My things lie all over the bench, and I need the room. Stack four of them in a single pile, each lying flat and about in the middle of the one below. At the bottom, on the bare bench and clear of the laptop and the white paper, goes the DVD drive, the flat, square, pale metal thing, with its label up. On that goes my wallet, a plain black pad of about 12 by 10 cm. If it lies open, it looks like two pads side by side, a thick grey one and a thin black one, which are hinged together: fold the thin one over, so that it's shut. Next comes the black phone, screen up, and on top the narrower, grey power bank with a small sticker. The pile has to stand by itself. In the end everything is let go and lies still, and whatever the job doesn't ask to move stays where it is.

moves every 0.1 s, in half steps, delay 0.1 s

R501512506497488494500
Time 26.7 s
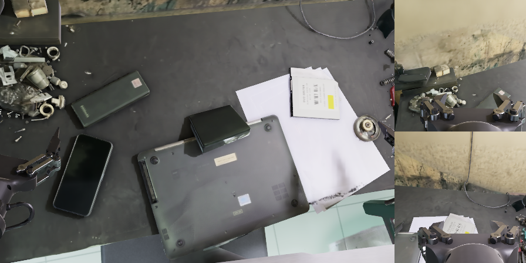C574 R626669299479561576595495530090e654594156 L460658287512556582599502484090e474621144

R501522512491474489500
R506528519490466485495
R506528523492466485495
R506532523492466485494
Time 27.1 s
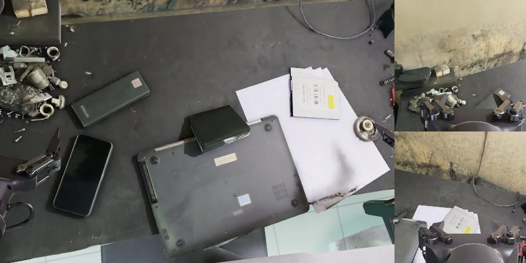C574 R627674300471567568588491546087e664593164 L460658287512556582599502484090e474621144

R506532523492464485500
R505534525490464485495e572474598
R505536527490466485500e567472604
R503538525490464483495
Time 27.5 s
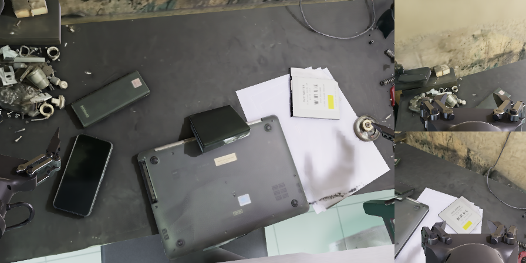C574 R629681304462576553572487569081e679589184 L460658287512556582599502484090e474621144

R504542523490464483500
R503544525490464485495
R505544527490466485500
R507546531490466485494
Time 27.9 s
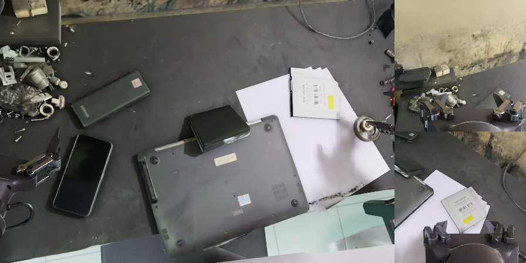C574 R631688307460583540554486583076e687585203 L460658287512556582599502484090e474621144

R505548531490464485495
R507552531490464485493
R506554533490464485495
R507552529490468485493
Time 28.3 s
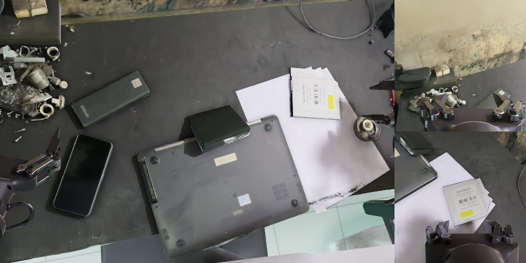C574 R633699314461589523529489595068e690578230 L460658287512556582599502484090e474621144

R506546523491474487495
R504538517493478489500
R503528508495486493500
R503522506496488496500
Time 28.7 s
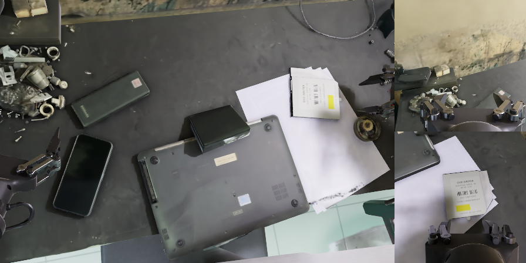C574 R634705319464593513514491599064e687574249 L460658287512556582599502484090e474621144

R503522506496490496500
R503520506496492496500
R501516506496492496500
R502514504496494496500
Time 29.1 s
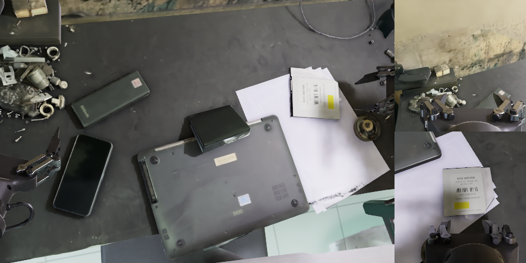C574 R635709320466594509508493599064e685573256 L460658287512556582599502484090e474621144

R502512504496494498500
R500512502498494498500
R504514504498494498500
R502508502
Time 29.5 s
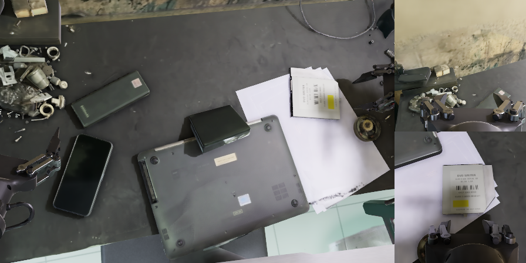C574 R635711321467594507504494600064e683573260 L460658287512556582599502484090e474621144

R502504500
hold
hold
R496518498
R492536499
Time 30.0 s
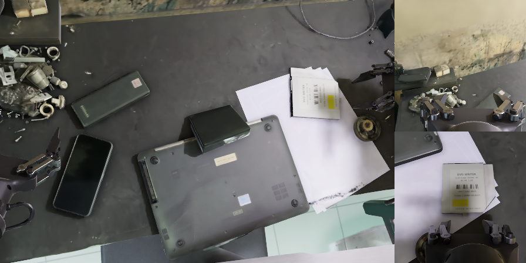C574 R635712322467594507503494600064e682573263 L460658287512556582599502484090e474621144

R492540497
R492536495
R490524497
R488514499
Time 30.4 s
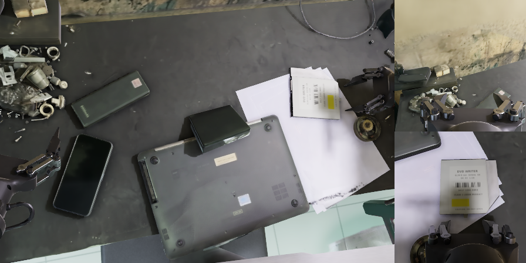C574 R634718322468594506503494600064e680575266 L460658287512556582599502484090e474621144

R486504502
R486502502
R479500504
R475500505
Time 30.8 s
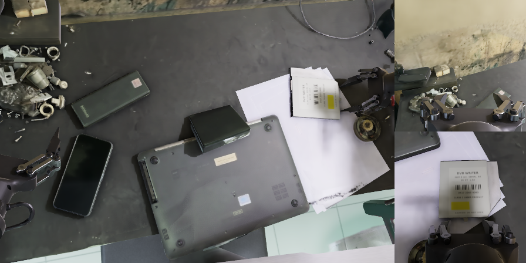C574 R632720322468595506503495600064e678576269 L460658287512556582599502484090e474621144

R462498512
R450498515500496500500
R434498519
R425500522
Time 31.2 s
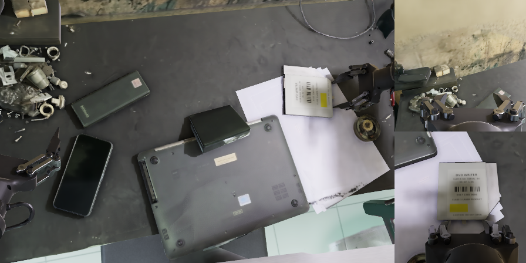C574 R625719324468595506503495600064e676576272 L460658287512556582599502484090e474621144

R446500512
R446500512500494502500
R438502515
R448500514
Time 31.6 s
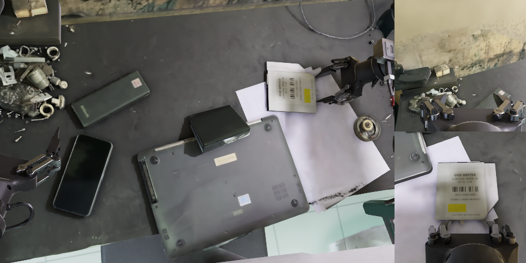C574 R612719328468594505501495600064e671577279 L460658287512556582599502484090e474621144

R448500514502496500500
R440502516500496500500
R446498514
R448498514
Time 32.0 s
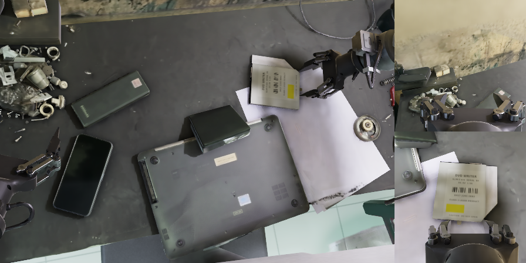C574 R603719330467594505499495600064e666578285 L460658287512556582599502484090e474621144

R442502516500498498500
R448498512
R444498514502494502500
R440502518
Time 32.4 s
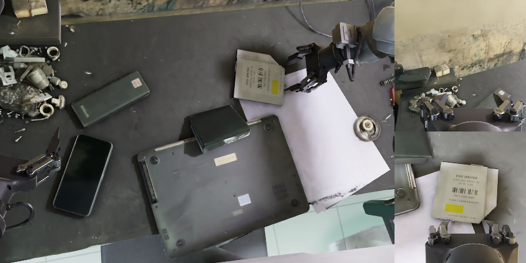C574 R593719333468595504497495600064e660580290 L460658287512556582599502484090e474621144

R450500513
R446500512500496500500
R440502516
R446498512
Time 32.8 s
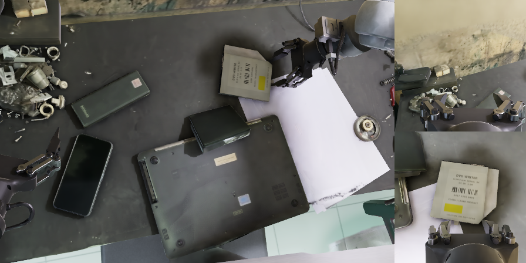C574 R584720336468595504496495600064e655581294 L460658287512556582599502484090e474621144

R447498510500496500500
R440502514
R447498510
R445500510502496502500
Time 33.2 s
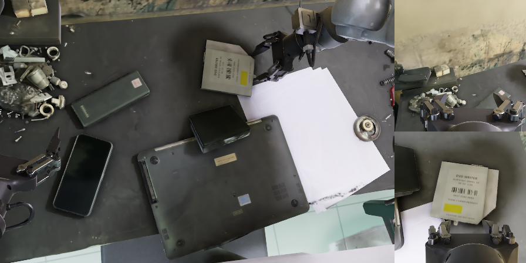C574 R572719338467594503494495600064e647583299 L460658287512556582599502484090e474621144

R440502516500496500500
R449500510
R457498507
R461502508
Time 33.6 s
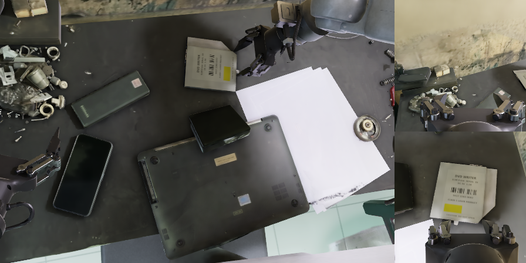C574 R564719341468595502492495600064e640585303 L460658287512556582599502484090e474621144

R461500506500498500500
R472500503
R492496501
R506492503
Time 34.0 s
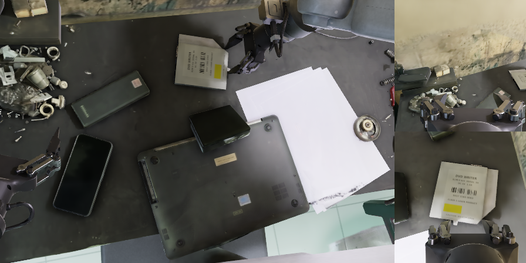C574 R558719342468595502491495599064e637585304 L460658287512556582599502484090e474621144

R518462504
R524436505
R517450508
R507480507
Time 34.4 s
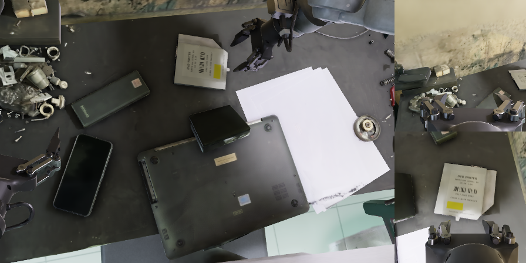C574 R561712342468595502491495600064e641581303 L460658287512556582599502484090e474621144

hold
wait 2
R506494479510496503494
R515490459517494506494
R521488434519494508492
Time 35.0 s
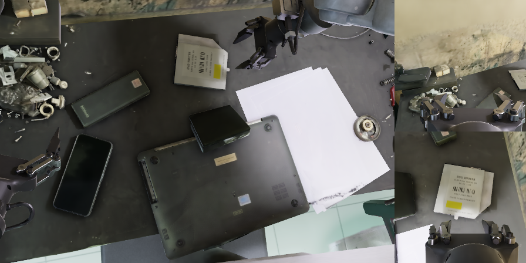C574 R562711341466594507490489599061e645580301 L460658287512556582599502484090e474621144

R524486430523494509494
R524486428521494508500
R524486428521494508495
R524486428523494509500
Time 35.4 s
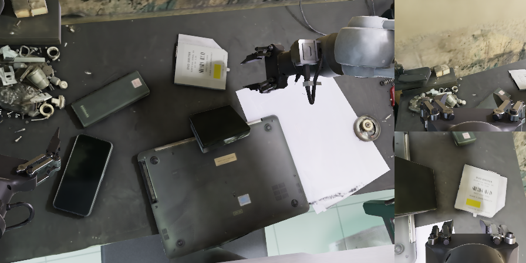C574 R566708328460589522485470594053e660578290 L460658287512556582599502484090e474621144

R524488428519494508500
R524490426519496508495
R524488426523496511495
R523492422519494510500
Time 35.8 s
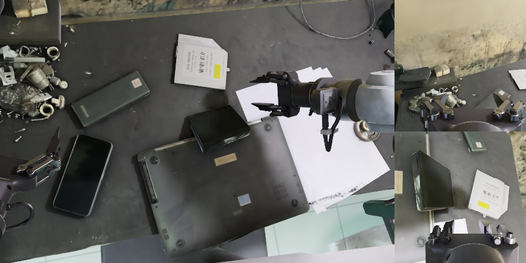C574 R570705316453581536483452586047e671579279 L460658287512556582599502484090e474621144

R523494422519494508495
R518492424523494509500
R516498431517496508500
R503504434521496508495
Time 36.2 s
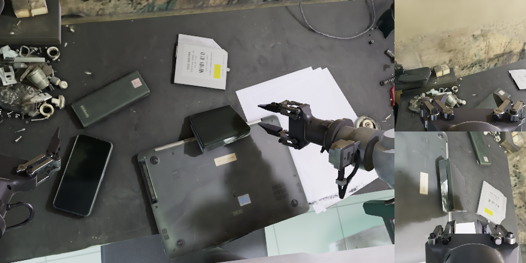C574 R573703303446571545482438576043e677582270 L460658287512556582599502484090e474621144

R489500438529494509500
R490510441513494505500
R479514457510494505495
R466506480517494508500
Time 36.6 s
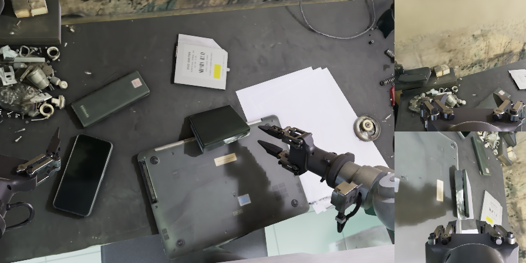C574 R570702297441559555484425564038e677588269 L460658287512556582599502484090e474621144

R465514472517492506500
R472512477514494504500
R476512483508496503500
R479508492506498505500
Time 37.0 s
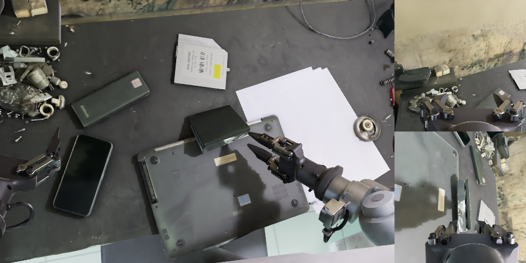C574 R565704293437552558484418555035e672596273 L460658287512556582599502484090e474621144

R483506494506498503500
R487506495506498501500
R484504496506498503500
R484504498
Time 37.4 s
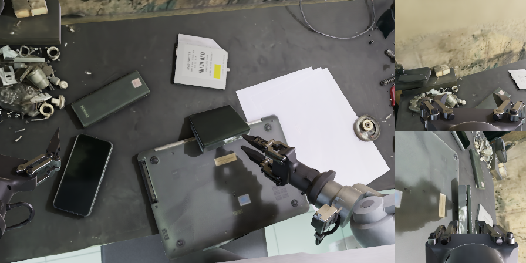C574 R562704293436549559485416552035e670600275 L460658287512556582599502484090e474621144

R486504496504498502500
R490502499
R496504500
hold
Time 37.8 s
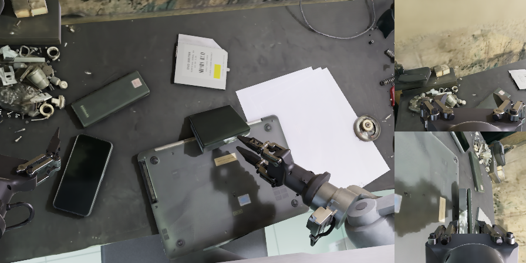C574 R560705292435546560486415550035e668603276 L460658287512556582599502484090e474621144

hold
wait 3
R495506506
R489512511502500498500
R480516516
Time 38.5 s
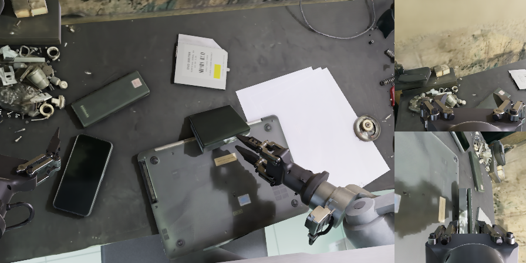C574 R559706294435546560485415550035e667604276 L460658287512556582599502484090e474621144

R474518517
R476516517
R478514514
R485510508
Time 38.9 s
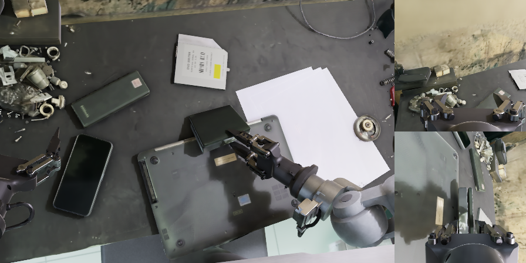C574 R555709298435546561485414549035e664607279 L460658287512556582599502484090e474621144

R489508505
R496504502498500500474
R498502498498500500474
R498500498500500502481
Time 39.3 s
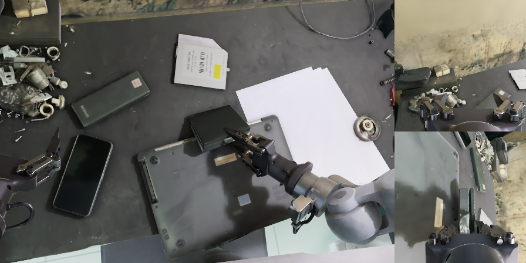C574 R554710298435546560485414549027e663608279 L460658287512556582599502484090e474621144

R498500498500500502482
R498500500500500500482
R498500500500498500482
R500488500
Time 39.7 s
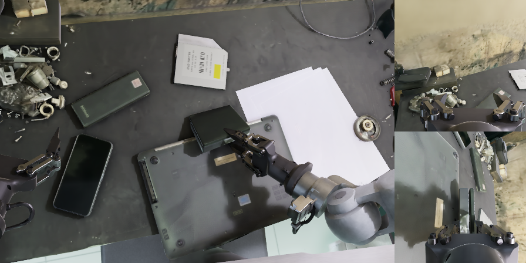C574 R553710298435546560485414550027e663607279 L460658287512556582599502484090e474621144

R500476500
R499462508
R496452516
R496466514
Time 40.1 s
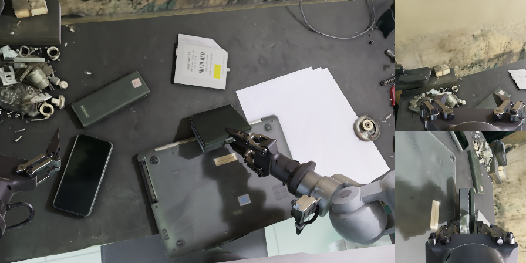C574 R553705298435547559484415550027e664605279 L460658287512556582599502484090e474621144

R499482510
R500496504
R500496502
R500496502
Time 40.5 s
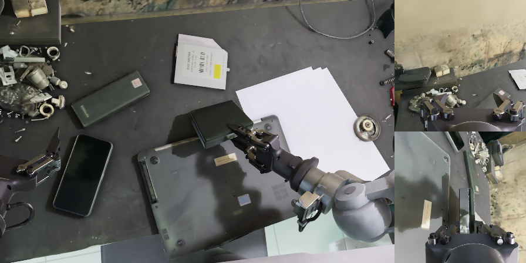C574 R553703299435546560485415550027e665603279 L460658287512556582599502484090e474621144

R498496502
R500496502
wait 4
R495500524500506500490
R491500547500510500490
R483498565500512500490
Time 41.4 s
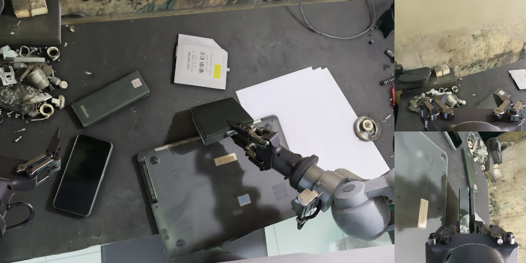C574 R553703304437546562487414550027e664603280 L460658287512556582599502484090e474621144

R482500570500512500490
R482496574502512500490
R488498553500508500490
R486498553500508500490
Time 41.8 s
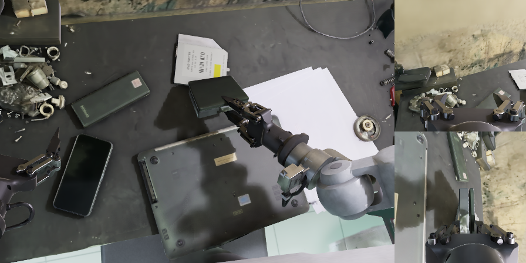C574 R550702316442546567491414551027e661605282 L460658287512556582599502484090e474621144

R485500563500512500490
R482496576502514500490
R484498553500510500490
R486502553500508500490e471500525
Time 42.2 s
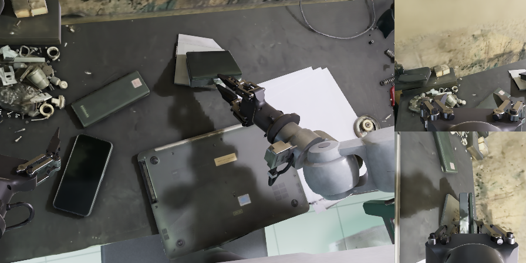C574 R547701329447545572495414551015e657606285 L460658287512556582599502484090e474621144

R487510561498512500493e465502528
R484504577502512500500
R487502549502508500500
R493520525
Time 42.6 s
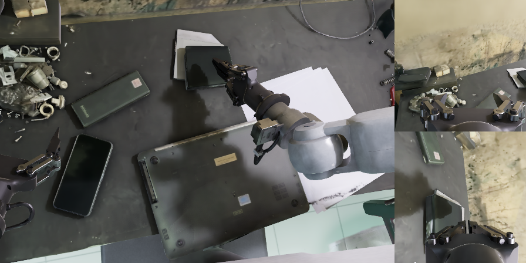C574 R545702340453545576499414551007e652607289 L460658287512556582599502484090e474621144

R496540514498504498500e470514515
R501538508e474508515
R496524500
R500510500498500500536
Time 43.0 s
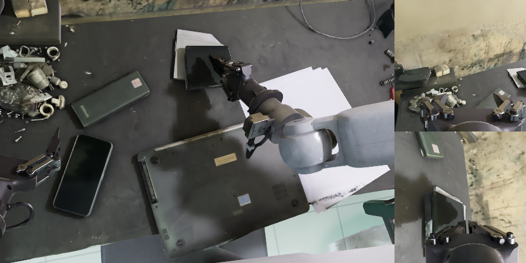C574 R545707342454546576500414551007e649609291 L460658287512556582599502484090e474621144

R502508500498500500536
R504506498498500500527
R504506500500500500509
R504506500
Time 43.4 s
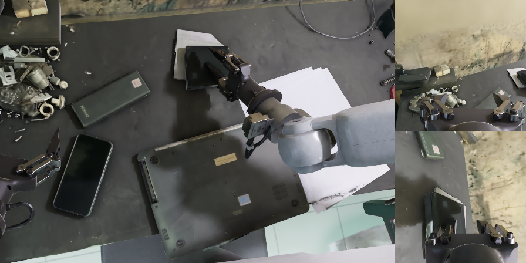C574 R544707342453545576500414551043e648609291 L460658287512556582599502484090e474621144

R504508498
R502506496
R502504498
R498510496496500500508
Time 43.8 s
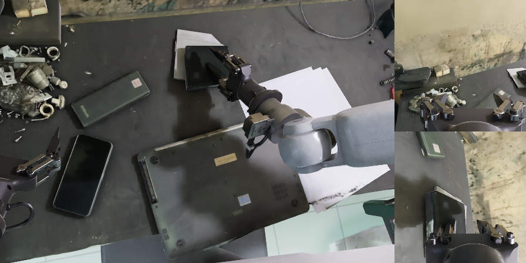C574 R545707342454546576500414551043e648609291 L460658287512556582599502484090e474621144

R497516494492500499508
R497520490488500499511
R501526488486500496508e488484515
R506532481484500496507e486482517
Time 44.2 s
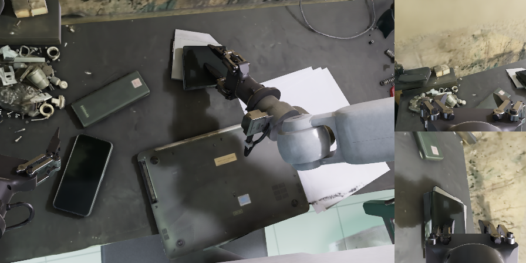C574 R543707343453547575501416554052e647608292 L460658287512556582599502484090e474621144

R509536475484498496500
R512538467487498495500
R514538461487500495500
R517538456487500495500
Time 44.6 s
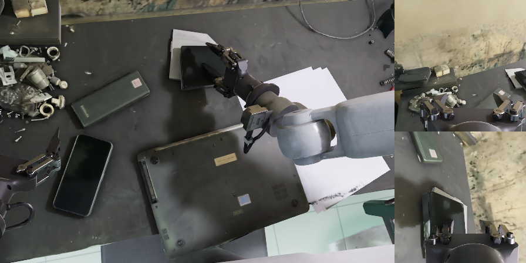C574 R542707342452549573502418557053e646605294 L460658287512556582599502484090e474621144

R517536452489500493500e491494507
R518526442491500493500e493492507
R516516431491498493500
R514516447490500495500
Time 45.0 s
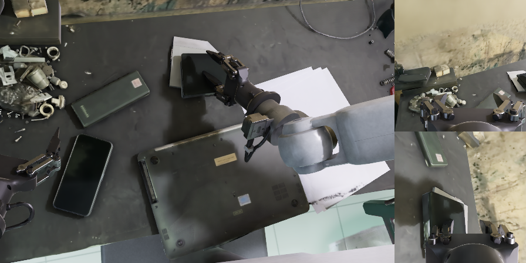C574 R542707336453551572501419558053e646604295 L460658287512556582599502484090e474621144

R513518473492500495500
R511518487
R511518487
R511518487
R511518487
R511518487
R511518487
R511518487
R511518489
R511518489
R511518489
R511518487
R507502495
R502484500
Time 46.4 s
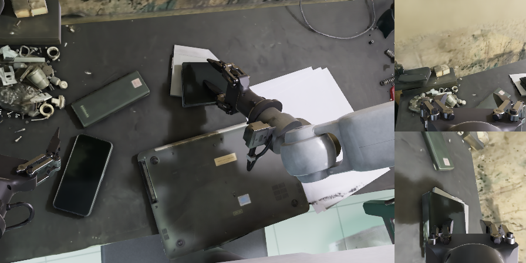C574 R543707332453554570500420561055e647604294 L460658287512556582599502484090e474621144

R509484473
R514486445e502494500
R512498445e495494506
R512508449
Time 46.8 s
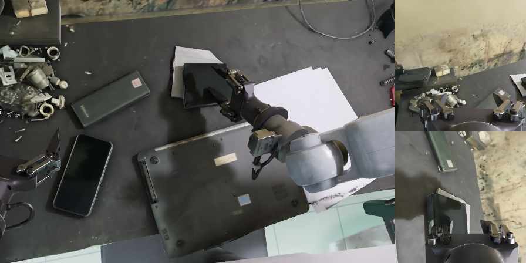C574 R546706324455556569499422562056e647603294 L460658287512556582599502484090e474621144

R513506451
R512528461
R506544483e470514513
R499532508e461502522
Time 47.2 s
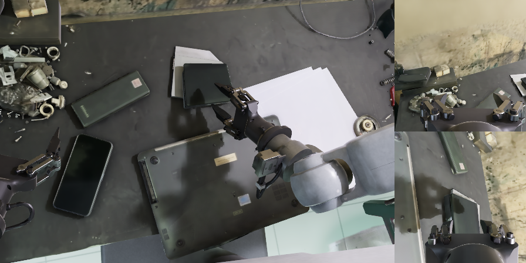C574 R548709318454555570499422562056e647604294 L460658287512556582599502484090e474621144

R490514515
R487498527
R489500529
R486496535e469480523
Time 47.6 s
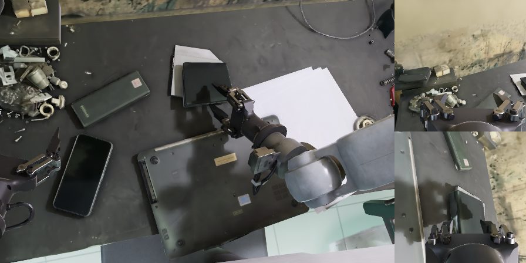C574 R547712321454556569499422562056e642604297 L460658287512556582599502484090e474621144

R486496537e465476526
R484492534
R489494531
R491496523
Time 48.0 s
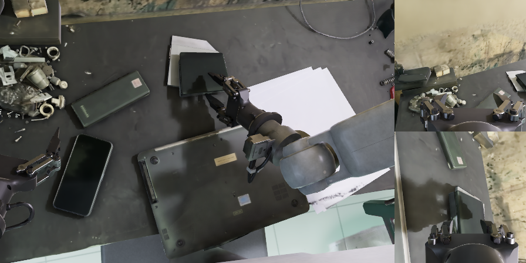C574 R544712327454556569499422562056e637600301 L460658287512556582599502484090e474621144

R494496517e478486514
R498492502e481486512
R501490490
R507474477
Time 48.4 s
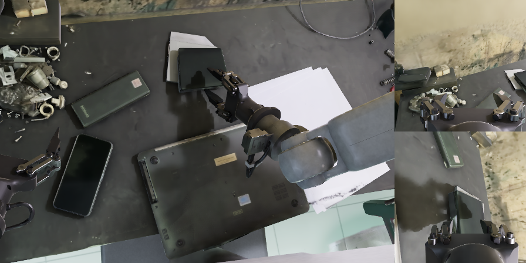C574 R544711328454555570499421562056e635598302 L460658287512556582599502484090e474621144

R509458471
R506468483e501476506
R503486494e491486507
R500496500
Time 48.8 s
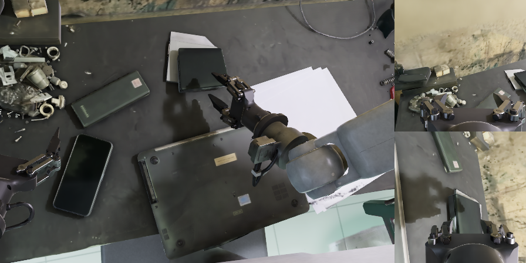C574 R546707324454555570499422562056e637596302 L460658287512556582599502484090e474621144

R498496500
R498496502
R498496502
hold
hold
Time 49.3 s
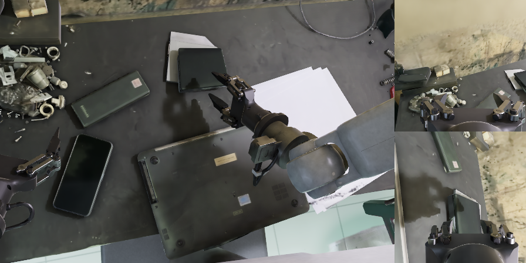C574 R546706324454555570499421562056e636593303 L460658287512556582599502484090e474622144

hold
R498496514492502501495 L519510508500504500495
R497494528482502500495 L539522514502508500495
R497484544480502500488 L556530522502512498485
R497482548482502500490 L560536523500514496488e460500514
R499486550482502500494e497440508 L562534525502514498492e454500517
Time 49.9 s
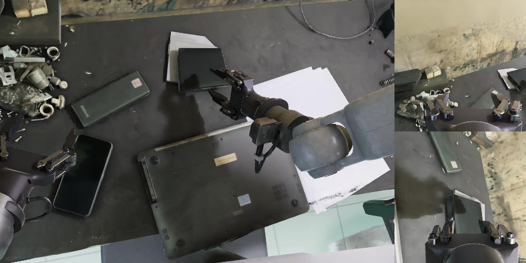C574 R545706328455566560499432573045e637586304 L469663291519554582597502477076e471623146

R500488538490502501500e493456507 L543526513500508498500
R498488538490502499491 L543526515500510498488
R497500530480502498491 L550530522502512500488
R493492547482502500494 L562536525502514498492
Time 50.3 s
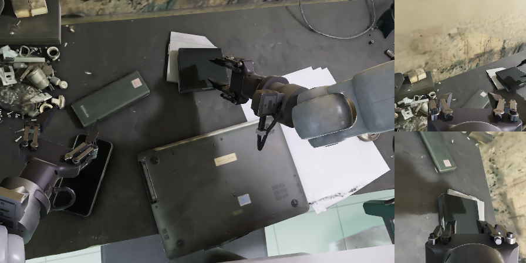C574 R544706333456573552500442582037e637578305 L479669295525554581595501469065e465624149

R494490540490502501500 L545524515500508498500e472508521
R494494536488502499492 L542526517500508500488e469508525
R493502531482502500492 L556530520500512498488
R489496547482502500494 L562536523502514498491
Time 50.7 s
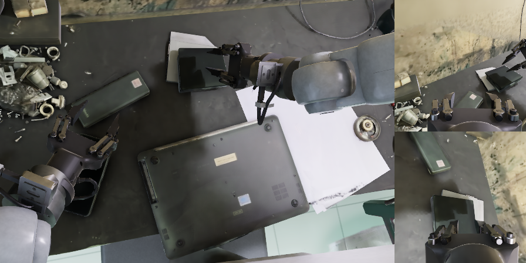C574 R543705338456579543501453588030e635573305 L490675299532553579593500462054e461627155

R494498538488502499500 L540526516502510500500
R492496537490502501491 L543528515500510498488
R491502531482502500491 L552530522502512498488
R491500545480502500494 L562536525502514498492
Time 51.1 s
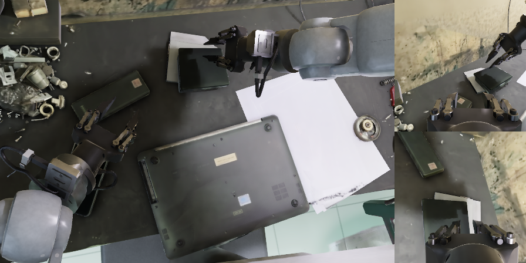C574 R541706343457584533502464593022e633571306 L499680303538551577589500455043e459632161

R490496539488502501500 L542526517500510500500
R494500538488502499491 L543526515500508500488
R491504531482500498491 L552532520502512500488
R489502543482502500494 L564536523502514498492e495530548
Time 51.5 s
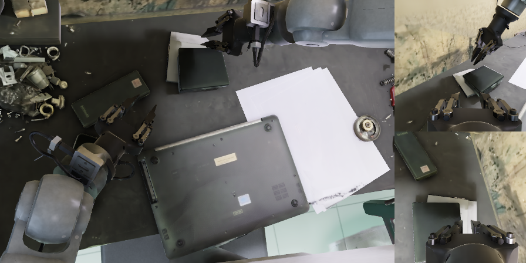C574 R540706348457587524502474597016e629571307 L508685306543550575586501449035e458637167

R491504531488502501500 L542526517500510498500
R493508529486502498494 L542526517500508498488
R491512527480502498494 L552532522502512500488
R487510541480502500500 L564538523500514498491
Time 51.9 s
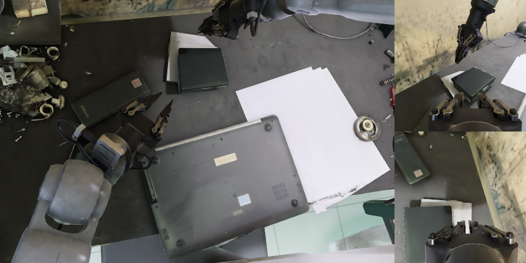C574 R538706354458590512503488599005e623574309 L519691310551549571581501442021e458643176

R491508531486502500500 L542526517500510498500
R492524521492502499500 L543526515500508500490
R491538511492502499500e478550502 L552532518502512500490
R491546509490500499500e474560499 L566536521502514498494
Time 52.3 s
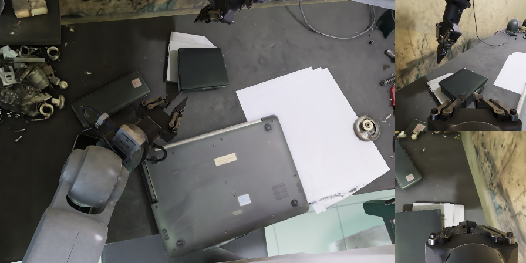C574 R536709359458591505504496600003e616579310 L530697314556548567577500436010e461648183

R493534505494502499500 L541528515500508500500
R496530504 L531532515500506498500
R496528498 L526538517500506500500
R498528498 L526540517500506500500
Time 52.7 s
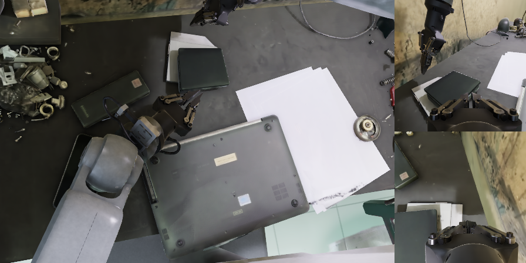C574 R534715360458591503504499600003e613586310 L537703318560547565573500432008e464652190

R500524498 L523530515
R502516500 L513522509
R504512500e504520496 L507520507
R504510500e506520497 L503518506
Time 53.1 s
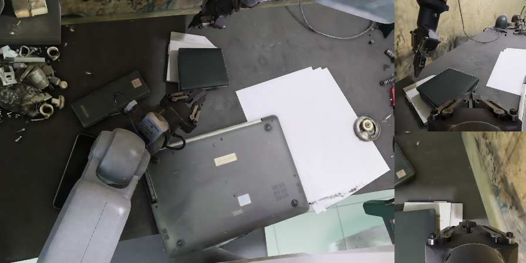C574 R534718360458591503504498600003e612589310 L540708320562546564572500430008e466654194

R502508498 L501518506
R504506498 L501514506
R504506498 L501512506
R504506498 L504512504
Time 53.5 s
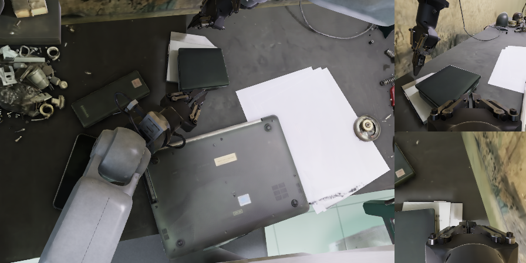C574 R534719359458591503504499600003e613590310 L540711321561547564572500430008e467654196

R504508500 L504512504
R504506500 L501512506
Re506512497 L500508504
Re506512497 L500504502
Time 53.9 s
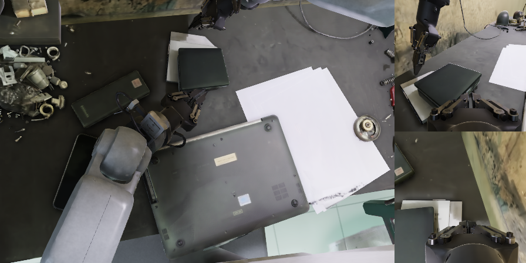C574 R535719360459591503504498600003e613591309 L541713322561547564572500430008e468655196

hold
hold
hold
hold
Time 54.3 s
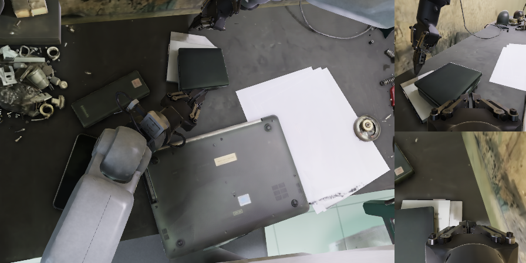C574 R535720360458591503505499600003e614592309 L541713322561547564572500430008e468655197

hold
hold
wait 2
R499500494
R499500488
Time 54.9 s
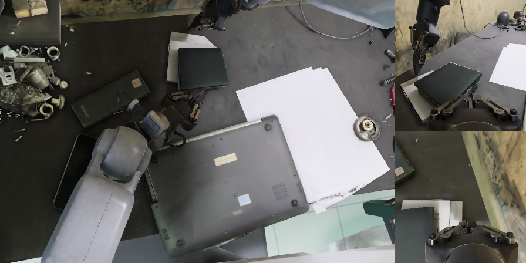C574 R534720359458591503505499600003e614592309 L541713322561547564572500430008e468655197

R502498484
R506496483
R511498477
R510498479
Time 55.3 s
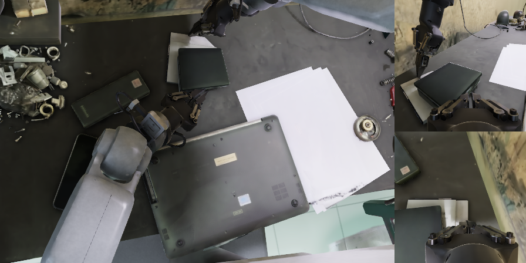C574 R535720355458591503504499600003e617591309 L541713322561547564572500430008e468655197

R509498487
R509498489e519504496
R507498491e519504496
R503498488
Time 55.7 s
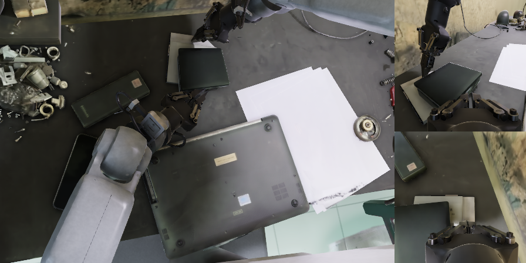C574 R537720352458591503504499600003e620591308 L541713322561547564572500430008e468655197

R505500489
R505500492
R505500492
R505498490
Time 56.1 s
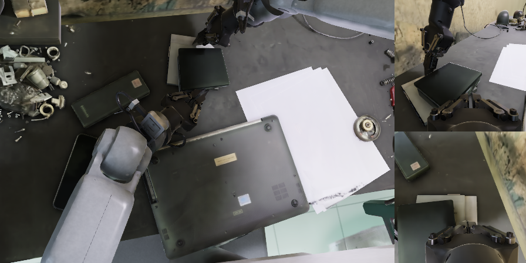C574 R537720350458591503505499600003e623591308 L541713322561547564572500430008e468655197

R503498492
hold
hold
hold
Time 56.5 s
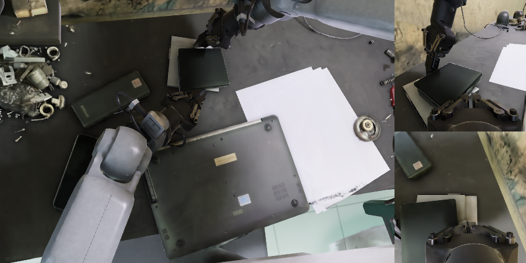C574 R538720349458591503505499600003e623590308 L541713322561547564572500430008e468655197

R502494502
R502488504
R491490527492496501500
R481494548486492502500
R483498548494496501500
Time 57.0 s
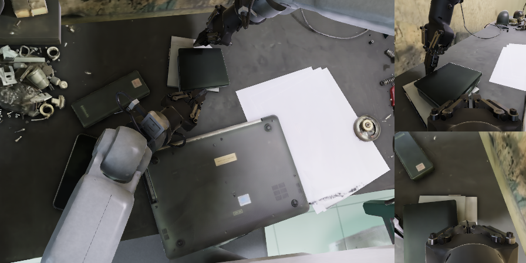C574 R537718351458590497502504600003e621591308 L541713322561547564572500430008e468655197

R487510527
R491518513
R495518510
R496514502
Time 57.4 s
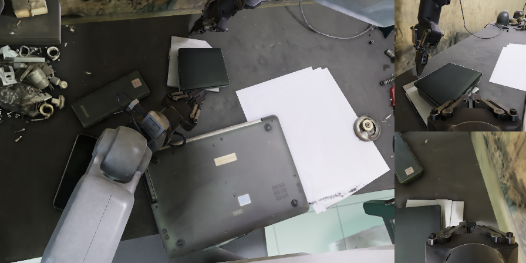C574 R535720357457590495501506600003e613594309 L541713322561547564572500430008e468655197

R499508492
R501504488
R506502483e525506495
R510500483e529504495
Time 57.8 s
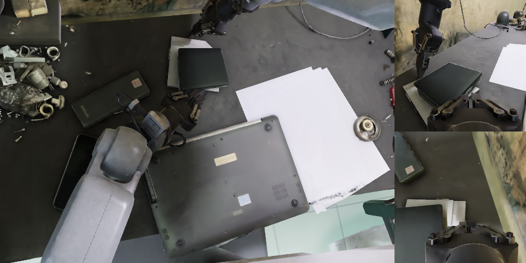C574 R535721355458591496500505600003e614595309 L541713322561547564572500430008e468655197

R504500484
R506502485
R505500487
R505500487
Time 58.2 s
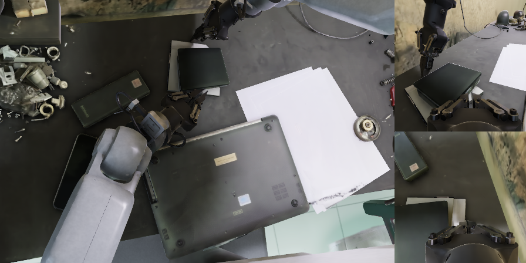C574 R536721352457590495501505600003e618595308 L541713322561547564572500430008e468655197

R505500489
R505500489
R507500489
R505500492
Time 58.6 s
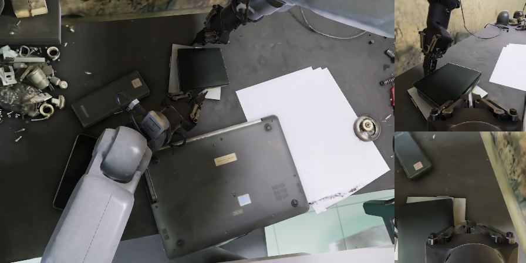C574 R537721349457590495501506600003e620594308 L541713322561547564572500430008e468655197

R504500498
hold
hold
R505480507502504500500 L496482485498498500500
R511460513502506502500 L489466473498494502500
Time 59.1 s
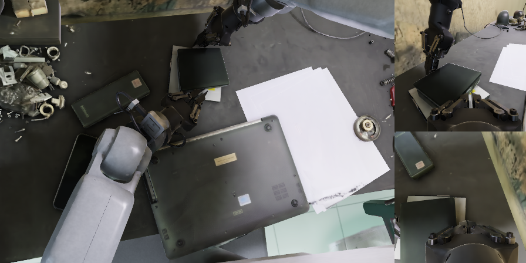C574 R538720349458590496502505600003e623593307 L540712321561547564572500431008e467654194

R527448515503508506512 L477458457500490500500
R545448513505510507512 L467462448498488500500
R558452506505512507508 L460468443496488502500
R560454505505510507519 L455476451498490500518
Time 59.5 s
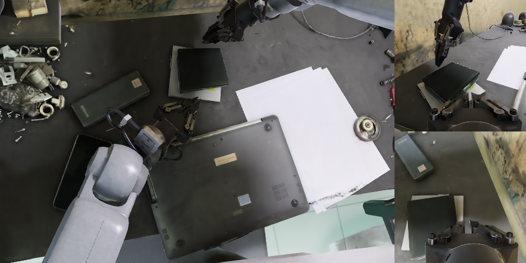C574 R545711350454589501507503600014e633587305 L533705312555549568578500437008e464649183

R562458501503510506517 L447490452498490500518
R562460501505510507513 L441500453498488502513
R544474503504508504500 L463500468498492500500
R546478499504508504518 L463500468498492500517
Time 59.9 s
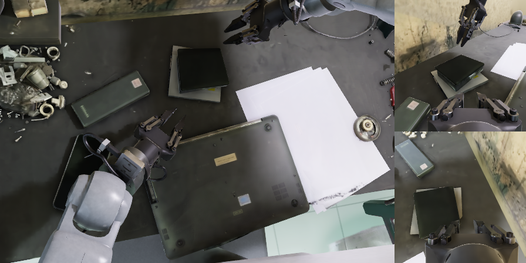C574 R555704350451587506513501599031e647583299 L524704304549550571582500443025e461642172

R553474496503508506517 L452500461498490500516
R567472493503510506512 L443504452498490502511
R548480499504508502500 L461502468498494500500
R547482495504506502518 L461502468498492500517
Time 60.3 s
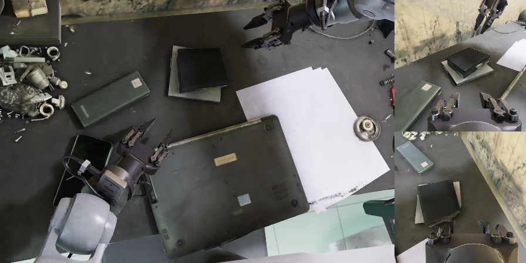C574 R565700348449585510518499598047e657580293 L514704297544551574586500448041e460636164

R553480492506506505517 L452500461498490500517
R569480491505510507512 L443504452496488502512
R549486493502508504500 L461502470498492502500
R547488493502508504518 L463500468498494500517
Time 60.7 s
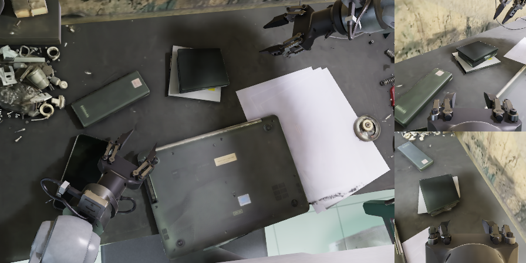C574 R575697346446583514522498597064e666578285 L505705290539552576589500455057e459629157

R554486488506508505517 L450500460498492500517
R570488486506510505512 L439504451498488502512e511458457
R549492489502508504500 L461502468498492502500e513474471
R535492496502506504509 L463502468498492500514
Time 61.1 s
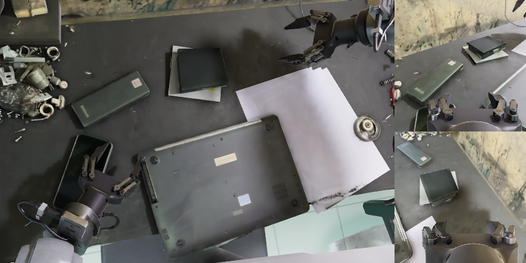C574 R584696343445581519526496596080e673577277 L496705283534553578592500460073e460622151

R527490495502504502509 L452500463498490500514
R533492494502504502506 L443506450496488500510
R523494496 L462506466498492500500
R512498499 L464506464498494502500
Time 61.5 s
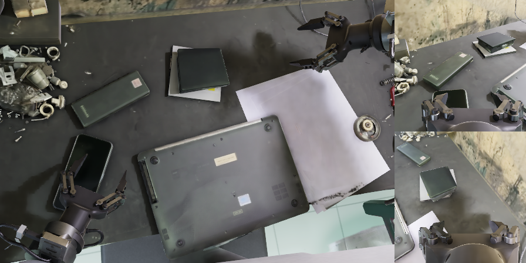C574 R590694342444580521529496596088e676577272 L486705276528554579594500466086e461615146

L462504462498492500500
L462506460496492500500
L469506466496494500500
L477502473498494500500
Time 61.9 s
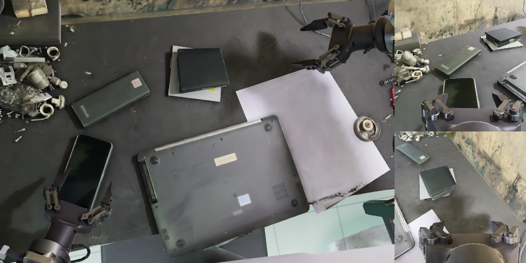C574 R590694342444580521529496595088e677577271 L479705270524555580596501470086e462611143

L488504483
L490504485
L487502487498498500500
L490504483
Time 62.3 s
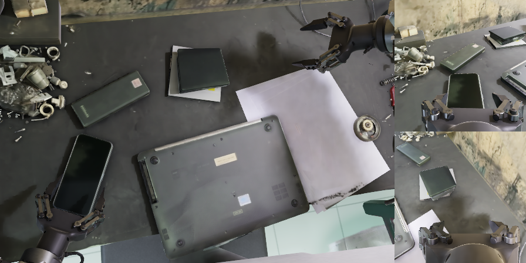C574 R590694342444580521529495596088e677577271 L476705267522555580596501473086e463608141

L493502487498498500500
L493500489
L493500489500496500500
L493502489
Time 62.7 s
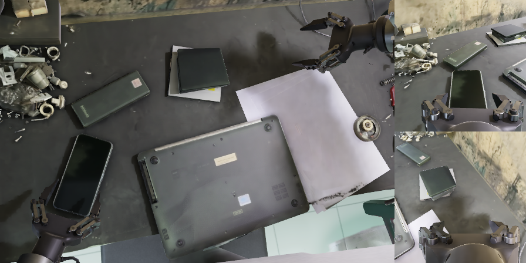C574 R590694342444580521529495596088e677577271 L474705265521556581597501474086e464607140

L493504487
L495502491
L499502494
hold
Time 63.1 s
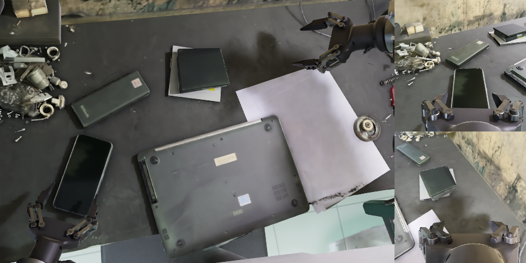C574 R590694342444580521529495596088e677577271 L473705264520556581597501475086e464607140

hold
L502502498
L502502498
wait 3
L503510506
L506520517
L507528525
L505530527
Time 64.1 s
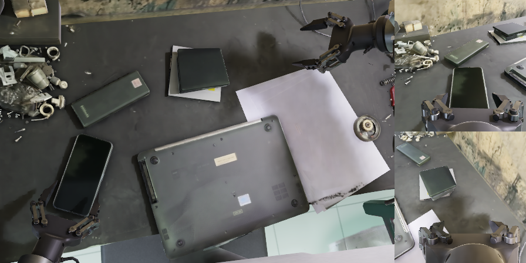C574 R590694342444580521529495596088e677577271 L474708266521556580597500475087e464609141

L505532527
L505532529
L506526523
L502518516
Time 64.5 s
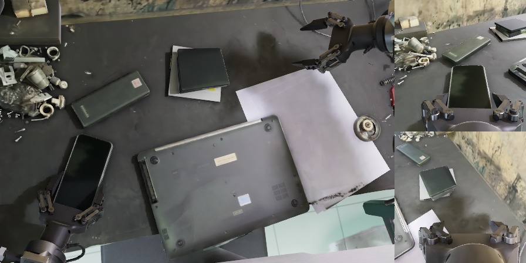C574 R590694342444580521529495596088e677577271 L475714271521556580597501475087e464616145

L501510508500498500476
L500504504500498500476
L500502502500500500483
L500502500500500500484
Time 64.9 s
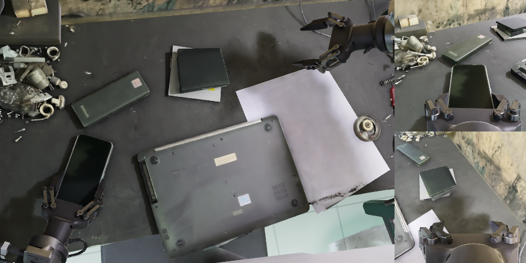C574 R590694342444580521529495596088e677577271 L475716272520556581597500475079e464618146

L500502500500500500484
L500502500500500500484
L500488500
L500474500
L500454502
L501440506
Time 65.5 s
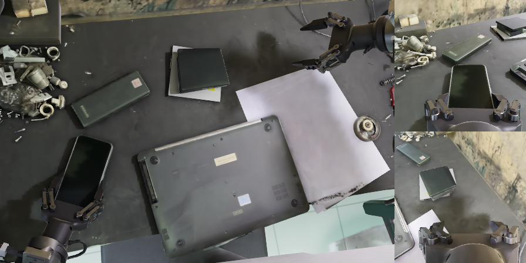C574 R590694342444580521529495596088e677577271 L475712271520557580597500476079e464616145

L501458506
L501480506
L499492506
L499492506
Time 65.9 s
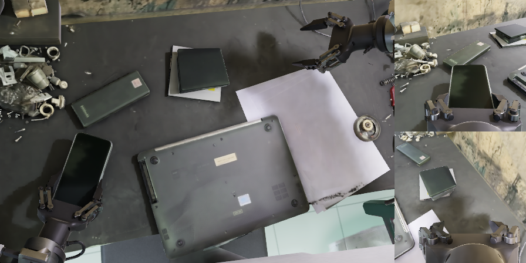C574 R590694342444580521529495596088e677577271 L475708272520556580597500475079e463614143

L499492506
L500494504
L500496502
hold
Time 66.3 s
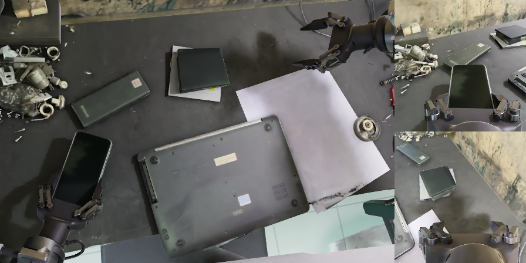C574 R590694342444580521529495596088e677577271 L475707272520556581597500475079e463614144

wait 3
L518498516500508500490
L535496532500518500490
L547492547500526500490
L551492552500528502490
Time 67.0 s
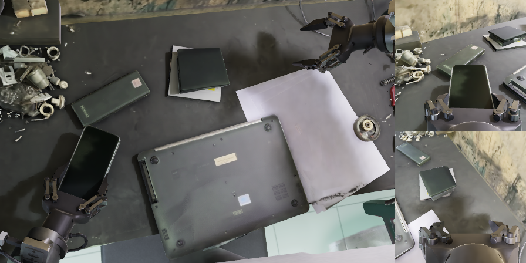C574 R590694342444580521529495596088e677577271 L481707277529556578594500465079e458617148

L547492549502524502490
L549492548502524500490
L553494548500528500490
L545496549500526500490
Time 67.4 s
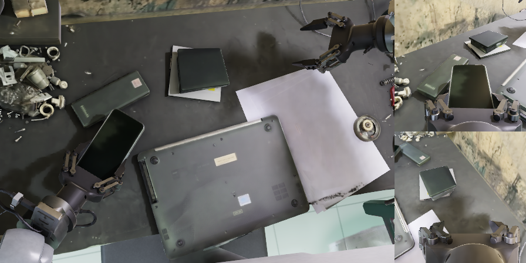C574 R590694342444580521529495596088e677577271 L491705287543556571585500448079e451623159

L545496549500524500490
L549498550500526502490
L545494547502526502490
L543494549502526500490
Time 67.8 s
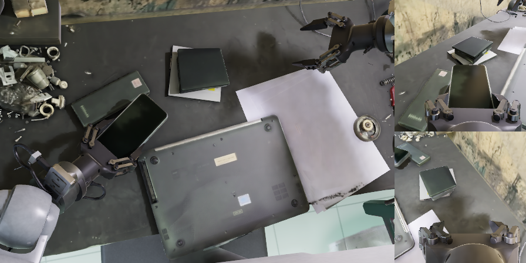C574 R590694342444580521529495596088e677577271 L501703297555556562574501433079e445630173

L547498549500526500490
L543498551500524502490
L545498549500524502490
L547496551500526502490
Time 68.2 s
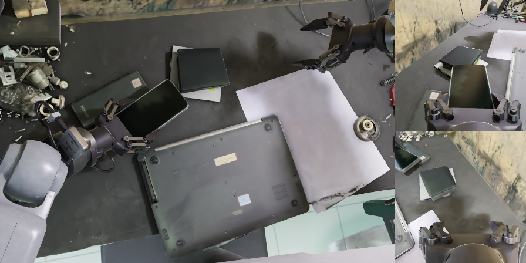C574 R590694342444580521529495596088e677577271 L510702306566556550561500420079e442637189

L545496551500524500490
L545496551500524500490
L547498551500526500490
L545496551502524500490
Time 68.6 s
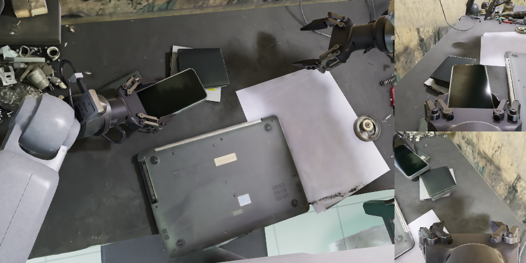C574 R590694342444580521529495596088e677577271 L520701316575556537544500410079e444643207

L542498553500524502490
L549498552500526502490
L544494553500524500490
L545502551500524500490
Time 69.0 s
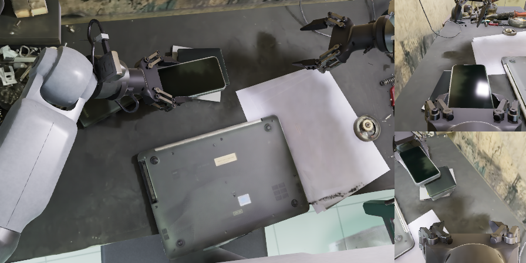C574 R590694342444580521529495596088e677577271 L530699326580555523527501404079e449646226

L546510553500526502490
L543508549500522502490
L521526530500510500490
L504548515498504500490
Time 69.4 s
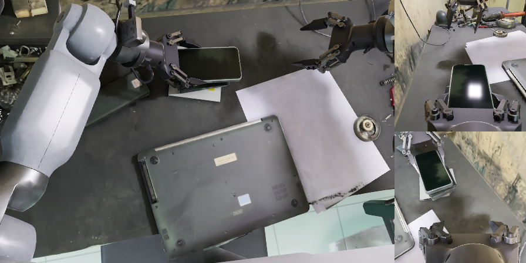C574 R590694342444580521529495596088e677577271 L538700334582555512513502401079e455646241

L500546502
L502522504
L500508504500500502514
L500504502500500502511
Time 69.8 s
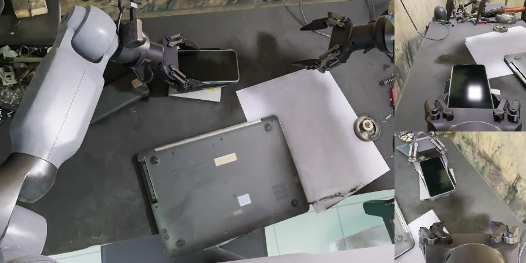C574 R590694342444580521529495596088e677577271 L538706334583556510512500401080e458647244

L500502502500500502510
hold
hold
hold
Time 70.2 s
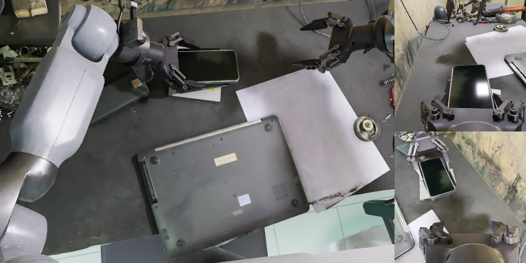C574 R590694342444580521529495596088e677577271 L538706335582556510512500401089e458646244

hold
L498488500
L494476499
L482454498
L470440499
L480460500
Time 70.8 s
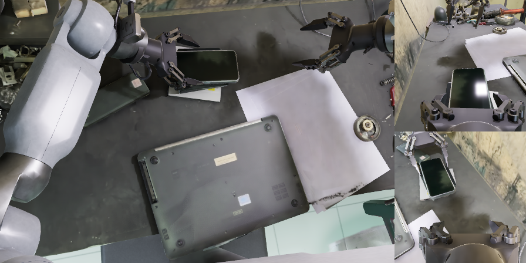C574 R590694342444580521529495596088e677577271 L536701334582557510512500401089e456645244

L494484501
L502498498
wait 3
L479500488500494500500
L458500479500490500500
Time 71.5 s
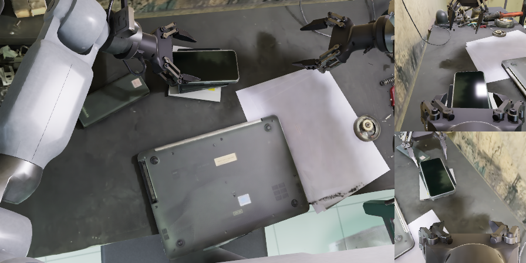C574 R590694342444580521529495596088e677577271 L533697334582556511513501401089e452644241

L436504475500486502500
L434500475500484502500
L431500470500484502500
L454500481500488502500
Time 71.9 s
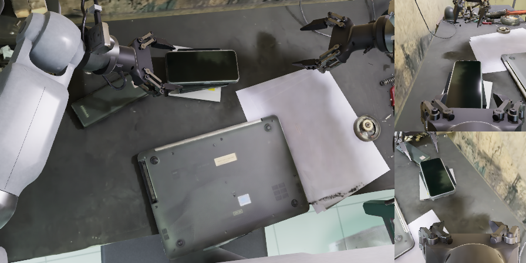C574 R590694342444580521529495596088e677577271 L520698328580557519523500403089e446643230

L454502481500488502500
L444504476500486502500
L427510472500484504500
L452504481500490502500
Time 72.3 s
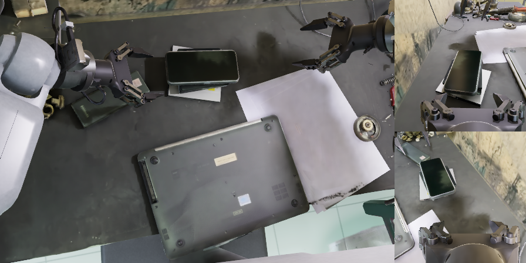C574 R590694342444580521529495596088e677577271 L509699323577559526533500405089e440640220

L454506481500490502500
L444508478500486502500
L429516470500482504500
L452508479500488502500
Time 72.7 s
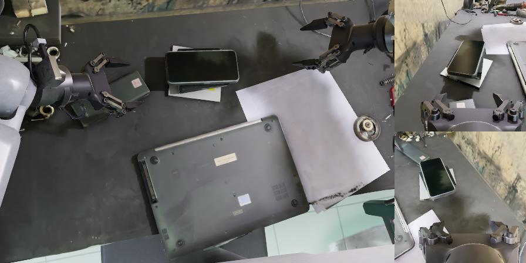C574 R590694342444580521529495596088e677577271 L498700319573560533542500409089e436637211

L454510479500490502500
L450510482502488502500
L446514478500488502500
L460510482500490500500
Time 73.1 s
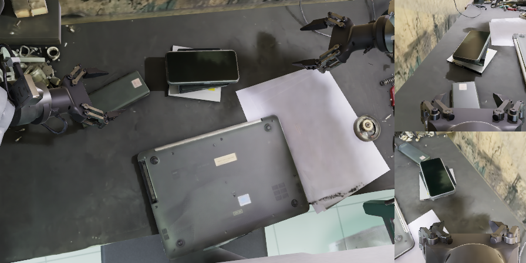C574 R590694342444580521529495596088e677577271 L489703314570561538548500412089e434633204

L467508488500492502500
L473506491500494502500
L479502494
L481504494500496500500
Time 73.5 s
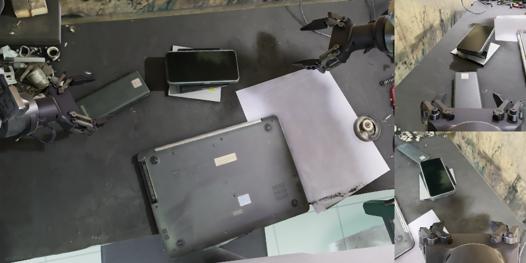C574 R590694342444580521529495596088e677577271 L484704312568561541552501414089e433631200

L482504496
L482504496500496502500
L484504496
L487502495500496502500
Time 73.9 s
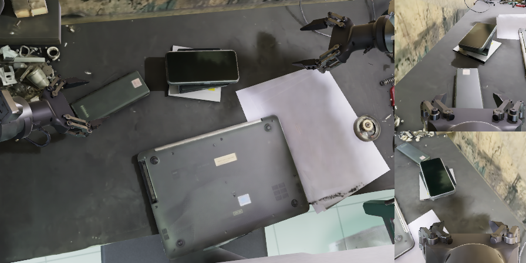C574 R590694342444580521529495596088e677577271 L481705311567561542553500416089e432630198

L486502496
L490500499
L496500502
L496500502
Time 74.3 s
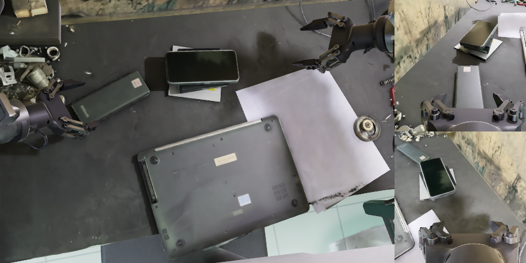C574 R590694342444580521529495596088e677577271 L480705311566562543555501416089e432630197

hold
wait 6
L508510505
L515522510
L523530511
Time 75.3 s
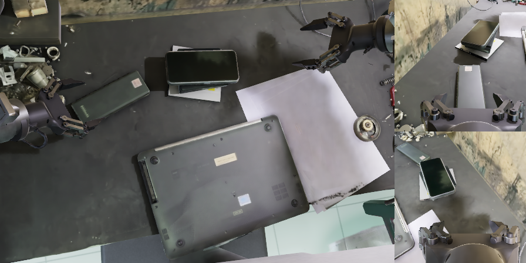C574 R590694342444580521529495596088e677577271 L480706311565562544555501416089e432631198

L525532513
L525534515
L525534515
L519528510
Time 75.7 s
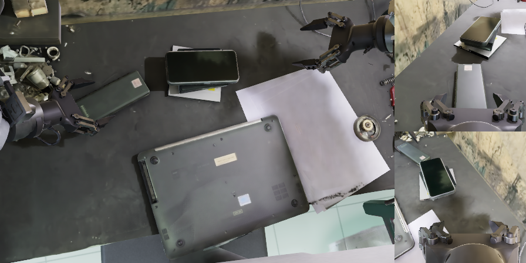C574 R590694342444580521529495596088e677577271 L485713315566562544555501416089e436635201

L515520508
L508510503500500500460
L504504500500500500460
L502502500500500500466
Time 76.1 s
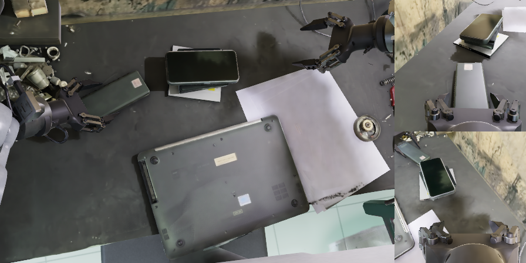C574 R590694342444580521529495596088e677577271 L487715316566562544555501416062e438637203

L502502500500500500484
L502502498500500500484
L500502498500500500484
L500490498
L500480498
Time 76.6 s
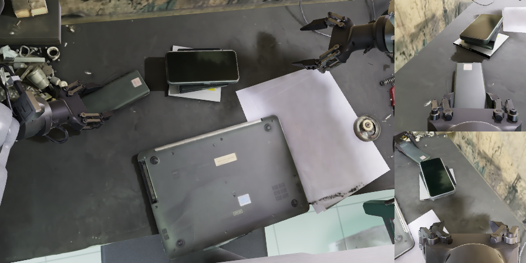C574 R590694342444580521529495596088e677577271 L487715315566562544555501416062e438637203

L502454500
L502432502
L504434502
L504446502
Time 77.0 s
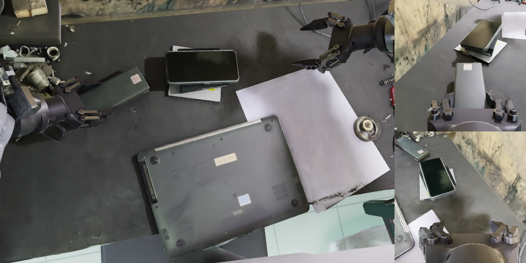C574 R590694342444580521529495596088e677577271 L486705316565562544555501417062e435634201

L504470500
L502486500
L502494498
L502494498
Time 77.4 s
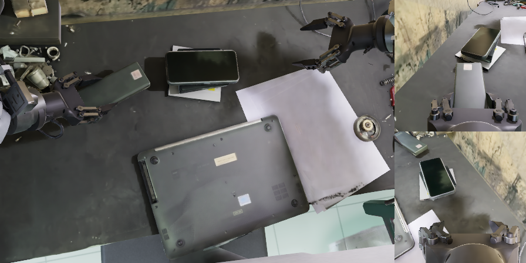C574 R590694342444580521529495596088e677577271 L487702315565562544555501417062e434633200

L502494500
L502496500
L502496500
hold
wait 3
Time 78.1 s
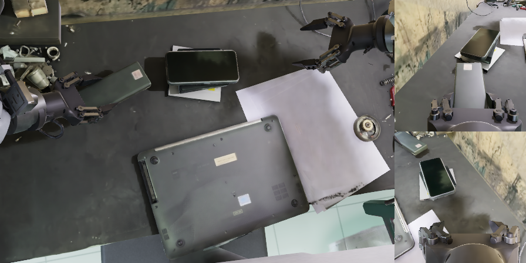C574 R590694342444580521529495596088e677577271 L487702315566562544555501416062e434633201

L513492505500504500490
L527482509500508500490
L548474519502514500490
L562476523500518500490
L560478523500516500490
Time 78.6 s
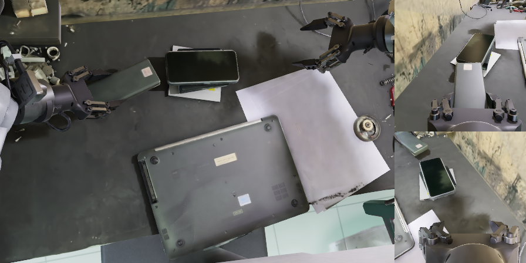C574 R590694342444580521529495596088e677577271 L495698318569562537547500412062e435635206

L558486522502514500490
L564494523502516500490
L566498523500516500490
L563498527500516500490
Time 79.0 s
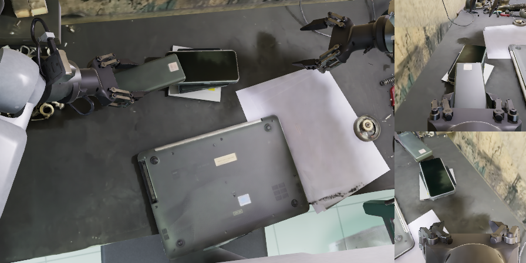C574 R590694342444580521529495596088e677577271 L506695322573561531539501408062e438638215

L568498526500516500490
L564498525500516500490
L564500525500516500490
L565500527500516500490
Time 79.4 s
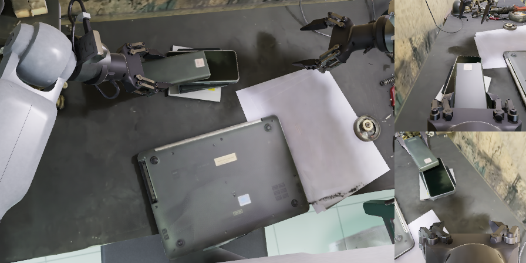C574 R590694342444580521529495596088e677577271 L520695328576561521527501404062e444642228

L566500525500516500490
L556506522500514502490
L546512519500512502490
L539512514500510500490
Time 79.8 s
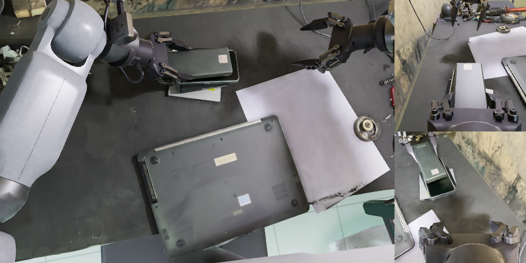C574 R590694342444580521529495596088e677577271 L531695332578561514518501402062e450644238

L529512513500506500490
L519510510500504500490
L511514505
L504518502
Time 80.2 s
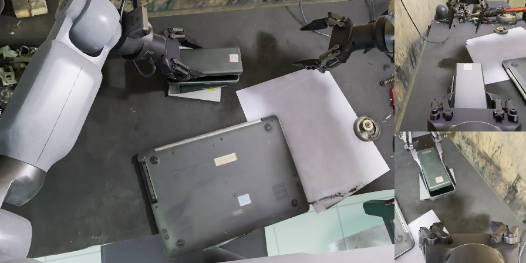C574 R590694342444580521529495596088e677577271 L537696334578561511513501401062e454645243

L502520500
L504516500
L504516500
L504514500e499496508
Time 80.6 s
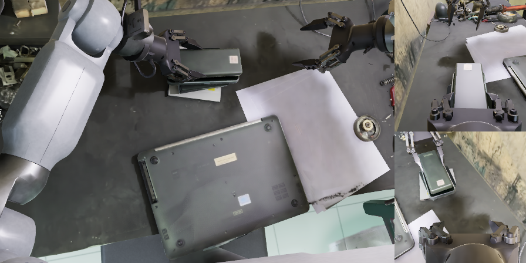C574 R590694342444580521529495596088e677577271 L537699334578561511513501401062e455645243

L502514500e497494508
L498512502
L498508502
L500504502
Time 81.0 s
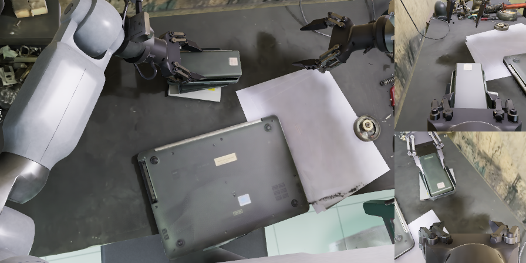C574 R590694342444580521529495596088e677577271 L537701334578561511513500401062e454645244

hold
hold
L502502502500502500518
L502502502500502500518
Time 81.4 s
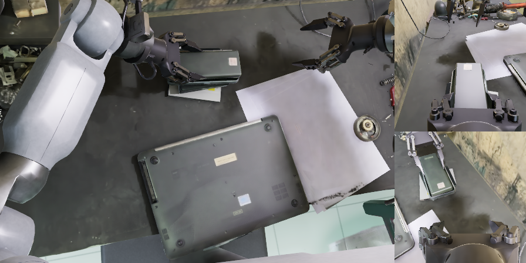C574 R590694342444580521529495596088e677577271 L537701334578561510513501401063e454645244

L502500500500500500515
hold
hold
hold
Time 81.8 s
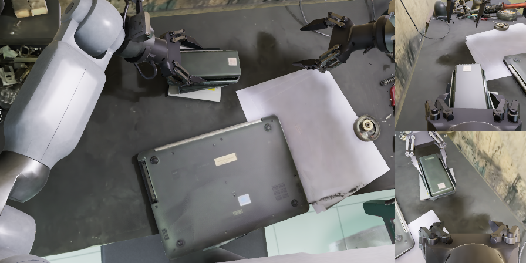C574 R590694342444580521529495596088e677577271 L538701334578561510513501401078e454644244

hold
L490482499
L482462498
L459436489502498500507
L442422482502494500507
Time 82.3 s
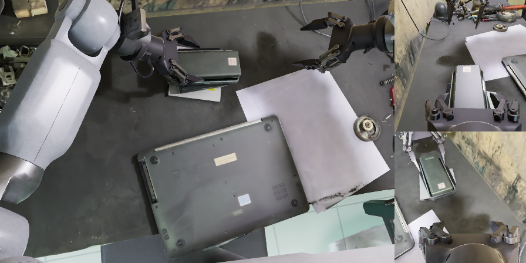C574 R590694342444580521529495596088e677577271 L534695333578561511513500401080e450642241

L427424470502492500508
L427428464502492500505
L441446469500492500505
L460460478
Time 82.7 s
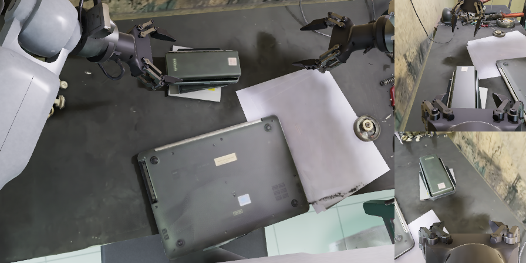C574 R590694342444580521529495596088e677577271 L519681327577562516520501402088e440637233

L483482486
L494494495e487488495
Le492492497
hold
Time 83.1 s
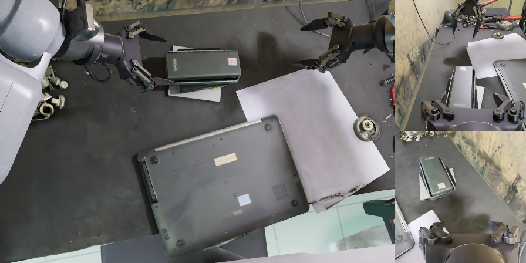C574 R590694342444580521529495596088e677577271 L516679326577561516520500402089e437635230

hold
hold
hold
hold
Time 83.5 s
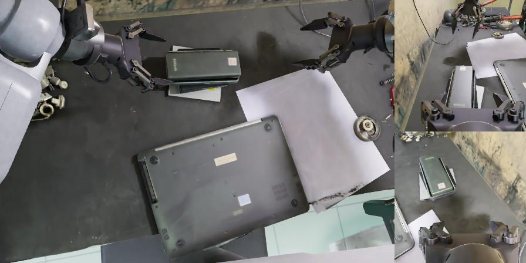C574 R590694342444580521529495596088e677577271 L517679326577561516520500402089e436635230

hold
hold
hold
hold
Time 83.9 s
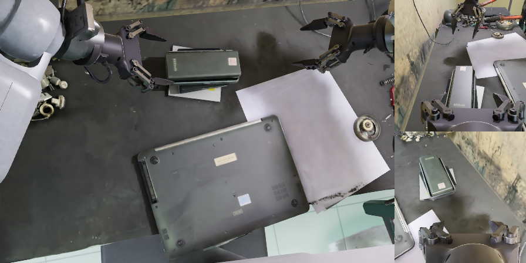C574 R590694342444580521529495596088e677577271 L517679326577561516520500402089e436635230

hold
hold
hold
hold
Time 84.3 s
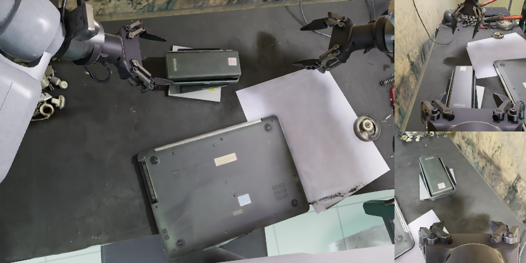C574 R590694342444580521529495596088e677577271 L517679326577561516520500402089e436635230

done
